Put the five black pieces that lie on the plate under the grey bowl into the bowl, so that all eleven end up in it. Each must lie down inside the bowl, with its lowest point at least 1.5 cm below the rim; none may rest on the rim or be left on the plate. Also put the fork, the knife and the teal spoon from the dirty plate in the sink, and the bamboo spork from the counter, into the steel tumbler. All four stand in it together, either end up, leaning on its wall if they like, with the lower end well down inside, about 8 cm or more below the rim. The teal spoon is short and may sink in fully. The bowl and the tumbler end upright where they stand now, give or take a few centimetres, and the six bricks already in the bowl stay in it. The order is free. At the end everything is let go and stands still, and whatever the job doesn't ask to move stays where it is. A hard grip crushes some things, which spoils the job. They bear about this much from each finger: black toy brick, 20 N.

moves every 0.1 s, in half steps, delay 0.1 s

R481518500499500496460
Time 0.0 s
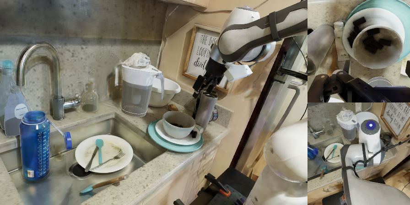C524 R558572437491596525424509435087e614476318

R463536497497498490460
R434564496495496483460
R411584499493496477467
R398598503492498473478
R392604509493498471488
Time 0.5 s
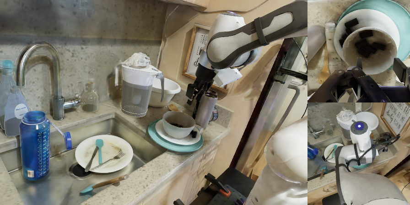C524 R550581434497598521427513433048e608474325

R392600515493498473500
R395596519493498473500
R414578521493498479500
R430560524496500482500
R457534524498502488500
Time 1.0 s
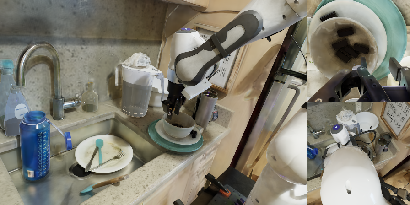C524 R532598432512598516432520430041e590471343

R478514522500502494500
R491500518
R498492513
R499490511
R501490510
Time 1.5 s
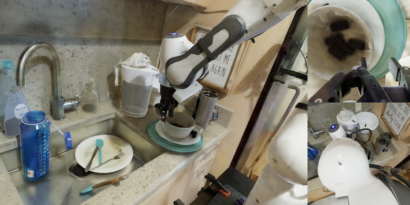C524 R528602434514598515433521429041e584472350

R502492508
R504496505
hold
hold
hold
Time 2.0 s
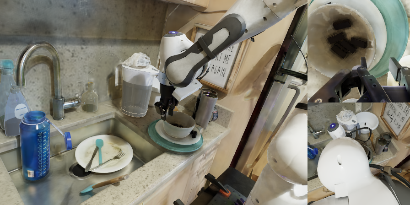C524 R528601435515598516432522430041e584472350

hold
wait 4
R511520496502500499500
R521542493
R525556492
R523564493
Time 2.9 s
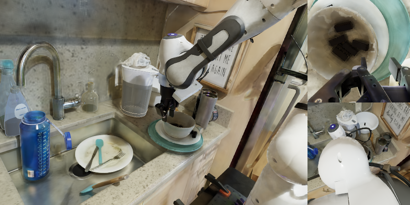C524 R530603435517597516432523430041e583473351

R516560497
R511556501
R504538501
R502524499
R499512498
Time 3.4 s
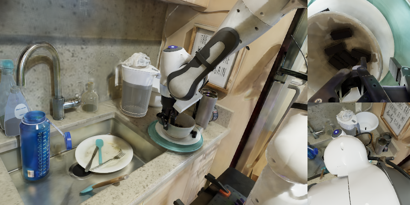C524 R533613435518597515432524430041e580474356

R499504498
hold
hold
R501502496503500503460
R502502493503500501460
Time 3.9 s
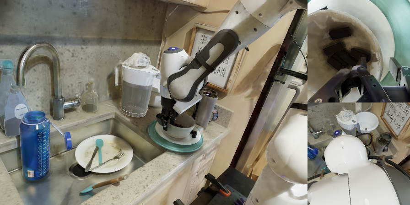C524 R533614436517597516432523430040e580474356

R502500493503500501461
R501496496500500500471
R501494497500500500481
R500494500500500500491
R499494498500500500493
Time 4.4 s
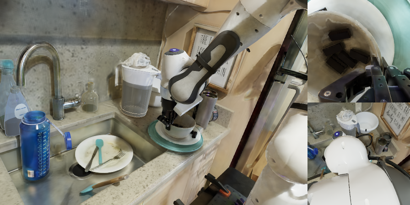C524 R533614435516597517432523430007e580474356

R500494500500500500493
R500494500500500500493
R500494500
R498494501
R498494501
R498496501
R498496501
hold
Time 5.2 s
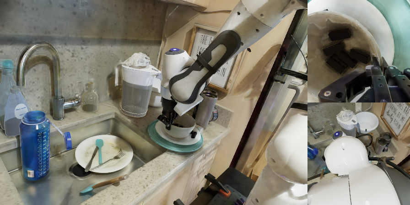C524 R533614435516597517432523431006e580474356

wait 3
R500492500
R502484499
R500484500
R501486502
R493492492
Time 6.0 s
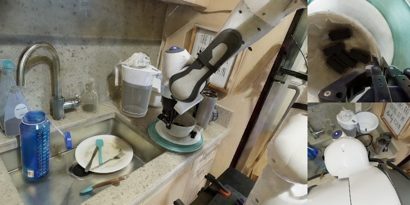C524 R533612435516597517432524431006e581474355

R488498483496498501493
R486500477494498502493
R486502477494498502493
R489504478
R491504480
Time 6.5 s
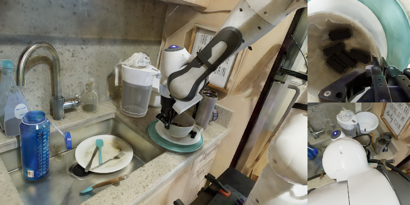C524 R531612432515598516431522431006e581474354

R493508483
R493512485
R494510489
R496508493
R494506495
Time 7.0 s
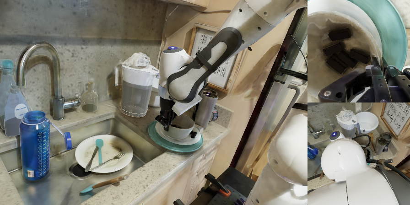C524 R530613430516598515432522430006e581474354

R495506497
R495506497
R496504501
R499504503
R499504504
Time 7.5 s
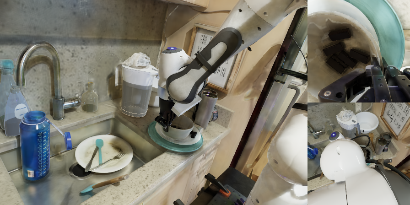C524 R530613429516598515432521429006e581474353

R499504504
R499504503
R498504501
hold
hold
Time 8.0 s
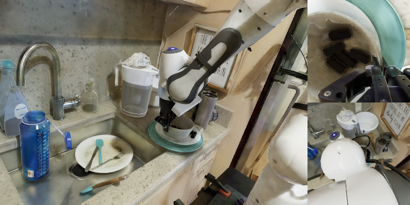C524 R530613429515598515432521430006e581474354

R498500501498500501523
R498500501498500501523
R501498502498500501522
R500500500500498500512
hold
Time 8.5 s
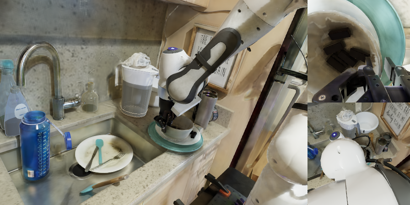C524 R529613430515598515431521430028e580474354

hold
hold
hold
hold
hold
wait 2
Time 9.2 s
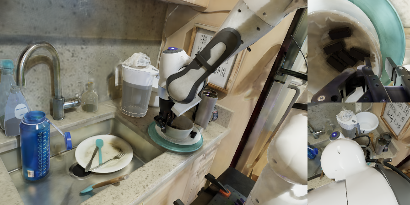C524 R529613430514598515432521430029e581474354

R499474496
R495444491
R521422506498496507525
R548406518495492512525
R589420543493488519522
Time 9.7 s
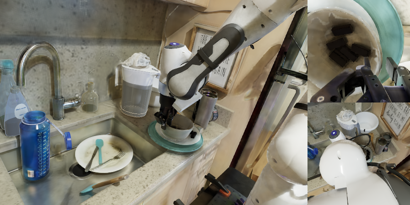C524 R529608431512598515433519428036e584473351

R624442560493484525513
R641464567493480530500
R641478569493478532500
R631492564500478534500
R623502558504478534500
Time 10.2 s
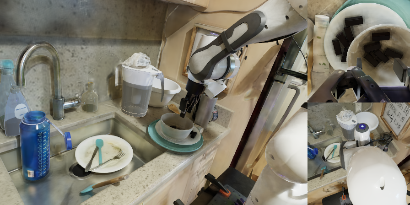C524 R551598444495599511440506421054e595471345

R599512540507480529500
R575518525510484524500
R535516510507490515500
R507512502505494509500
R492506500
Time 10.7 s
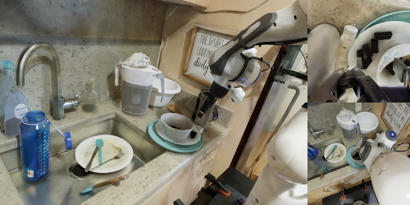C524 R570600451478597513448500415054e601472346

R490504501
R492502502
R497502503
hold
hold
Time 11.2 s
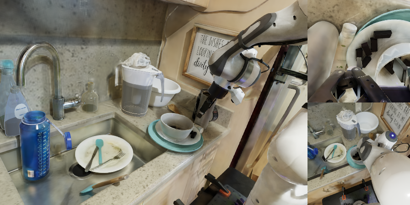C524 R569600451476596514449500414054e601472346

hold
hold
hold
R500520494506500505500
R498536486511498509500
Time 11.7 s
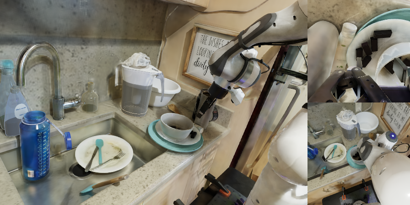C524 R568600451476596515448500414054e601472346

R500548479514498512500
R501550477516498510500
R500542479514498510500
R497536484513496508500
R496528489511496507500
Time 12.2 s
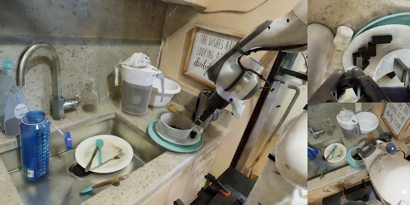C524 R568608448468592523448504414054e602472349

R498524492511496507500
R496522495511496507500
R496520495511498507500
R496518495510498505500
R493516498510496505500
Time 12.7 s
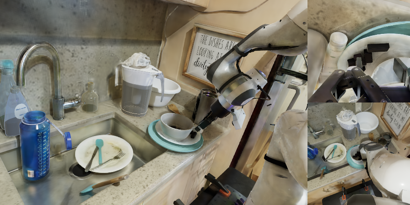C524 R568614445464589528449506414054e603473354

R492514502511496507500
R492510507511496509500
R493506513513498508500e476502516
R492504515513498508500e459498511
R491500519511498507500
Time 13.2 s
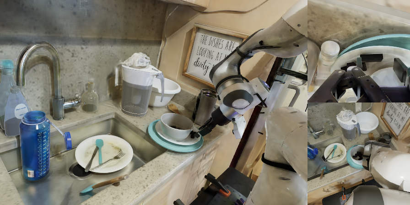C524 R568619441461586532449508414054e603474358

R493496523508496506500
R490496528508498504500
R486498530505498503500
R484502530
R484504530
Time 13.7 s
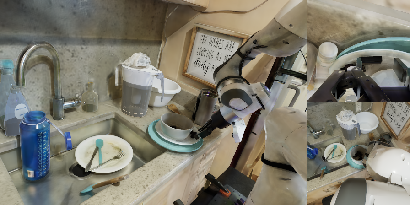C524 R568621441459585534449509414054e596474359

R486506530
R488508529
R488508529
R488510529
R487508525
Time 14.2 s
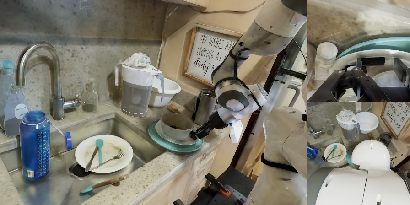C524 R566623443459584534449510415054e582475359

R488506523
R491502519
R494500514
R495500512
R497498509
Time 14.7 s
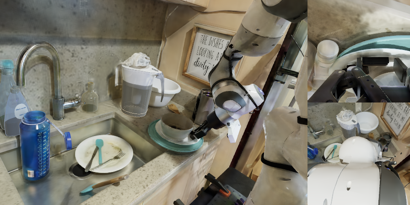C524 R565624444459585535450511414054e574476359

R497498509
R496498508
R495498506
R495498504
R494498502
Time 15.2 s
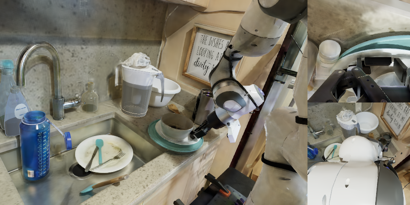C524 R565624445459584535450511414054e573477360

R496498501
hold
hold
hold
hold
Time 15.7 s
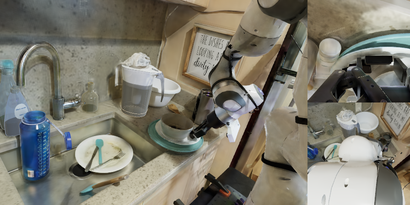C524 R565624446458584535450511414054e573477360

R499498498
R499496498
R499496498
R499496498
R499496498500498500488
R499496498500498500488
R499496498501500502490
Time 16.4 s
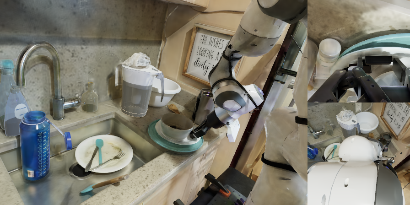C524 R565624446458584535450511414047e573477360

R500496500
R500496500
hold
hold
R503502497
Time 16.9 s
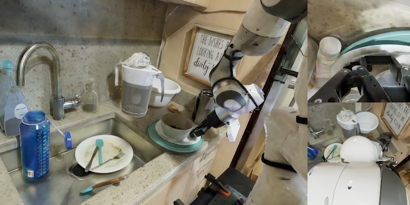C524 R564623446457583535449510414042e574476360

R503502495
R503502495
R503502495
R501502496
hold
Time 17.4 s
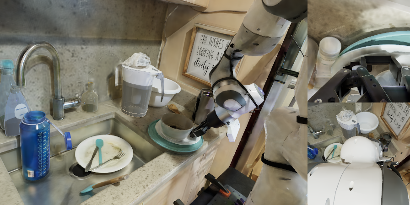C524 R565623446458584535449510414042e575476360

hold
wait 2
R506492498
R509482495
R510476493
R505472490
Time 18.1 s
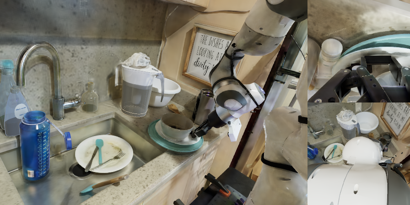C524 R566622445460585535450512414042e578476359

R500468492497500505500
R497464497495502504500
R491462505493504504500
R488460510490506503500
R491462511490506501500
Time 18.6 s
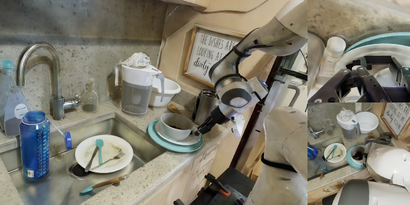C524 R568618444462587532452511413042e599474358

R497466509489506497500
R502472506487508493500
R503476503485508492500
R502478499482508491500
R501480496480506490500
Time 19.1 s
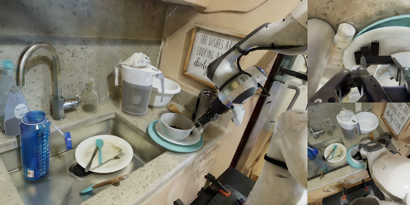C524 R568609449465589530451510413042e605473352

R503478495476506489500
R503474497473508488500
R504468501470508486500
R506466505468510485500
R506482498474508489500
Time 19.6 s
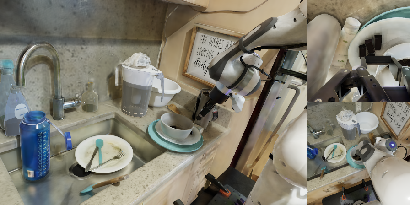C524 R568601452472593523451507413042e603472346

R506500492479508492500
R505516484482506495500
R504524478482506495500
R502526479482506495500
R502524480484506495500
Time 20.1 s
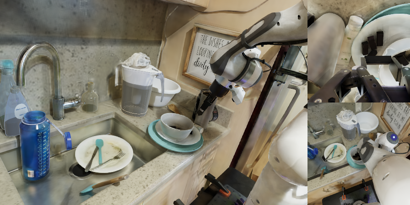C524 R568597453474595520450504413042e603472345

R502522487486504496500
R504518492491502497500
R504512499495502497500
R501506502
hold
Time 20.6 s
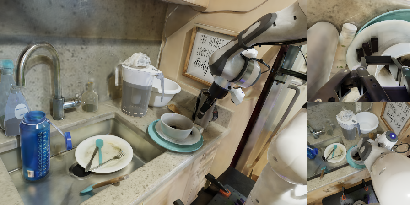C524 R569600451477596514448500414042e601472346

hold
hold
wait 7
R472496492501494502500
R448494487501488502500
R404496476500484500500
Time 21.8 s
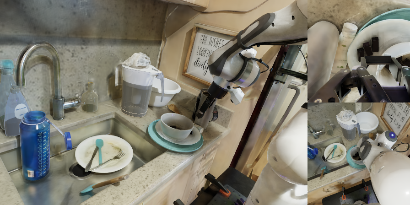C524 R568600451477596514449500414042e600472347

R371498469500484500500
R357514465498486501500
R358528467498488501500
R393560479500492500500
R427586494
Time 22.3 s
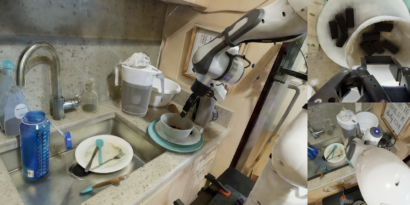C524 R545600444474596510458498409042e596472348

R464596507
R488596514505498494500
R502568518505496494500
R504542520505496494500
R502522520505496496500
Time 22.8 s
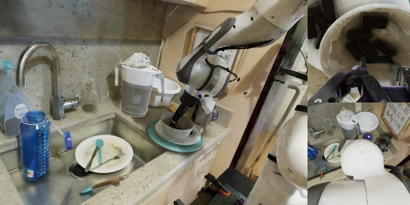C524 R537613442473596509458497409042e585473356

R502510518506498498500
R501508516506498498500
R502510514505496496500
R503510510505498496500
R502510508
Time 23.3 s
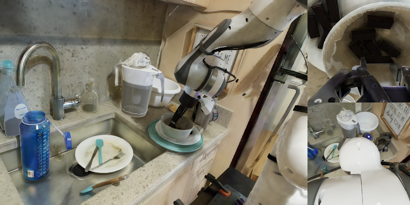C524 R537614444474596510459498409042e583474357

R504506505
R503502503
hold
hold
hold
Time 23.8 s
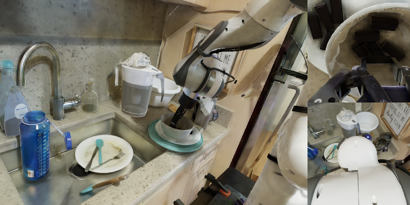C524 R538615445475596511459500409042e582474358

R499498496
R499498496
R499498496
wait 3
R499498496500500500515
R499498496500500500515
R499498496500500500513
hold
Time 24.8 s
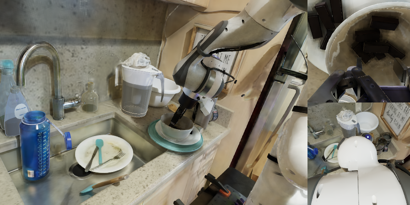C524 R538615445475596511459500409055e582474358

hold
hold
hold
hold
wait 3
R502476499501500502500
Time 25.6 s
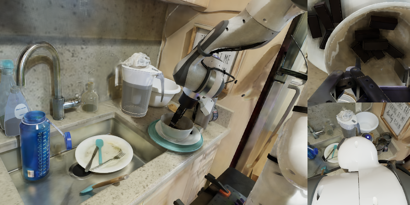C524 R538615444475596511459500409057e583474357

R501452502501498504500
R507420502503498510500
R515398500503496516500
R552408500506494525500
R587424502508492531500
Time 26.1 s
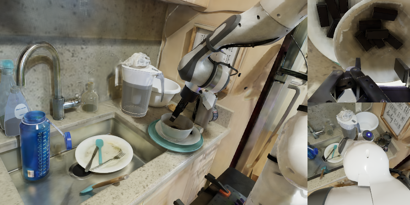C524 R538605446472595515460502408057e590473353

R618454503510488537500
R631474503511484541500
R621498506513484540500
R605516509515484539500
R566542509515486533500
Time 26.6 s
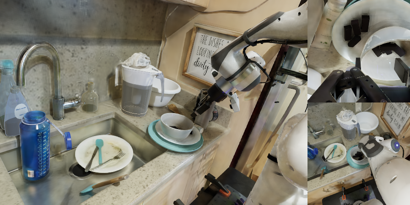C524 R561599448453586519464501407057e608473346

R537564511512486526500
R513566515511490513500
R508560525509492503500
R509536535509494495500e359494563
R513514542510494491500
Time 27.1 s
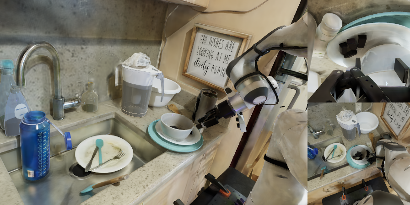C524 R566610444437575519468497405057e608474354

R515502541510494491500
R512494538509496495500
R509490535510498497500
R508488533510498497500
R507490527508498498500
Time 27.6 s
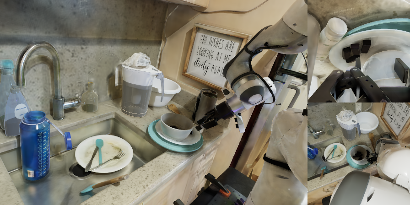C524 R567612447439577519470500405057e597474358

R505494517
R502498508
hold
hold
hold
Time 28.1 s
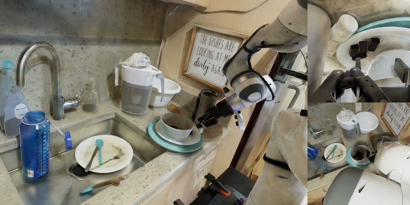C524 R568611450440577521471503404057e593474359

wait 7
R498508501502500506500
R497518503504498507500
R500536506509496508500
R507554510511494503500
R509568516513494500500
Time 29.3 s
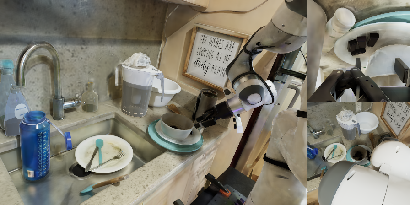C524 R565611450434571523470504405057e587475362

R509574516510494499500
R507570515508494500500
R502558514503494497500
R495546512501496496500
R491534511
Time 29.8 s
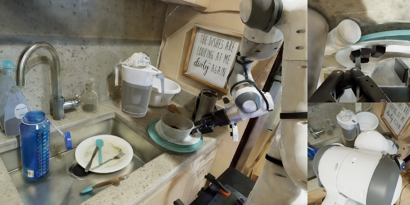C524 R564619452431567527472510404057e571482371

R492526509
R492522507
R492520507
R489520506
R489522506
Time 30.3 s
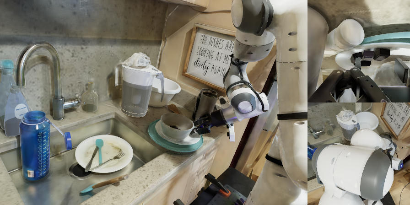C524 R562621454431567527473511404057e567484373

R494522502
R500520500
R504520499
R504518501
R504518501
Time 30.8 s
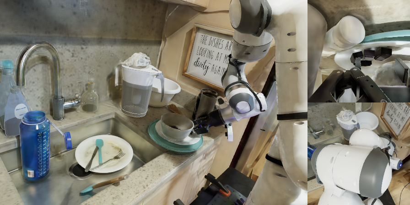C524 R560622454431567527473511404057e566484374

R504516501
R504512501
R503506501
hold
hold
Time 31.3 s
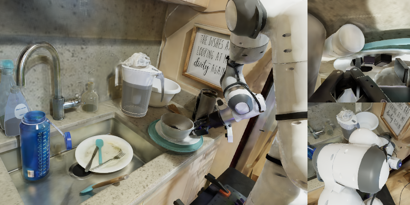C524 R561624454432568526474510404057e565486375

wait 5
R497496499
R499494498
R499494498
R499494498
R499494498499500503476
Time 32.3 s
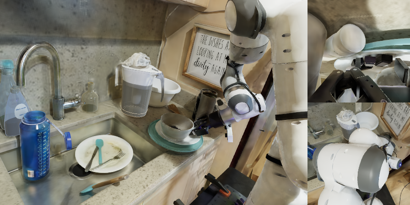C524 R561624454432568526474510404057e565486375

R499494498499500503476
R499494498499500503479
R499494498500500500489
R499496498
R501496497
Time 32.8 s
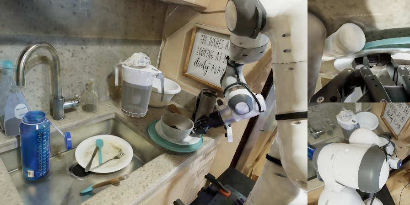C524 R561624454431568526473510404033e565486375

hold
R503500497
R503502495
R501502496
R501502496
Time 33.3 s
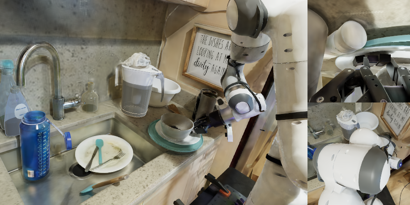C524 R561623455431568526473510404033e565485375

R501502496
hold
hold
hold
hold
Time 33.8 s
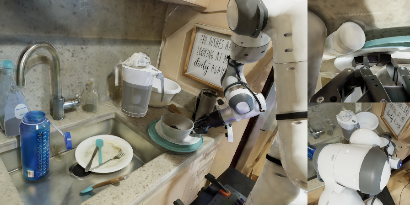C524 R561623454431568526474510404033e566485375

R513484494
R530468488497500499500
R541448483491504492500
R543430482486508488500
R528430483484508490500
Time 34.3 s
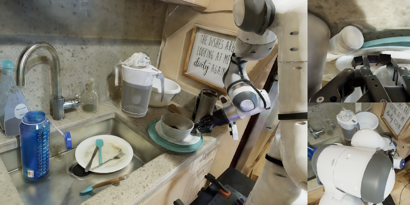C524 R567620452435573523474508404033e570482371

R512434484486508494500
R498456488492506500500
R489472493498504507500
R487484498501504510500
R494492500
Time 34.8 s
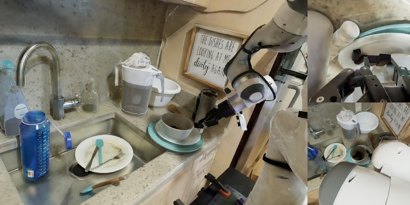C524 R570612450440578520471502404033e590474360

R497496505
R498496507
R500496506
R502496508
R502496508
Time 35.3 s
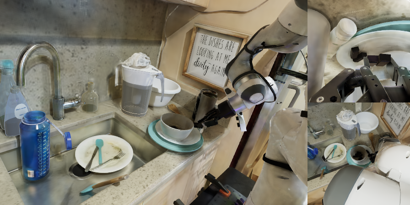C524 R569612449439577520470502405033e593474359

R502496506
R502496506
R501498504
hold
hold
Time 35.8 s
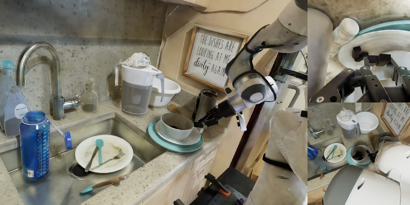C524 R570611450439577521470502405033e594474359

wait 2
R499486498497504499500
R499484498
R496466501497510499500
R487438498494520502500
R488416495491528499500
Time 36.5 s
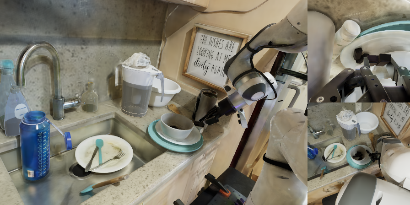C524 R571610451443580519468500405033e601474356

R478406490490540495500
R470406484487548492500
R448432468484554488500
R436458455481558485500
R427484448478560482500
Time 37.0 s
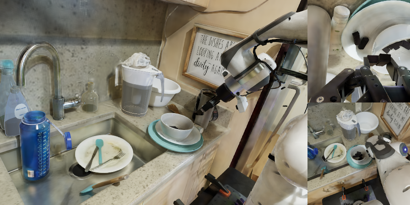C524 R565595450453585523444491418033e610473342

R426502444475560481500
R428518443474562479500
R431528446474562479500
R444558457479554481500
R458584465483546485500
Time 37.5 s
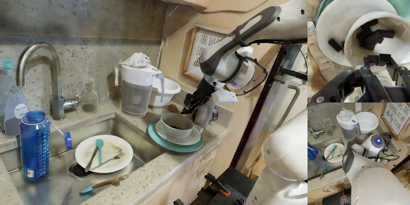C524 R548594440471593522417487446033e600472335

R481596481488530489500
R497598490493518492500
R506572498496508493500
R506546500497504497500
R499524498
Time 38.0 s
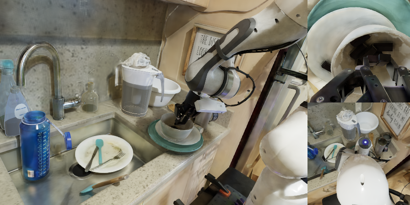C524 R544607437480596519409489460033e591471343

R496510501
R496504501
R496504501
R496506499
R497506499
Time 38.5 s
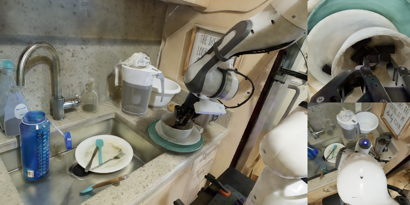C524 R544608437480596519408489462033e590471345

R500506500
R502504499
hold
hold
hold
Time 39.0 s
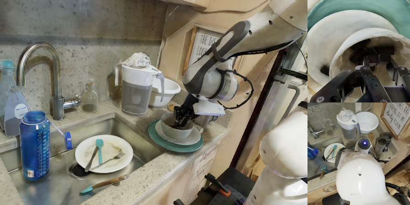C524 R544609437480596519409489461033e589472346

hold
R503498501502500499522
R503498501502500499522
R502498499500500500519
R501500497500500500509
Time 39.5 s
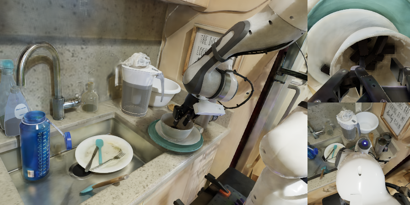C524 R544609437480596519409489461050e589472346

hold
hold
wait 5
R503478501495512497500
R504458505492524496500
R515448535485544492500
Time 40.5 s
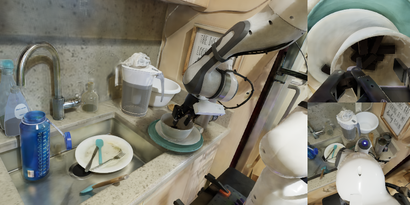C524 R544608437481596519408489463054e589472345

R526442563481558491500
R539456597476570489500
R548476619473574488500
R548498634470576486500
R546518641468578485500
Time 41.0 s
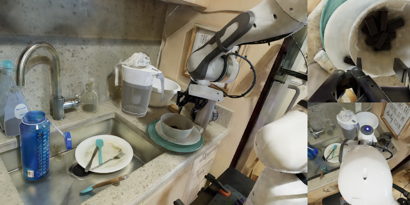C524 R550599449491599514400491498054e588472347

R537550625470572486500
R530578608472566486500
R520586571479548488500
R512580544484534488500
R506552525491522490500
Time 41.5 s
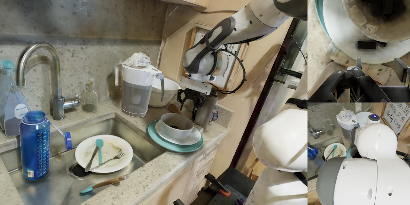C524 R556607466498600501407498536054e585477368

R503524516493514492500
R502506512498508492500
R503498510498506492500
R504498507498506492500
R506500505498506492500
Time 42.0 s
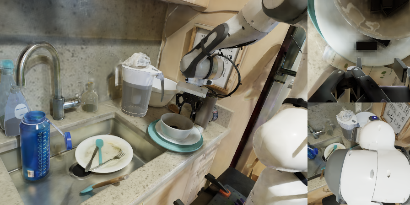C524 R556612468499600499409500541054e583480374

R506502505498504494500
R503502503
R503504501
hold
hold
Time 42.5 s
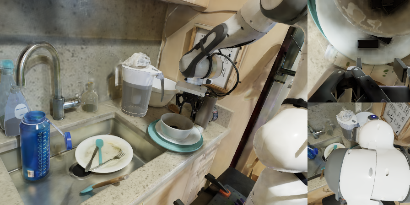C524 R557612469502600498410503543054e582481375

hold
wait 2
R502508493509500495500
R505520488517498488500
R505528484524498484500
R502534474529498485500
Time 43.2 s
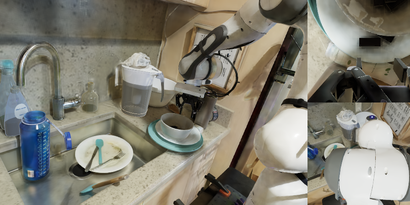C524 R558614469507600501410505542054e582481375

R502534474526498488500
R503532476521498493500
R502520480514500498500
R502518487511500501500
R500516494508500504500
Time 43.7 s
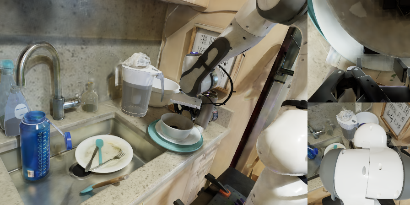C524 R559620467516598513410509543054e580481374

R499520496506498505500
R496518495504498505500
R496520495504498505500
R496520495
R497522497
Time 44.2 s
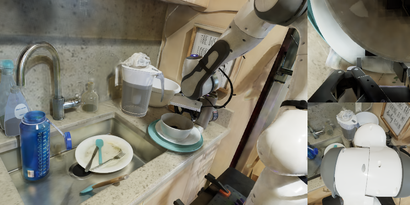C524 R560622467516598514410509543054e579481375

R496516495
R494512495
R492508494
R492504496
R492504496
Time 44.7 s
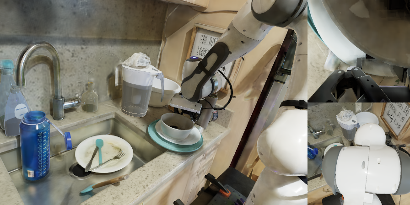C524 R560624467516598514410509543054e579482377

R494504495
R496504493
R498502492
R498500494
R499498498
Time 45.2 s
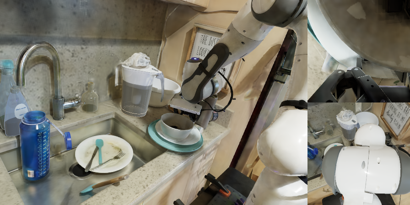C524 R559625467514598516410506542054e579482377

hold
R502496499
R502496499
R502496499
R502496499
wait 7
R499500498499500498488
R500500500499500498488
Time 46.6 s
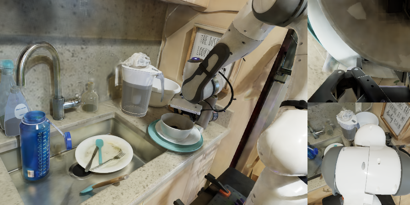C524 R559624466514598516410506542053e579482376

R500500500500500500490
hold
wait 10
R500500500500500500506
R500500500500500500506
R500500500500500500506
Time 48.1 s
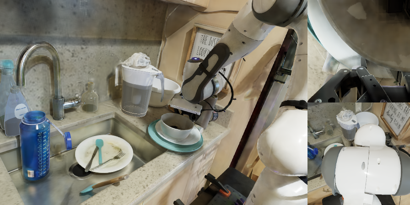C524 R559624466514598516410506542044e579482376

hold
hold
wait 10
R500500500500500500493
R500500500500500500493
R500500500500500500495
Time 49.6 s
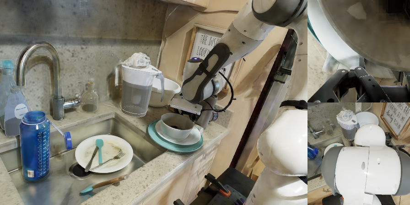C524 R559624466514598516410506542044e579482376

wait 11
R497480497498500501500
R494458494496500501500
R489444499484502509500
R485436507474500517500
R484440516469498520500
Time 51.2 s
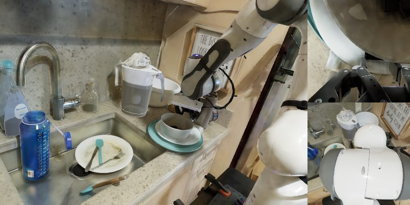C524 R559620466513598513411506544041e580481374

R485448526469496522500
R489470524478496515500
R490488520487494511500
R490502514492494507500
R488510510495494504500
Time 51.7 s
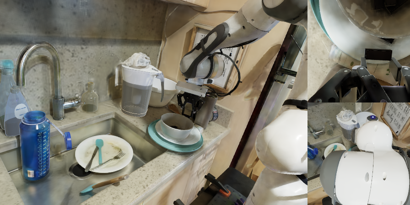C524 R558611467504600500411503545041e582479372

R490512509495496504500
R491510511495496504500
R495510512
R497506511
R499504509
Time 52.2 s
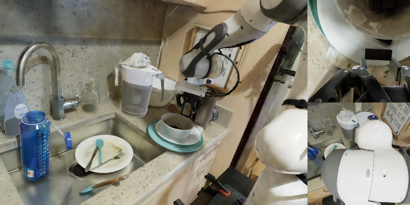C524 R557612468502600498410503543041e582480374

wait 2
R499496496
R501496496
R501496496
R501496496
R501496496
R501496496
R501496496
R501496496
R501468496498498501500
R501440496496494501500
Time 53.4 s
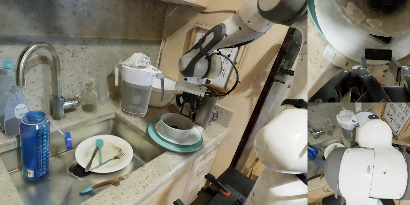C524 R556612469502600497410503542041e582481375

R482414470492484500500
R465400448488478502500
R437426413484474503500
R419458389485472505500
R417502382485472505500
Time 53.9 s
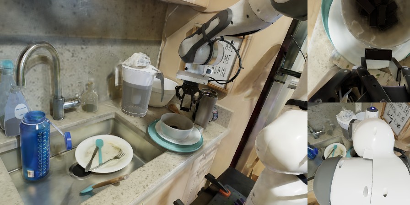C524 R551598461501599490406505533041e583477367

R425534381486474502500
R450568409490482501500
R469588436494488500500
R489590472499494503500
R496590495
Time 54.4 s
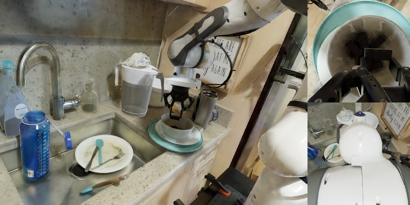C524 R538604442502598481402506520041e581476362

R500566508
R500544513
R498526515
R498516515
R498512515
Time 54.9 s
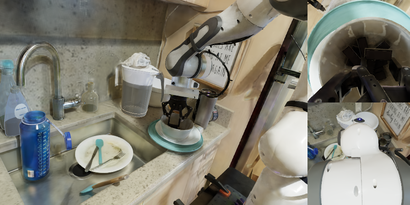C524 R538613440502598480402505519041e579477366

R499512511
R500510506
R500508500
hold
hold
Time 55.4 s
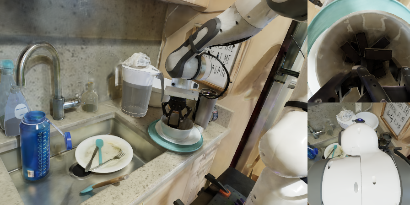C524 R538614442501598482402504519041e578478367

hold
hold
hold
R500498500500500500510
R500498500500500500510
R500498500500500500508
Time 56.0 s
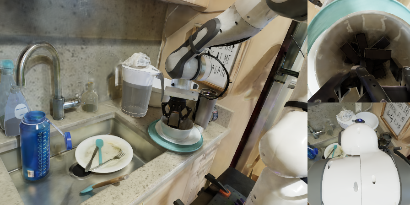C524 R538614442501598482402505519048e578478367

hold
hold
hold
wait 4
R500468500498496501500
R501440502496494499500
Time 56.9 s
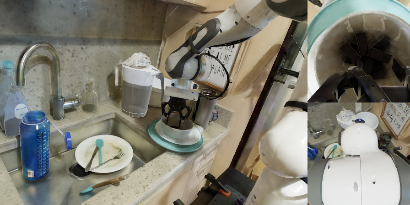C524 R538614442501598482402504519052e578478367

R513418527492488500500
R525406553485482500500
R545430595482476502500
R556460625479472500500
R556516631477472501500
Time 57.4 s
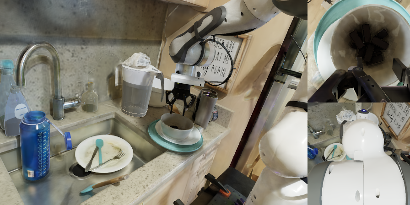C524 R542600449501598478400503509052e580478367

R549562629475472500500
R529590592479478498500
R510596560482484497500
R499568532487492498500
R495536518491496499500e495534544
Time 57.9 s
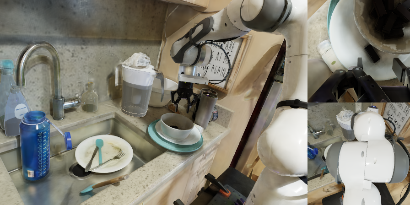C524 R550609465504595469400502495052e576487383

R496510514e504518526
R497498511
R502496508
R506500505
R506502505
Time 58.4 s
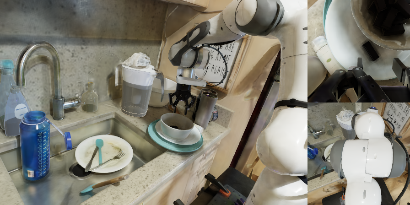C524 R549611467503595468400501494052e575490387

R506506505
R503506503
R501504502
hold
hold
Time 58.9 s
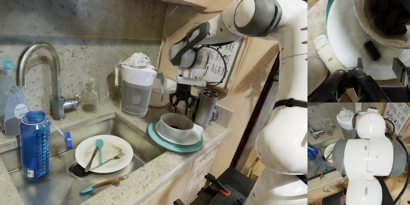C524 R549612467504594466400502493052e575491388

hold
hold
hold
hold
R500520492501502502500
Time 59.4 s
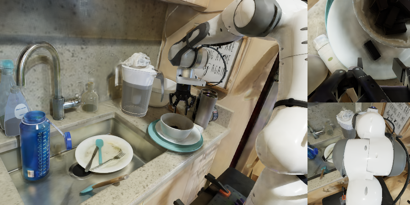C524 R549612467505594466400502493052e575491388

R500538485501504504500
R500540485501506504500
R497548484502506506500
R496546487502506508500
R493540490503506510500
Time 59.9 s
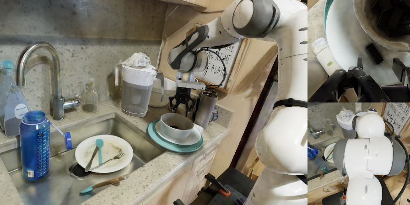C524 R550616466505594465400503494052e575492389

R493536490505506509500
R493532490504504507500
R493530490504504507500
R491524492504502507500
R492524494504502507500
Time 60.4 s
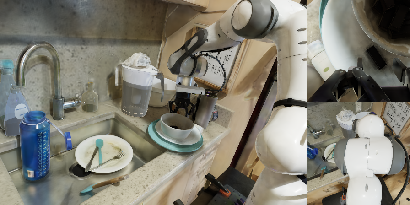C524 R550621464504594465400502496052e575492390

R491524492502502508500
R493526492502504508500
R492524494502504508500
R492520496504502507500
R493514498504502507500
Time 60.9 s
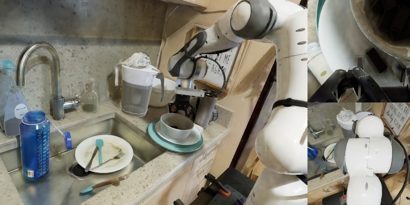C524 R550624463504594465400502496052e575493391

R493510498504502507500
R493510498504502507500
R493510498504502507500
R497508497
R499502496
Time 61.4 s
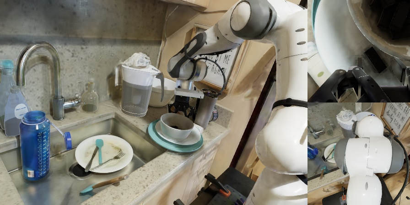C524 R549625463502594466400501497052e575493391

hold
R501494497
R501494497
R501494497
R499496498
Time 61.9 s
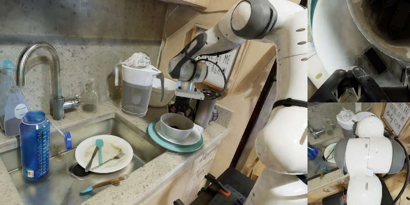C524 R549626463500594467400499497052e575493391

hold
hold
hold
hold
R500500500499500498464
R500500500499500498464
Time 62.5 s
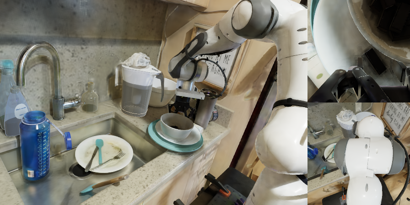C524 R549625463500594467400499497050e575492390

R500500500499500498467
R500500500499500498477
R500500500499500498487
hold
hold
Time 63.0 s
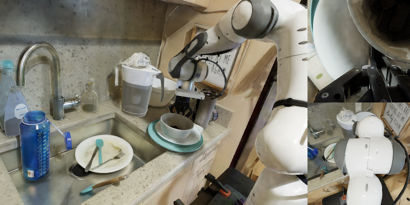C524 R549625463500594467400499497015e575492390

hold
hold
hold
hold
hold
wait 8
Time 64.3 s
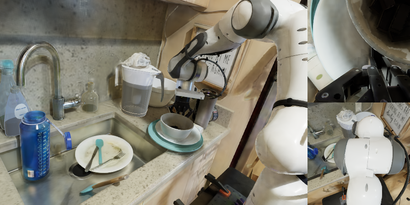C524 R549625462501594467400500497015e575492390

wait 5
R501486510
R502468520
R503448530499498498500
R503432537499496496500
R503432535501494496500
R501438529501494496500
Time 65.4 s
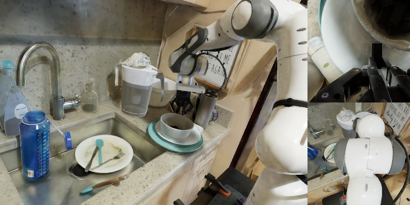C524 R550618467503594466400501495015e575492390

R501460516
R500476506
R500490500
R501496497
R501496497
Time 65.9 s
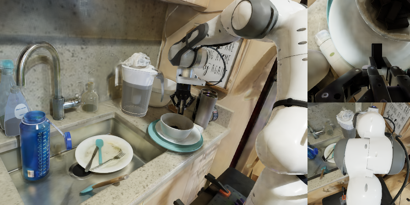C524 R550612470505594466400503493015e575492390

R501496497
R499496498
R499496496
R499496496
R499496498
R501498497
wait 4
R501476497501498502500
R502452499503494501500
R502414499506486505500
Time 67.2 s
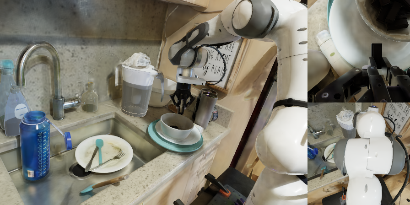C524 R550611470505594467400503493015e575491389

R500386500508480506500
R490394461513468508500
R480414424516458512500
R471462388516454512500
R467500370519452513500
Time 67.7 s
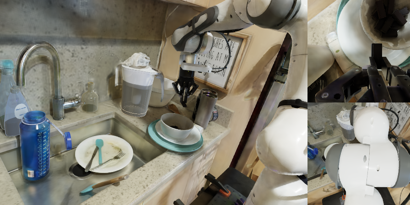C524 R549593466506596472402501480015e578484379

R477542388518460511500
R486568410516468510500
R496586447513478507500
R500594475510486505500
R500584494508490504500
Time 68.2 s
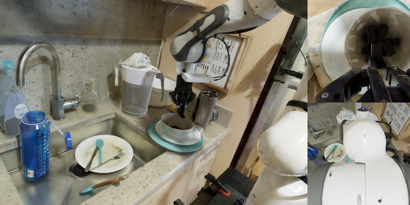C524 R545601448507598480408499462015e581476365

R497574505506492505500
R493550513503494503500
R491530518503494503500
R489516518503494503500
R490510520506494505500
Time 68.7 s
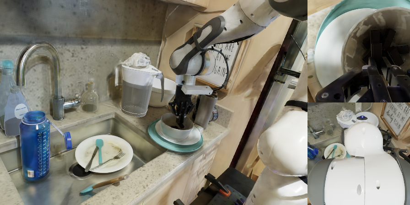C524 R546611445507598481408499460015e580477367

R490508520506494505500
R491508518503496503500
R492508513
R495508510
R495504510
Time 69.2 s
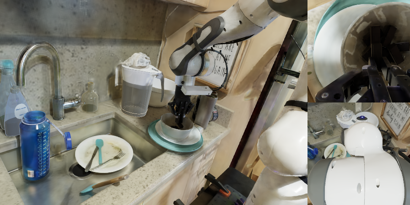C524 R545611446506598483409499459015e580478367

R499502509
R500498506
hold
hold
R499498496
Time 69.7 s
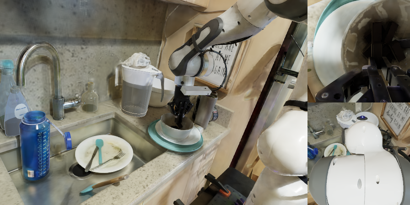C524 R544612448506598483409498458015e579478369

R498498494
R499500496
R501500496
R501500496
R501500496
R501500496
R501500496500500500511
R501500496500500500511
R501498496500500500509
hold
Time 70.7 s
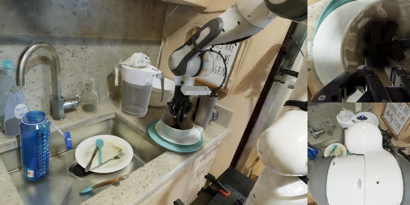C524 R544612448506598483409498458026e579478368

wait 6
R500476500508490498500
R499454503514482498500
R486430490523468493500
R476416476532458490500
R452436446532456490514
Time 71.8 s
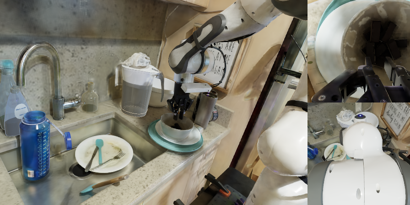C524 R543607448509599489413502451027e581477364

R432460423533460492514
R427486414529466493511
R428500418527472493500
R443502438523478495500
R457502457520484498500
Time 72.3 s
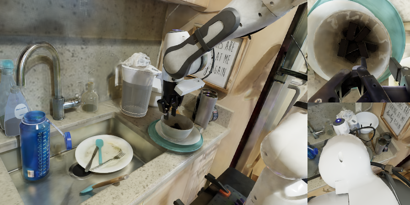C524 R530600433515599506428515432041e583473350

R476498483515490500500
R489498499511496501500
R496496508509500501500
R497496511509500501500
R495498512509500501500
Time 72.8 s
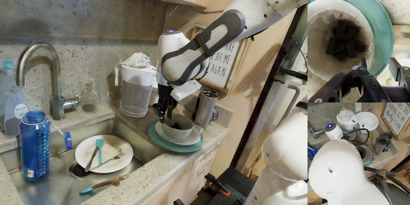C524 R526601428515598511432518429041e584472347

R495498512509500501500
R496498508507500502500
R499498504
hold
hold
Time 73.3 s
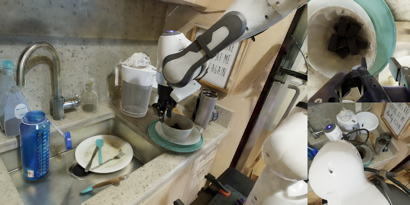C524 R526601429515598514432520430041e584472347

hold
hold
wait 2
R510522497
R518542492
R521556493
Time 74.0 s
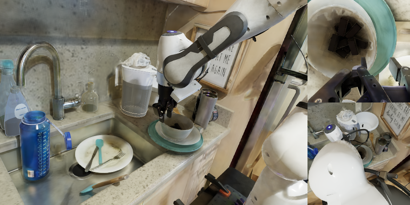C524 R526601429514598515432521430041e584472346

R520562496
R514560504
R509556510
R504542511
R501528510
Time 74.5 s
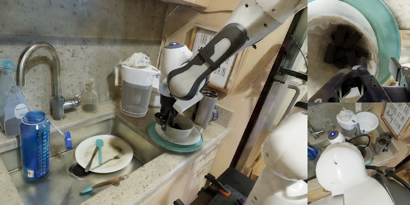C524 R530610428514598515432521429041e583473349

R499516509
R497510509
R497508509
R499508509
R499506509498502501460
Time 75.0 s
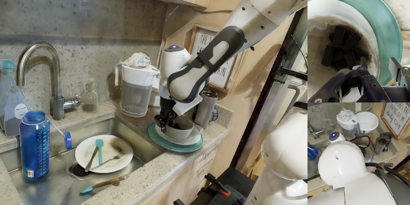C524 R530612428514598515432521430041e582473351

R496506508500500500460
R496502508500500500461
R495500504500500500471
R496500501500500500481
R498498501499500498492
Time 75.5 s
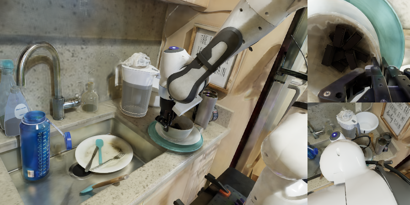C524 R530613429514598515432520430007e581473353

R499500498499500498493
R499500498499500498493
R499500498499500498493
hold
hold
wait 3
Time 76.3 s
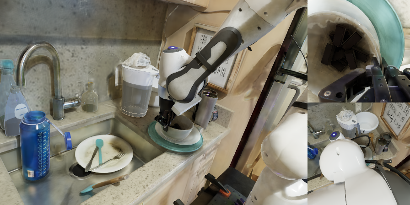C524 R529613429515598515432521430006e581473353

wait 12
R502492499
R502484499
R502484499
R500484500
R504484511
R509484520
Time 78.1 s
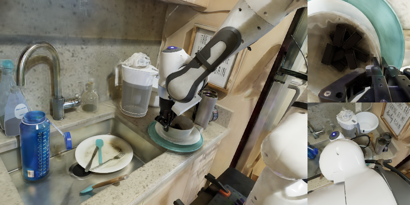C524 R530613429516598514432521430006e581473353

R509484520
R508486525503498501493
R507486527
R507488529504496501493
R505488528504494501493
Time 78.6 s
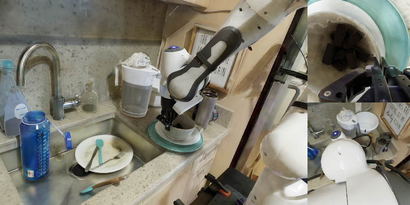C524 R532612431516598514430521431006e581473353

R504494526503494501493
R501498525503494501493
R501504523503494501493
R499508523503492501493
R497506524503494501493
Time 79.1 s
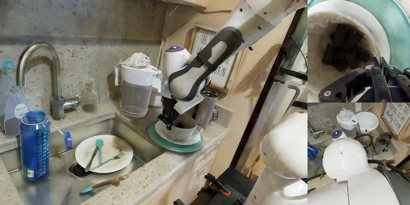C524 R533613432517598514430522432006e581474354

R495504523503494501493
R494504521503494503493
R493504519503494503493
R495502516503494503493
R495502516501496504493
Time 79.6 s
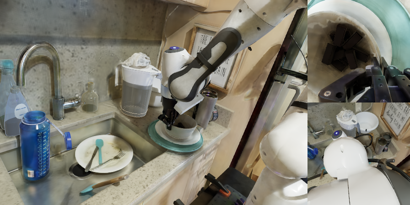C524 R534613433517597515431523431006e581474355

R494502514
R493502511
R494502506
R494502500
R497502497
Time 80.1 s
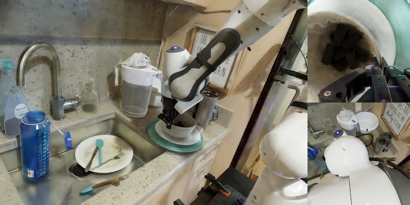C524 R533613435516597516432522431006e581474356

R497502497
R497502497
R497502497
R499502496
hold
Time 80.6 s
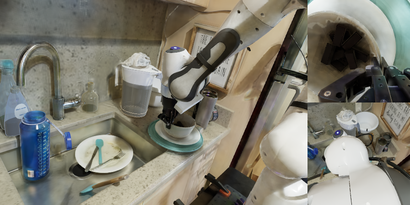C524 R533613435516598516432522430006e580474356

hold
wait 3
R499500498500500500519
R499500498500500500519
R501500496500500500518
R501500497500500500509
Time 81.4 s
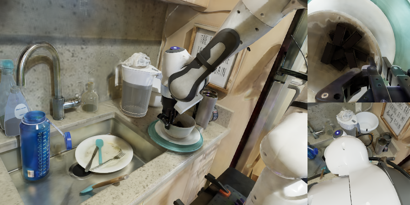C524 R532613435515598516432522430021e580474356

R503500497
R503500497
R503500497
R503500497
R503500497
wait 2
R496472495
R491442490
R467422483501514502500
R448410474498526501500
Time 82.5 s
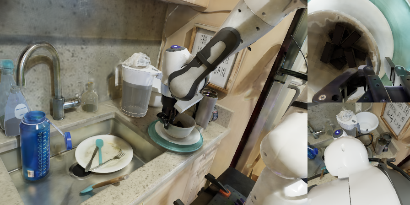C524 R531611435514598516431521431025e581474354

R430428472497540503500
R418452473497550503500
R417474476495554504500
R416490478495558504500
R412496481493558504500
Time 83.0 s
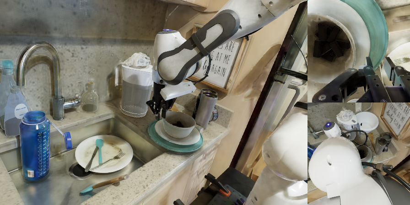C524 R519600430512599512416516448025e581473350

R409500485493560504500
R407500485492560502500
R407500485492560502500
R407500483490558503500
R407500483491558505500
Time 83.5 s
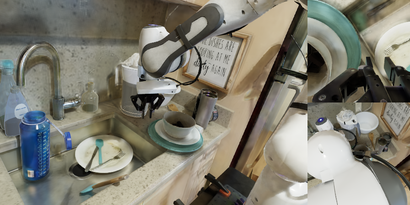C524 R504600426509599505403510480025e576475354

R407498483491560505500
R406498481490560503500
R406502481490560503500
R405506479490558503500
R405516479490558503500
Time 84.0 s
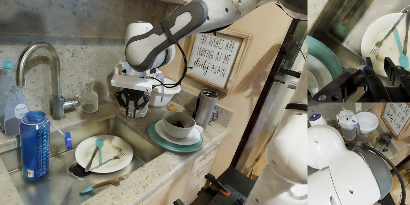C524 R488599423503600500401503514025e570477359

R405524479490560503500
R406544481493558504500
R405562484493558504500
R414600487493550504500
R426630490493544504500
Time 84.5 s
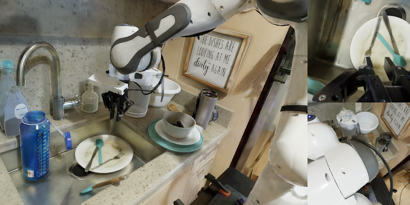C524 R473605419498600496411500545025e562482365

R447656498494530502500
R465668503496520501500
R477668507497514499500
R482662510499510498500
R482630510501506497500
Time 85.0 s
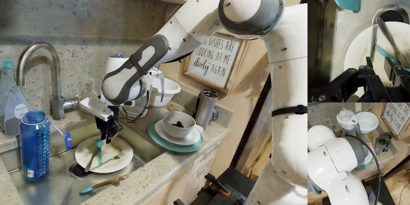C524 R467632417495600493418500558025e551493375

R480602510
R480560509
R482530510
R484510509
R488502508
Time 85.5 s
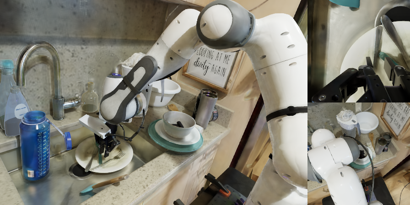C524 R466648417495600493419500558025e544503380

R489502506
R491504505
R494506502
R496506501
R500506500
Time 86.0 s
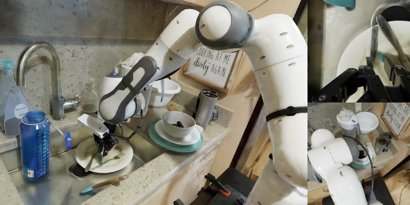C524 R465648418495600495419499559025e543503380

hold
hold
R502498499
R502496499
R502496499
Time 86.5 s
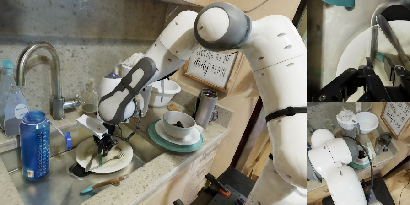C524 R465649418496600494420500560025e542504380

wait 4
R493518485
R485538478500502500500
R484540476
R481550479
R479550486
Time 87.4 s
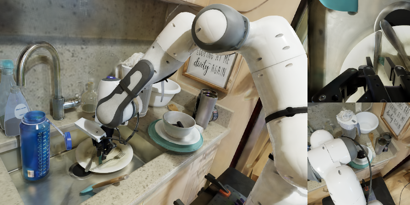C524 R464651415498600493420502560025e541506380

R477548493503504503500
R479544498504504505500
R482540502504502505500
R484534503502502506500
R485526507
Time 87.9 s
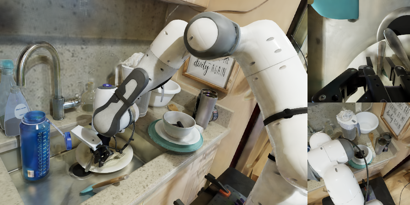C524 R463658412498600493420503560025e537510380

R485524507
R485524507504502505500
R487526506504502505500
R489526504
R489522504
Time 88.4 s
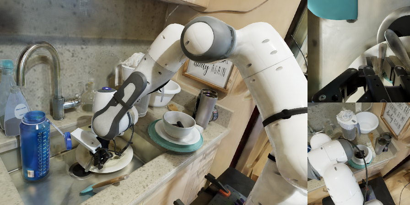C524 R462661412498600493421502561025e536512381

R489516506
R487512506
R489510506
R489510506501500504474
R493508504501500504474
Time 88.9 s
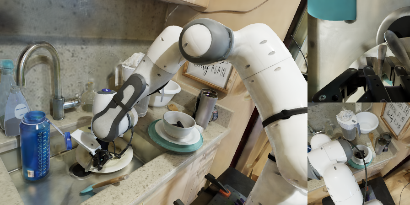C524 R462663412497600494421502561024e535513381

R495506504501500502477
R497504503501500502487
R498502501500500500487
R500502500500500500487
hold
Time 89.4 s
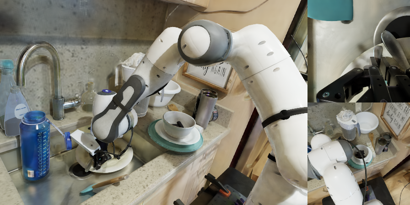C524 R461663413496600494421500561012e535513381

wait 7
R501476497
R501450497
R501420497497498499490
R505392496495494497490
R514368491488482489490
R522354489480472483490
R526350490474462479490
R526350490470458478490
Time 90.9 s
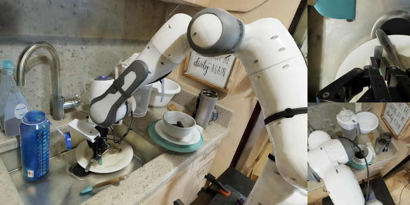C524 R460649413502600491417506555012e539507379

R524356488468456479490
R520360485466454477490
R520364485464454478490
R519366488464454480490
R523370493462456480490
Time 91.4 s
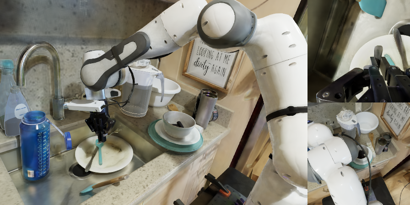C524 R465626414522595479409528530012e543503379

R529376497462456480490
R535382504464454480490
R541388510464454480490
R547392515464454480490
R552394519464454480490
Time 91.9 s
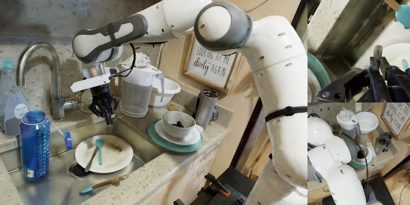C524 R473605415543586471411545500012e541505380

R560396523464454480490
R565396526464454480490
R574398527462456480490
R579400530462456480490
R586402532462456480490
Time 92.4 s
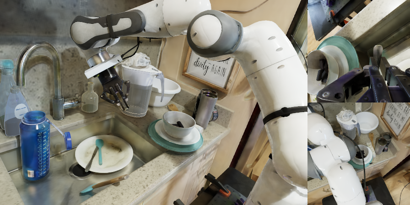C524 R486589421563572471423555469012e539510382

R591402534462456480490
R597402534462456480490
R599402536462456479490
R605398534462456479490
R608394531464456478490
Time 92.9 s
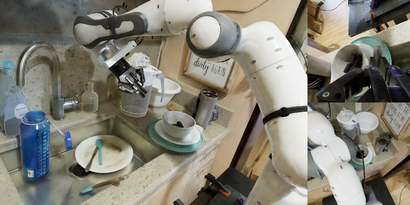C524 R503575430580556479443558441012e539510382

R613392527464456478490
R619390523464456478490
R622390522462456479490
R624392522461456477490
R629396522463456476490
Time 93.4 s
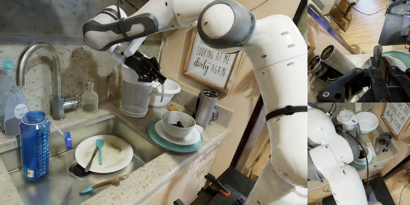C524 R520560440591541492469552421012e545502380

R630404526463454476490
R632414532464454478490
R635420535464452478490
R638426538464452478490
R640430540464452478490
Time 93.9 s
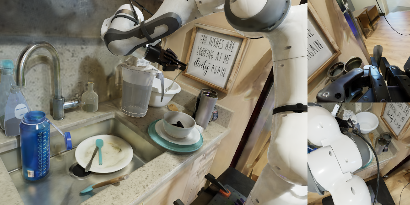C524 R539546450596526510499540408012e556489374

R644438545463454476490
R647444548465454475490
R652456555465454475490
R655464558465456475490
R651474559466458477490
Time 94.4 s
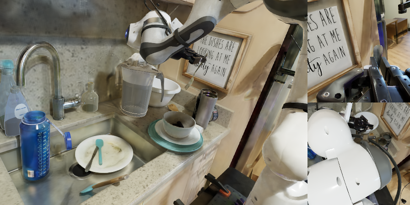C524 R562537466593516532529522407012e570479364

R644482557467460477490
R616488541473468481490
R592492526476476484490
R555492502482484491490
R530490488487490493490
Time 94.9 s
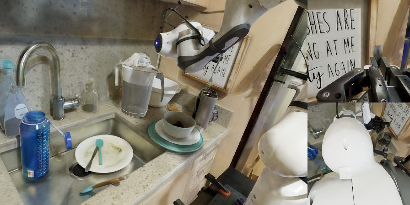C524 R583536480587510548548505413012e581474357

R515488481491494497490
R512488479491496499490
R513488481493498498490
R513488481493498498490
R511490482494498500490
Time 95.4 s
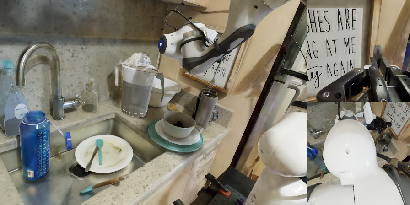C524 R584535480586510551551502414012e582474355

R510494486
R508498491
R503502497
R500504500
R496506501
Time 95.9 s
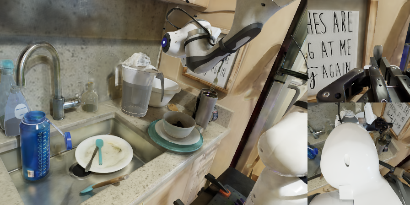C524 R586534478585511552552500415012e584473351

R496506501
R496504501
R499504503
R499504503
R499502504
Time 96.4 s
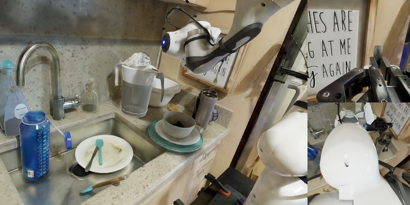C524 R586534477585512552552500415012e584473351

R499502504
R497500505
R497500505
R497498503
hold
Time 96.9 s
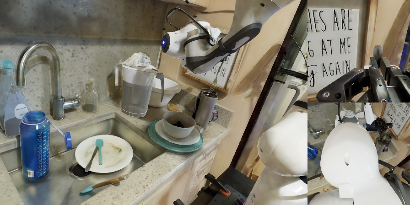C524 R586535478585512551552499414012e584473351

hold
hold
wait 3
R504516499
R504534501
R505552503
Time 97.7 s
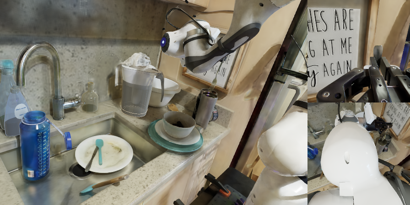C524 R586535478585512551552499414012e583473352

R507564502
R506578500
R506586498
R503592497
R503596497
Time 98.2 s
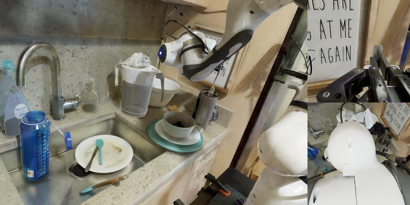C524 R586548479586513550550498414012e581475359

R501596497
R500594500506496498490
R498584501505496496490
R499576503505494496490
R497562503505494496490
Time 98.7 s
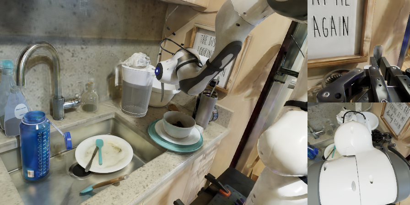C524 R586566478586514548549498413012e576478368

R497550505508494498490
R497540505508494498490
R495536506508494498490
R496522508506496498490
R496510508506496498490
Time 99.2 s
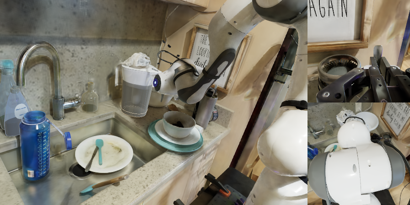C524 R587576477586513549549498413012e574482373

R496498508506494498490
R496492508506494498490
R496492508506494498490
R496492508506494498490
R497494505506496498490
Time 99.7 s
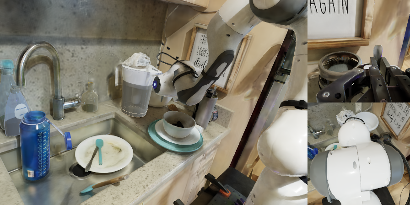C524 R586577478586513549550499413012e573482375

R500496500
hold
R503500497
R505500496
R503500497
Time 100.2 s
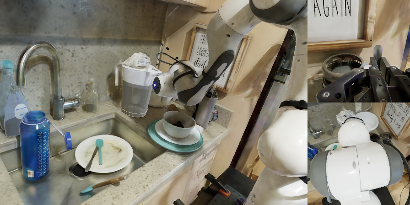C524 R586577479585512551551500414012e573482374

R503500497
hold
hold
hold
hold
R500498500500500500520
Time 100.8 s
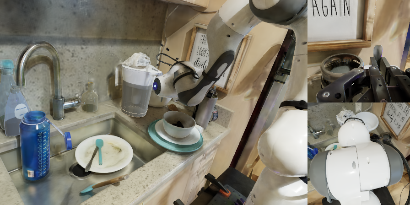C524 R586577478585511551551500414012e573482374

R500498500500500500520
R500498500500500500520
R500500500500500500511
hold
hold
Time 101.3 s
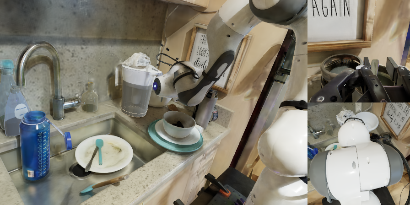C524 R586577478585511551551500414032e573482374

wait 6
R479486488
R461472477
R440460464
R428452451499504504500
R421456441499510509500
R416458439498514513500
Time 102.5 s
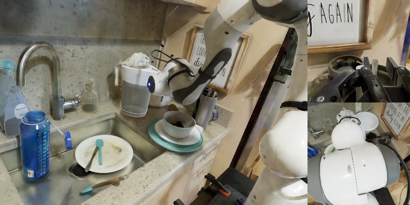C524 R578572474585509552552502415032e571481371

R401468433498524521500
R389478428501532529500
R378490425503536537500
R372498427506540540500
R372514433508542539500
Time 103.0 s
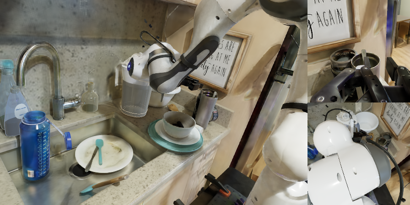C524 R559565461589521541539513409032e568481367

R373526442508544539500
R371540450508544539500
R370546455508544539500
R370552459508546539500
R368554462506546540500
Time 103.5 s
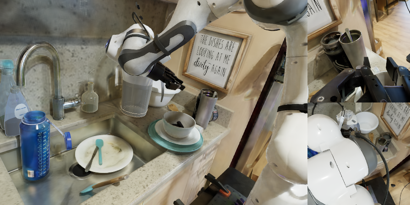C524 R538568449589540524513527405032e560485370

R368558466507546542500
R368560468507544542500
R369562470507544542500
R368564473507544542500
R366568475507544542500
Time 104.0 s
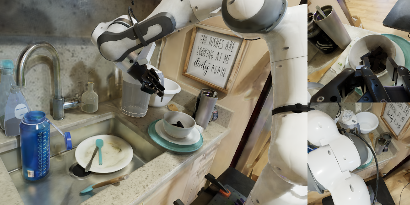C524 R517577442580559507482535408032e553492376

R363570478508542544500
R362572481508542544500
R362570481509542543500
R364572480509542543500
R365574478510542545500
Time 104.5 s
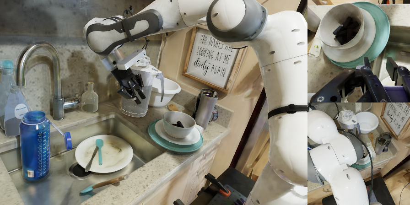C524 R496588437564577495452534419032e548499380

R371580478508540546500
R376586478508540544500
R386598479508540544500
R396610476507542542500
R411628476509540541500
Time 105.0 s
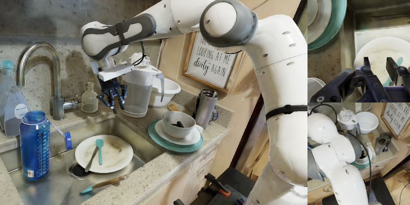C524 R475604433540591490428525436032e545503382

R423640476508540539500e495514510
R443650480506536538500
R459656484504534534500
R474654489505530530500
R482650491505528528500
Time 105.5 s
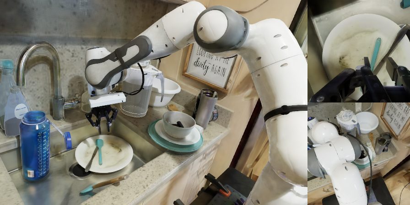C524 R462631430517598490412510454032e543508385

R486622494505522522500
R489594497504518518500
R488552502502512512500
R489520504501508510500
R489502506500506506500
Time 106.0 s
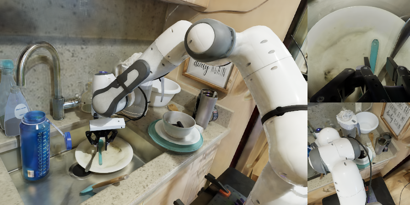C524 R462652428506599492407503463032e541514388

R489496506500506506500
R491496505499504504500
R491496505499504504500
R495496504
R497496503
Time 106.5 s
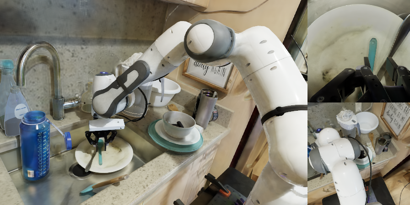C524 R461652428504600492406501465032e541514388

R499496503
hold
hold
hold
hold
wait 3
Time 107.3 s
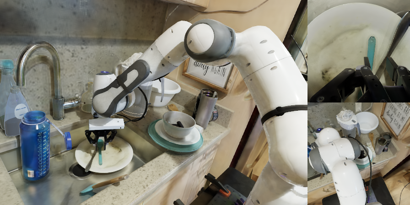C524 R460651429503600492406500466032e541514388

hold
R507522487500502500500
R511540476500504500500
R511542476
R509550474500506500500
R505552477500508500500
R503548482501510502500
R500546485501508502500
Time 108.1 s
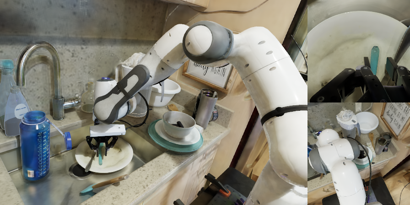C524 R463657425504600491406500467032e540515388

R499540490503508501500
R498536492502508499500
R496530493502506499500
R494528494
R492530496
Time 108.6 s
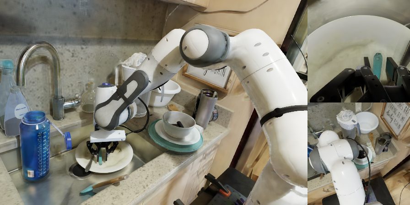C524 R464662423503600491405500468032e539518388

R491532499
R491532499
R489526499
R490520501
R488516502
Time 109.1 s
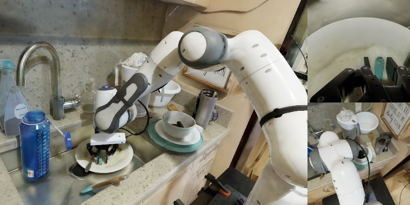C524 R464665423504600491405500468032e538519389

R489514504
R489514504503504501467
R492512502503502501467
R495508504502502499470
R499504504500500500480
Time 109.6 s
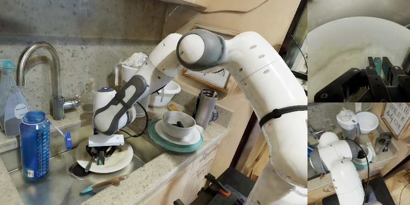C524 R463666423502600491404500470016e537521389

R501504502500500500485
R503502501500498500485
R504502501500498500485
R504502499
R504502499
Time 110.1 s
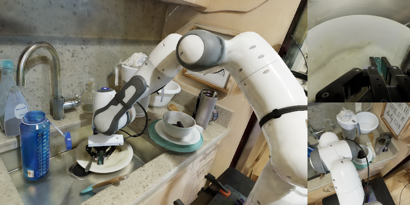C524 R462666423503600492405500470014e537521389

R504502499
R504502499
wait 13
R512482490
R519462481
R533438471
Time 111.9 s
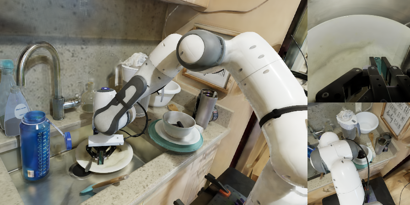C524 R463666423502600492405500470014e538520389

R544416459
R543384457498494492490
R542362460496488487490
R543334463492478475490
R543318470490470468490
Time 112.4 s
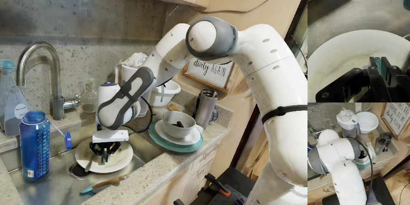C524 R468656419506599490405502468014e542511387

R542308472487464464490
R537306478487462464490
R536312482484462463490
R539318485484462463490
R545328490484462463490
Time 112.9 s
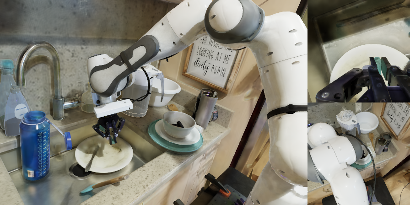C524 R476627416530594486416519449014e547499380

R550332493484460463490
R560338496484460463490
R567342500482460464490
R579346504482462464490
R587350508482462464490
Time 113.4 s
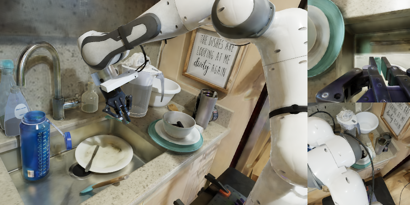C524 R489601418555583488437532430014e548496376

R598356511482462464490
R605360515482462464490
R612362517482462464490
R617364518481464466490
R625368517481464466490
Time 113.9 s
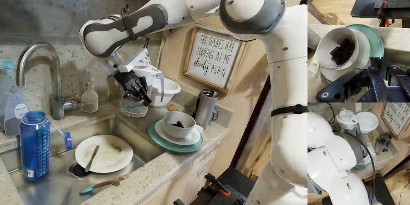C524 R507581424575566496463538415014e551492373

R631368515481464466490
R634370514481464466490
R634370512482464464490
R636372512482464464490
R636374514482464464490
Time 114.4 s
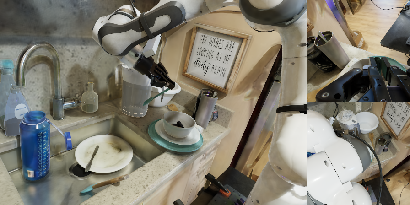C524 R529561433588547509491534406014e559485368

R639380521482466464490
R639386529482466464490
R639398540481466466490
R636410552482466468490
R630424566482466470490
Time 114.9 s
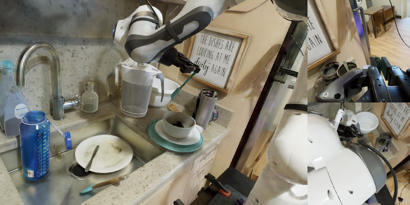C524 R552543444594525525518524405014e569478359

R626434574482466470490
R619448584483468472490
R612458590483470474490
R598470593484472476490
R588476594485476480490
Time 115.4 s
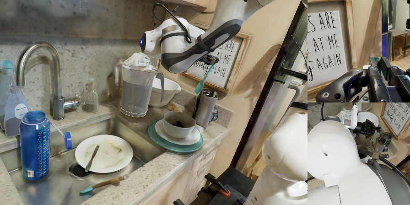C524 R574535464590509542541510409014e578474354

R567480573489482485490
R549482556490486488490
R525482526494492494490
R509484508495494497490
R499484496
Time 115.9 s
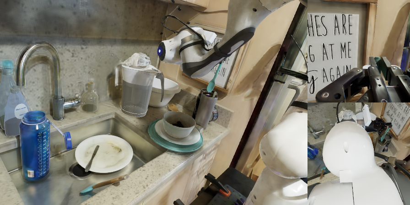C524 R585534478586502550550501414014e581474355

R498484492
R499484490
R501484489
R501484489
R501486489
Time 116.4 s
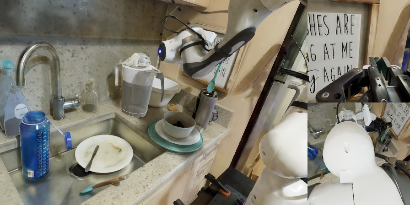C524 R585534479586502551551499414014e582474355

R501490491
R501498491
R502504493
R501508497
R501508497
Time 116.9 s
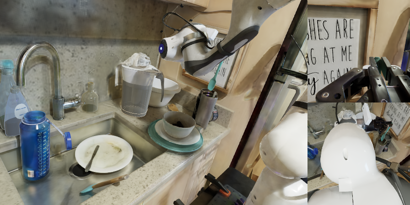C524 R585532478585502552552499415014e583473353

R500504500
hold
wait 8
R502518506
R506536511
R506554513
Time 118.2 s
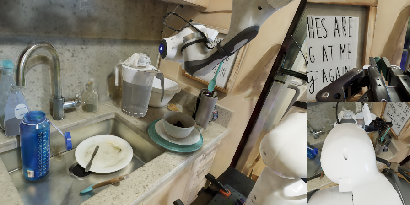C524 R585533477586503552552499414014e583473353

R508566512
R506580511
R502590508
R501600504
R501604502
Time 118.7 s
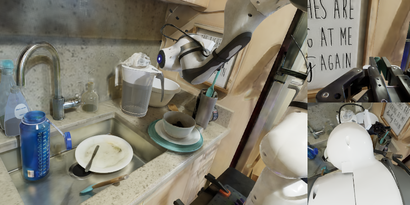C524 R586545479586504551551498414014e579475359

R500606500
R500604500
R500594500
R498586501
R498572501
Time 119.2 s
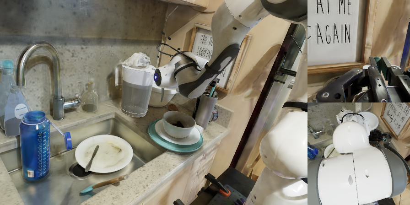C524 R586563478586504550550498414014e574479369

R497560503
R497550505
R496546508506498500490
R497530509506498498490
R497518509
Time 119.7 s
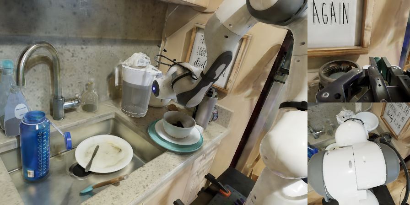C524 R586574477586505550550498414014e571483374

R497506509
R498500507506498498490
R498498507506498498490
R499498504
R501498504
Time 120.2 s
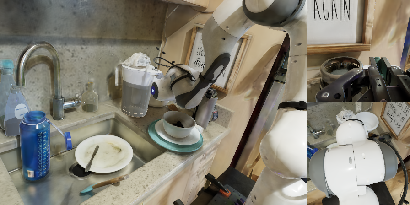C524 R586576478586505550550499414014e570484376

hold
hold
hold
hold
hold
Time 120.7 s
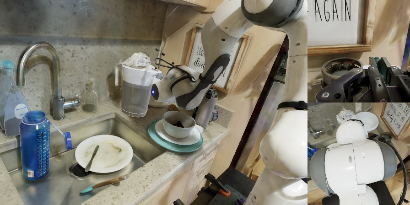C524 R586576479586503551551500414014e570485377

hold
R497500499500500500520
R497500499500500500520
R497500499500500500520
R500500500500500500512
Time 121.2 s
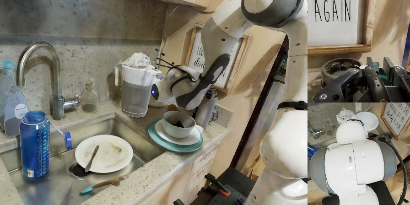C524 R586576479586503551551500414027e570485377

hold
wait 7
R481488487
R461476477
R440466464499500503500
R428460451499504504500
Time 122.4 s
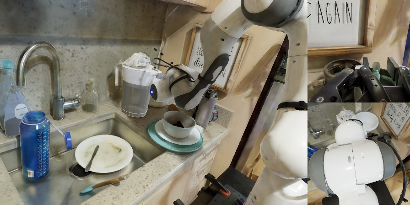C524 R583574478586501552552500414034e569484376

R421458441499510509500
R417460436500516513500
R409468430502524520500
R401478426506532525500
R397486426510538531500
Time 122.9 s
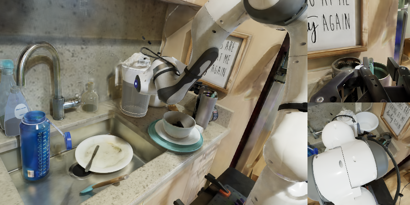C524 R567568468589505546546507411034e565484372

R394496429513540534500
R391508434513542534500
R390516438513544534500
R390524443513544534500
R386530446513544536500
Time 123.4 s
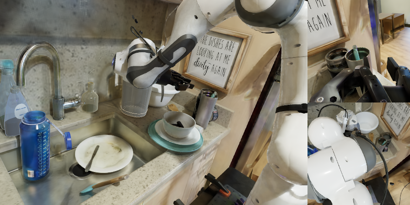C524 R549566455594520527522522405034e559487373

R385536448513546536500
R383536449515546535500
R382540453515546533500
R381542454513544534500
R379546456513544534500
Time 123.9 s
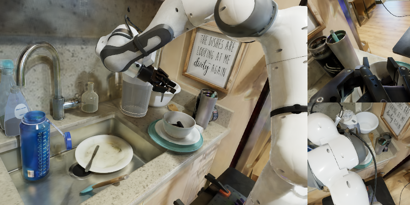C524 R530571445592539506492534406034e550495377

R379548456513544536500
R380548458513544536500
R380548458513544536500
R379548461515544535500
R377548461515544535500
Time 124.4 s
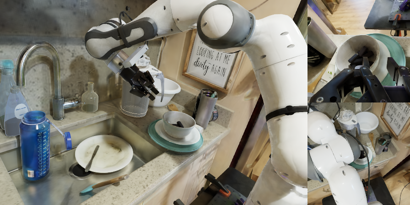C524 R510580437581557489461539416034e544504381

R373552464516542537500
R373552464516542537500
R373552464516542537500
R375550464516542537500
R377552463516540537500e494500494
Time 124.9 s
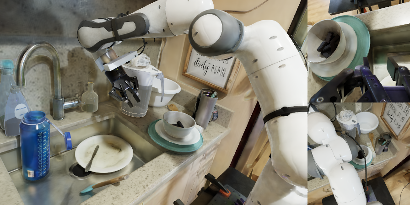C524 R490590430564574477434536434034e540509383

R382556464516540537500e498490488
R390562463516540537500
R401570464517542534500
R413582464517542534500
R424586465517542534500
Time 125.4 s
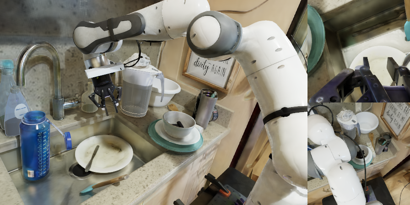C524 R469603424539588473413525456034e539510382

R439596465517540533500
R449602464517540533500
R463614468516540531500
R474624470516538531500
R488626476513536527500
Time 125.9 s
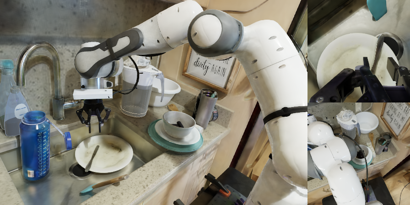C524 R455625420514596476402509481034e540509382

R498626482512532526500
R503604489510526520500
R502580493507520517500
R501542496506514511500
R497512499504508507500
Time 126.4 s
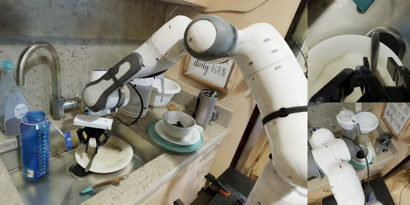C524 R454648417498598481400498497034e539512384

R496494501504506505500
R496488501501504504500
R498488501
R498488501
R500488500
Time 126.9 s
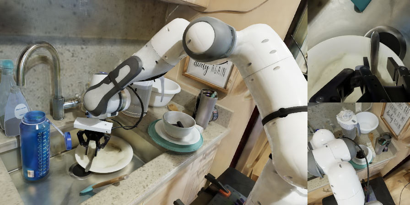C524 R453650417496598482400496499034e538513384

R502488499
R506490498
R506494498
R506498498
hold
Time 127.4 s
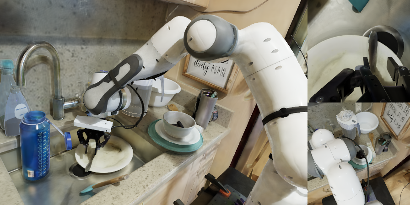C524 R453648417495598482400495500034e538512383

hold
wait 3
R496522487
R493538473
R493540473
R491550471
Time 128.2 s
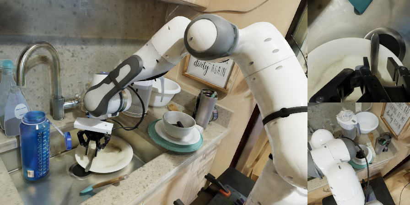C524 R454650415495598482400495500034e538511383

R491550478
R491546484
R492544488
R491540492
R490536495
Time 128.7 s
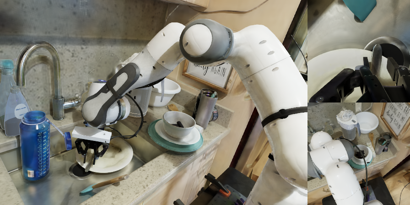C524 R453656410495598482400495498034e536514382

R491528497
R489526499
R489526499
R487530500
R487530500
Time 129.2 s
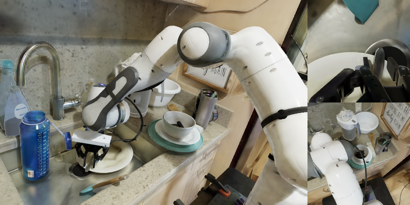C524 R454660409495598482400495498034e535516383

R486526502
R486520502
R485516505
R485512505
R485512505500504500465
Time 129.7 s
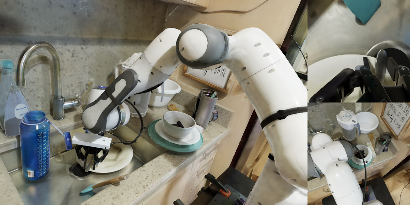C524 R454662409495598482400495498034e534517383

R487512504500504500465
R490510503500502500468
R494508502500502500478
R498506501500500500481
R502506499500500500481
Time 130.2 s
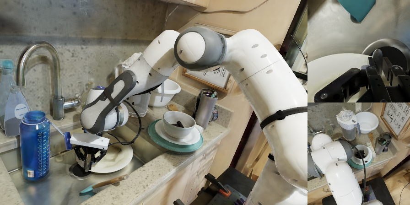C524 R452662410495598482400494500019e534519383

R501506497499500498481
R503506497
R503506497
R503506497
R503506497
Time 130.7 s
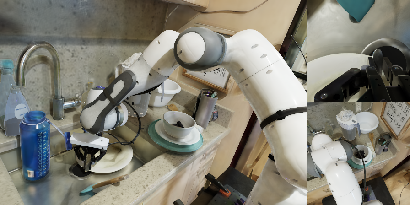C524 R452662410494598482400494500019e534518383

R503506497
R503506497
R504504499
R504504499
R503504497
R503504497
R504504499
R504504499
R504504499
R504504499
R504504499
R504504499
R504504499
R507480496
R510456493
R513428489499496498490
R519400486499494496490
R526368483494484487490
R536346480489476478490
R539334485487466473490
R537330490485460471490
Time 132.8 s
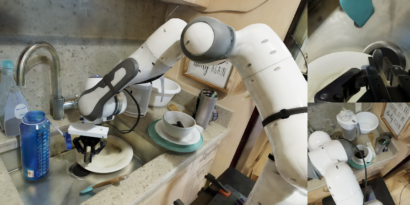C524 R453649408502598479400501495019e536512381

R534334496484456469490
R532340496482456470490
R534348502482456470490
R537352505482454470490
R545356511480454471490
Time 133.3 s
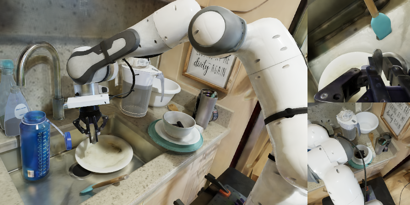C524 R459622407528592473406519471019e538507378

R549362516480454471490
R558370524480456469490
R566376530480456469490
R578380536478456471490
R587382542478456471490
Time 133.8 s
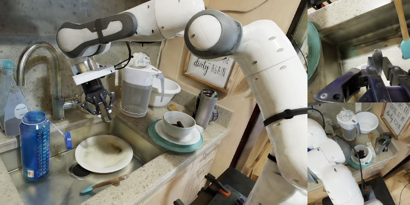C524 R471598410553580474423533446019e535510377

R601384548478458471490
R610386551478458471490
R617388553478460471490
R626386553478460471490
R631380551476460472490
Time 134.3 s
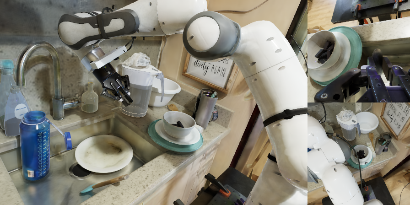C524 R489581419574565481446540426019e536510377

R637378549476460472490
R645376547476460470490
R648378544478458469490
R651378540478458469490e580394448
R654380537478458469490
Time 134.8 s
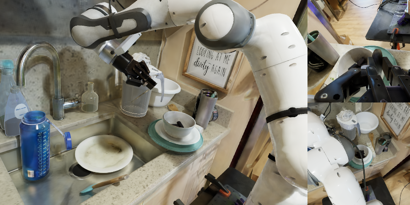C524 R509564431588548494473539412019e541502376

R657382539477458467490
R657388541478456469490
R657398547476456470490
R659408553476456472490
R662418560476456472490
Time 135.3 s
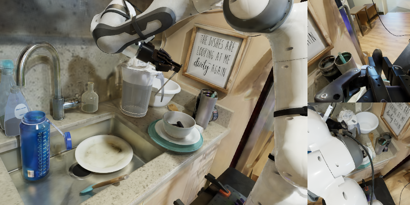C524 R532545442595528510501532405019e553489369

R663426564476456472490
R661438567476458472490
R660446569476458470490
R655458573476460472490
R652466576476460472490
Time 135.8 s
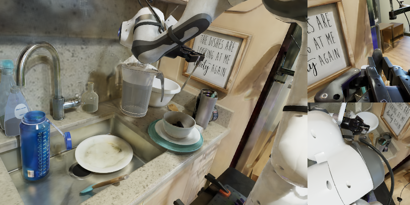C524 R557534458595513530527519406019e567479362

R644478576477464474490
R635486575478466476490
R608492556481472481490
R583494539483476485490
R550494513487484492490
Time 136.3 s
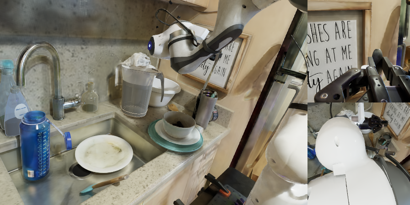C524 R579531476589502546546506411019e578475358

R529492497490488495490
R515492487491492497490
R512490486491494499490
R512492486491494499490
R512490486493494498490
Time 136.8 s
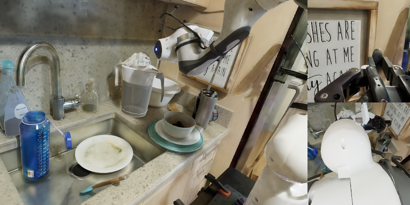C524 R583532479587500549549502413019e580474356

R512490486494496500490
R511492488
R508494493
R503498497
hold
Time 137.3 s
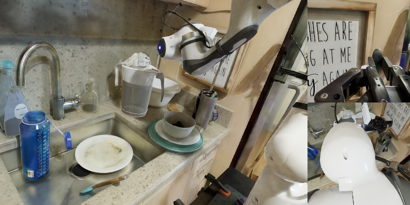C524 R585530477586502551551500414019e583473353

R497502503
R497502505
R497502505
R497502505
R497502505
R497502505
R497502505
R497500505
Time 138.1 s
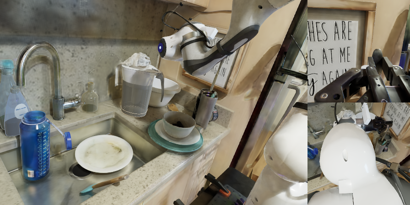C524 R585530476586502551551499414019e583473353

R497498505
R499498503
hold
hold
hold
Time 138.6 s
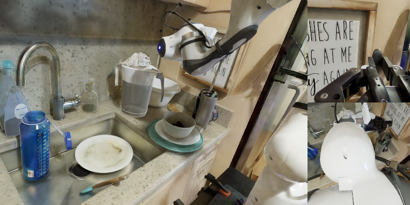C524 R584531477586502551551499414019e583473354

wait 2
R502518499
R504536501
R504556501
R504568501
R501584497
R501596496
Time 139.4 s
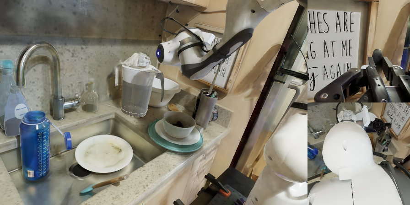C524 R584537478586501551551499414019e580474357

R500604492
R499608490
R497608490
R494608489
R494602489
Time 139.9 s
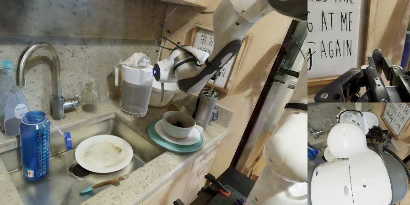C524 R584555478586500551551499414019e574478365

R494596489
R497582490
R498570492
R498558492
R496552495
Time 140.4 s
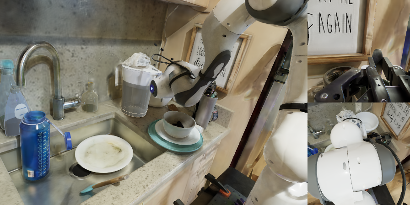C524 R584570477586500551551498414019e569483373

R496536495
R497524497
R497514497
R496508495
R498506494
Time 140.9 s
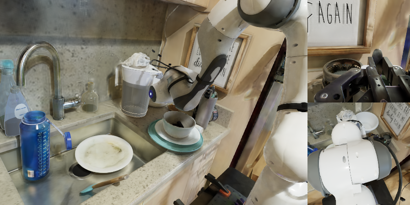C524 R583575477586500551551498414019e567485375

R498506492
R498506494
R498502494
R499500496
hold
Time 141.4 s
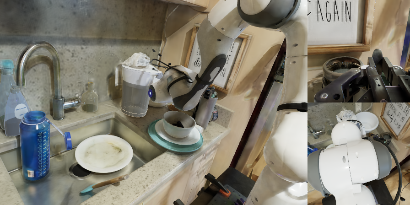C524 R583576477586501551551499414019e567485375

hold
hold
R504496499
R504496499
R502496499
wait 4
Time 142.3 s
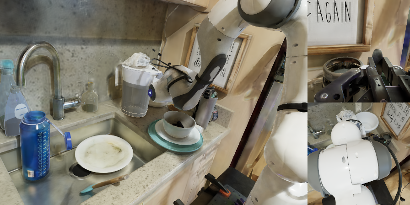C524 R583575477586502551551500414019e567485375

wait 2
R501502497499498498520
R501502497499498498520
R501502497499498498520
R502500499500500500512
hold
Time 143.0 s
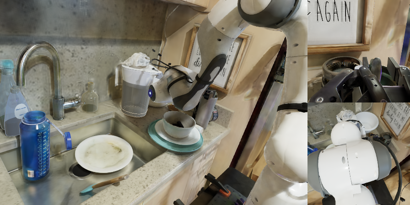C524 R583576476586502551551500414037e567485375

hold
hold
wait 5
R480488490
R461478477
R439464467506500505500
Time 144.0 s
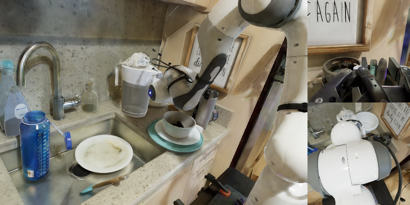C524 R582575476586502551551500414039e567484374

R427454456509504510500
R432454458524510528500
R442456468535516545500
R457466484553524567500
R468474499564530585500
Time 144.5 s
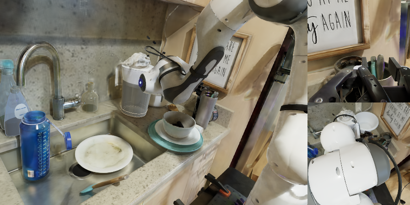C524 R571569470586510550548518414039e568481368

R474484510574532601500
R476488516578534608500
R480490517580540609500
R482490516580548609500
R480494517577560606500
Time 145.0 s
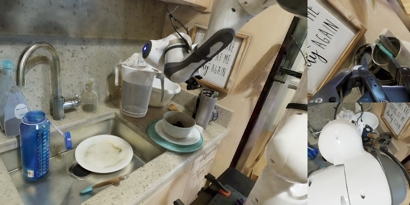C524 R565566472579542546501573432039e576476361

R480498517570570604500
R479502521562582598500
R479502526555590596500
R477504533550594593500
R475504535547596594500
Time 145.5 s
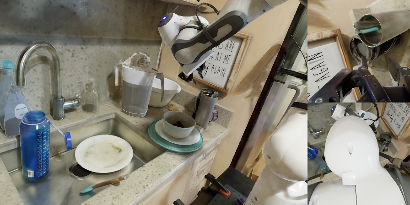C524 R562565475560571538429569484039e583474356

R476506537543600591500
R478508536540604588500
R480512538535612579522
R481518540528616575522
R480526544519622567519
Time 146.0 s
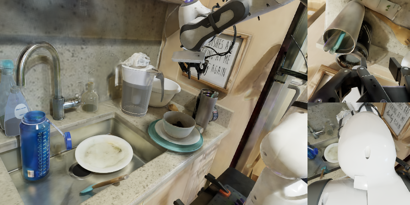C524 R558565480533589530415514551046e585474357

R481534552512626563509
R481542560504630560500
R481546565499630557500
R482550569497632556500
R482550569494632554500
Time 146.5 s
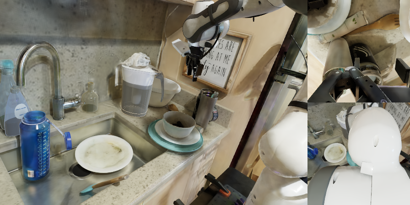C524 R556568487512597520481483597060e584476363

R483552572493630550500
R485554572492628547500
R487560571489616537500
R488566567486602530500
R487576559488578521500
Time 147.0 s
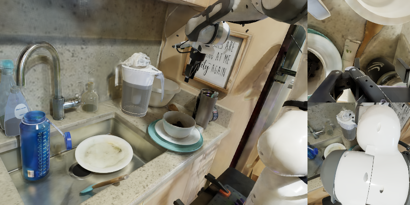C524 R556575497494599516560491579060e582480373

R487584550488560514500
R488592535490536509500
R487596525491522505500
R489590518493510504500
R490584514492504502500
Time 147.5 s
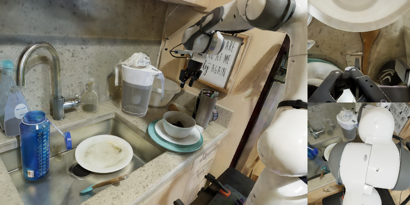C524 R555588503491599515582499558060e578485381

R490562509494502502500e474528531
R490542507e478522524
R489526506
R487518504
R489518504
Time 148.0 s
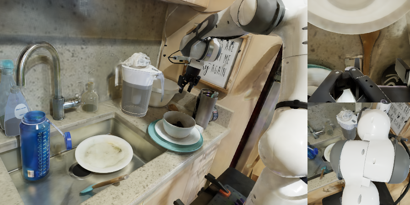C524 R555594504491599514583500555060e576488384

R489518504496496501500
R490518503
R493514504
R497510503
R500502500
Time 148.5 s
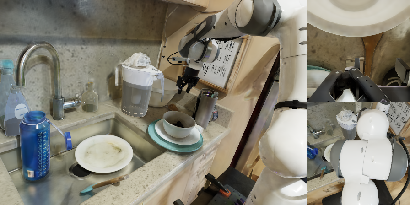C524 R554597505490599513583501556060e575489385

hold
R501496496
R500496494
R500498494
R501498496
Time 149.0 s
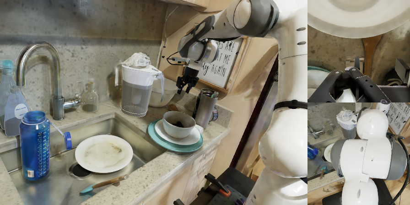C524 R554597505490599512582501557060e575489386

R501498496
R501498496
R501498496
R501498496
R499524498501500502500
R497550499501500504500
R497578503504498505500
R499600509508498506500
R498606513510500505500
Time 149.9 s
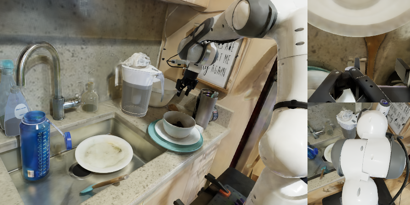C524 R553602504488599512582503557060e574491388

R498604515512502505500
R498592515512504505500
R497582518512504505500
R497568518512506505500
R497556518511506503500
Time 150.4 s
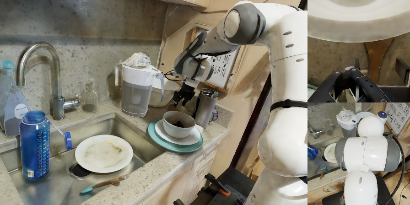C524 R553619505486598516583503556060e572496393

R497548518511506503500
R495544516513506502500
R495542516513506502500
R494542514511506503500
R497532511509504501500
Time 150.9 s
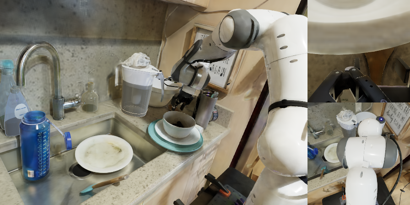C524 R552626508485597521585501552060e571500396

R499520509507502502500
R500512508506500500500
R500506508
R500506506504500501460
R500506506504500501460
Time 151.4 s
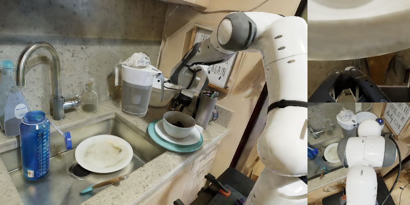C524 R552629508486596523586501551058e571502398

R499506504504500501460
R501506502503500501460
R500506500500500500460
R501506497500500500460
R501506497500500500460
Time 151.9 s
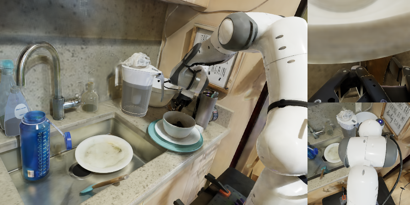C524 R552629509485596525586500551044e571502398

R501506497
R501506496
R501506496
R501506496
R501506496
R501506496
R501506496
R501506496
R501506496
R501506496
R501506496
R501506496
R501506496
R501506496
R501506496
R501506496
R501506496
R505500503500504500490
R509496510502508499490
R514494519504514499490
R522492529505520496490
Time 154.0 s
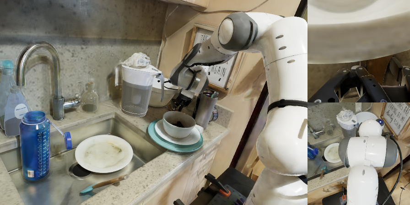C524 R552629510485595526586500551044e571502398

R526492536505524496490
R526492542505526494490
R516492537503520495490
R508492531503512495490
R501492525501508497490
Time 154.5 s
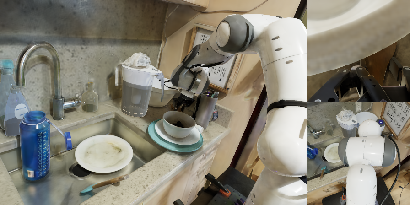C524 R556629513489595529591498542043e570503399

R500492519501506497490
R499492517501506497490
R499492517501506497490
R498492515
R497492509
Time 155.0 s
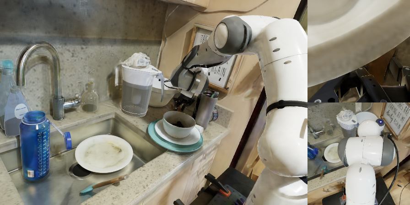C524 R556629515490595530592497539043e569504399

R497494505
R500494500
R501494497
R503496497
R501498496
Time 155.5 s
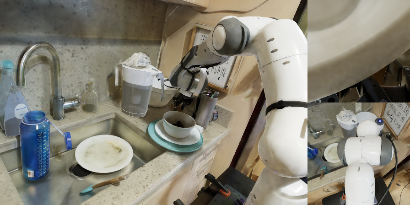C524 R556628516491595531592496538043e568505399

R500498494
R498498494
R499498496
R499496496
R499496498
R499496498
R503490503505500503490
R505482509511500503490
R506478506511500503490
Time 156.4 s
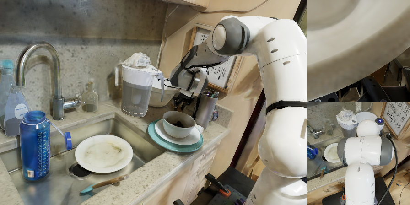C524 R556628516491595531592496538043e568505399

R505476503511502503490
R498478482494502502490
R491480465477502499490
R488478447463502497490e470490478
R483472445458502492490e462498480
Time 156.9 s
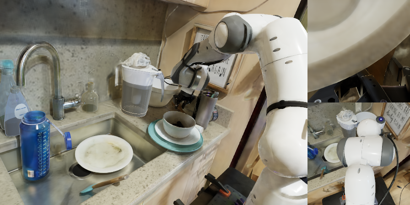C524 R557625515491596527593498538043e569503398

R478466442461500489490
R475464441464498486490
R482454436469494482490
R492440433471490482490e470484470
R499416431477490488490e481464452
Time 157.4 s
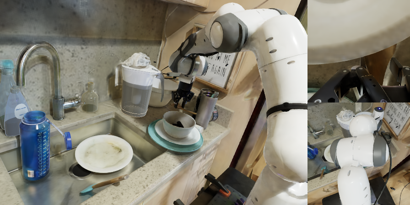C524 R554618502499600501592501540043e564500393

R504398427484488495490
R504376434496488501490
R507360435506488506490
R505346442514474506490
R500336448520460502490e568404382
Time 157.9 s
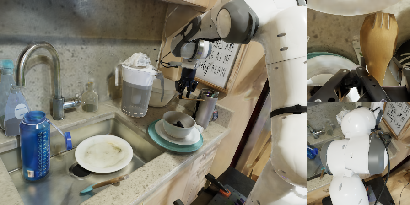C524 R555597493505600495589498545043e565491383

R500346441513428489490e566420391
R502362434505402477490
R507386431497382465490
R512400431494374460490
R513408435491370457490
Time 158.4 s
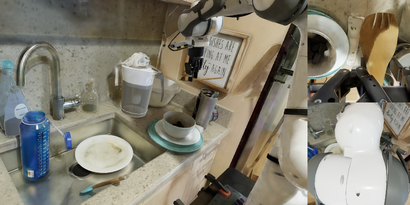C524 R559567485520598507557483581043e576478366

R513410435488370456490
R509414436484370455490
R507416437479370452490
R505428442469372449490
R505438448461376443490
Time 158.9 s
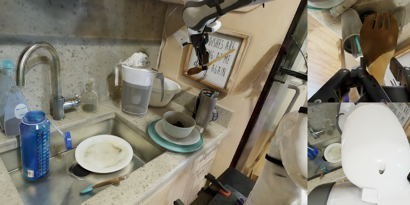C524 R565548476542588522479485597043e589473355

R502456460452384435490
R501468470446390427490
R498480482441396420490
R496486489438400415490
R496488495437404413490
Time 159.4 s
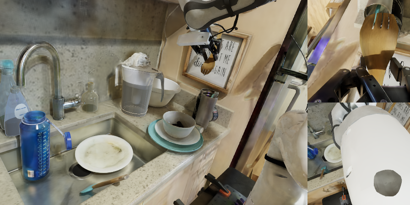C524 R570537471560573532428532561043e595472350

R495488497436406409490
R497492499431410408490
R497494499427414408490
R502500499420424406490
R504502499416432405490
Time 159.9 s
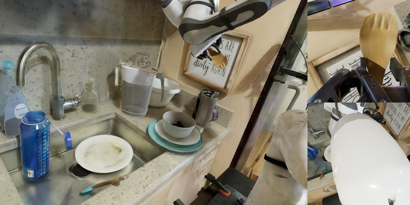C524 R573533471576548545446584502043e594472350

R508506500411444402490
R509510501409454399490
R508516506408464395490
R507520510407470391490
R507522515406474389490
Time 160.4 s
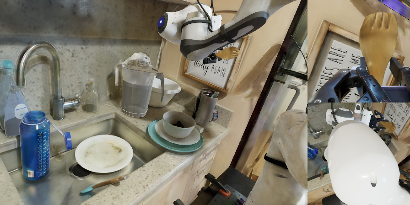C524 R579530472584522549508585447043e591472351

R510524518406476389490
R515528522413482395490
R522530524419486402490
R523532526435492420490
R521534527448498435490
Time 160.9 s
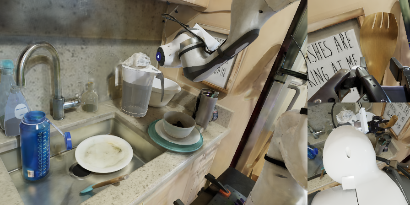C524 R583531475583492554554529421043e584473354

R510530520464500459490
R500526513475500474490
R492522507483498486490
R491520505487498492490
R490520503487498493490
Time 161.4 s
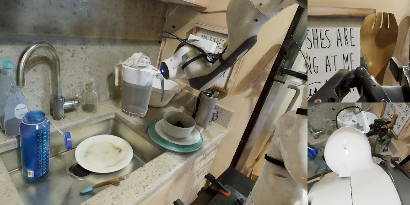C524 R586533477581482556558506418043e580474356

R492520502488498495490
R492520502491498497490
R492516502493498498490
R493514504494498500490
R493508504
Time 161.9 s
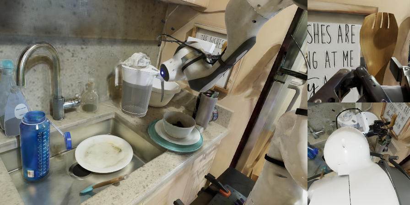C524 R586534477580482557558500418043e579474357

R496504501
hold
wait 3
R503516501
R506536505
R506554505
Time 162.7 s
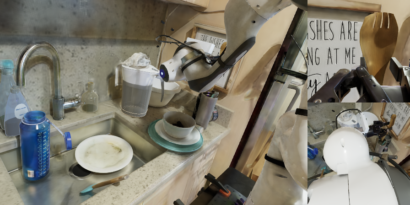C524 R585536478580483558559499419043e578475357

R507570502
R506588498
R503598495507502502490
R500606494507502502490
R498608492507502502490
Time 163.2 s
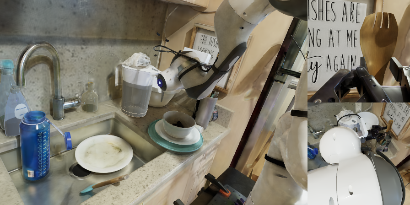C524 R584548478579485559559497419043e571477360

R495602491506502500490
R494594494506502500490
R497580497506504500490
R501568502507504502490
R504558505507504502490
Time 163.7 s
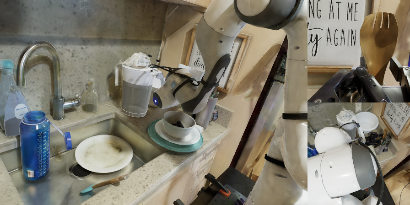C524 R582565476579484560560496420043e560483365

R506554506508504504490
R506538506508504504490
R508524504508504504490
R508514504508504504490
R509510501508504504490
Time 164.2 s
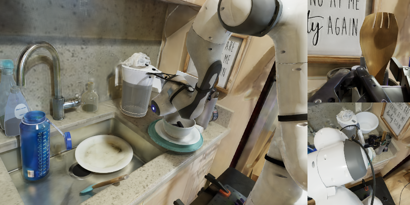C524 R582572476579483560560497420043e554487368

R509508501506504505490
R509508501506504505490
R507506502505504503490
R504504501
hold
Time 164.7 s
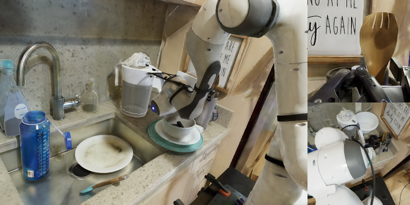C524 R583573477580484558559499419043e553488369

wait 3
R501496497
R501496497
R501496497
R501496497
R501496497
hold
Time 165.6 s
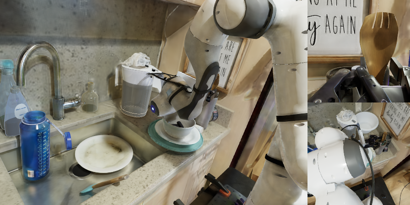C524 R583573477580483558558500419043e553489369

hold
hold
hold
R500500500500500500524
R500500500500500500524
R500500500500500500524
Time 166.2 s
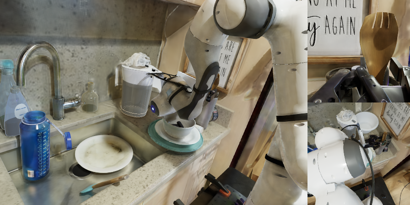C524 R583573477580483557558500419046e553489369

R500500500500500500517
R500500500500500500508
hold
hold
hold
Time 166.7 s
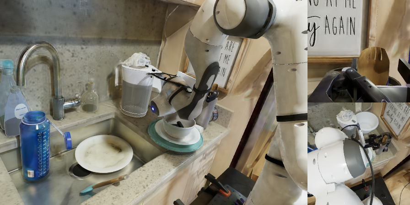C524 R583573477580483557558500419067e553489369

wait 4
R483494486
R465486475
R446478462
R436470455
R432464452
R434458451
R434452450494500500500
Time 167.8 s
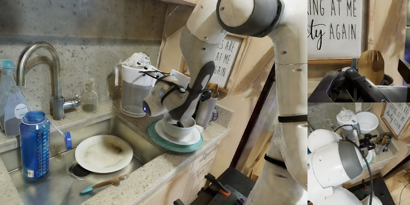C524 R573569470580481557559502419067e552488365

R433446448494500500500
R444450455494500502500
R454456462494502502500
R474472477494502502500
R488484489
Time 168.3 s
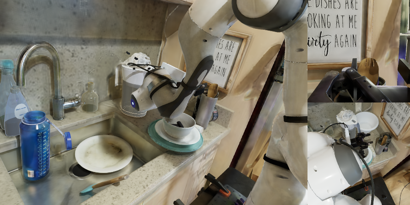C524 R562562461580482558559502419067e554484360

R497492497
R500494500
R500494500
R500494500
R500496500
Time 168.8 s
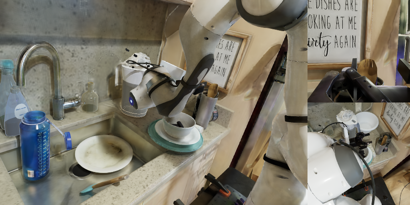C524 R561560461580483557558501419067e555483359

hold
hold
hold
hold
hold
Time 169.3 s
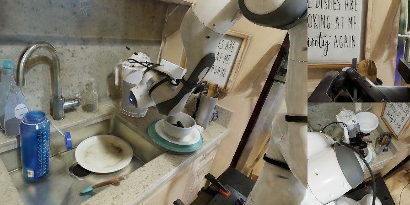C524 R561560461580483557558500419067e556483359

hold
hold
hold
hold
hold
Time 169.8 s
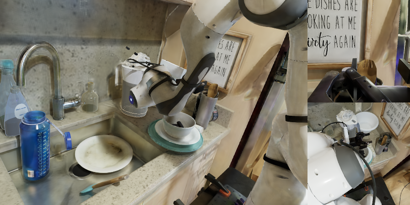C524 R561560461580483557558500419067e556483359

hold
hold
hold
hold
hold
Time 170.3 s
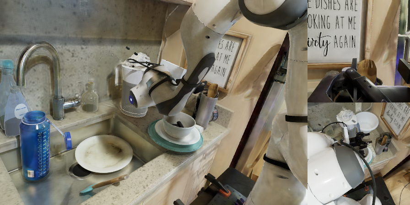C524 R561560461580483557558500419067e556483359

done
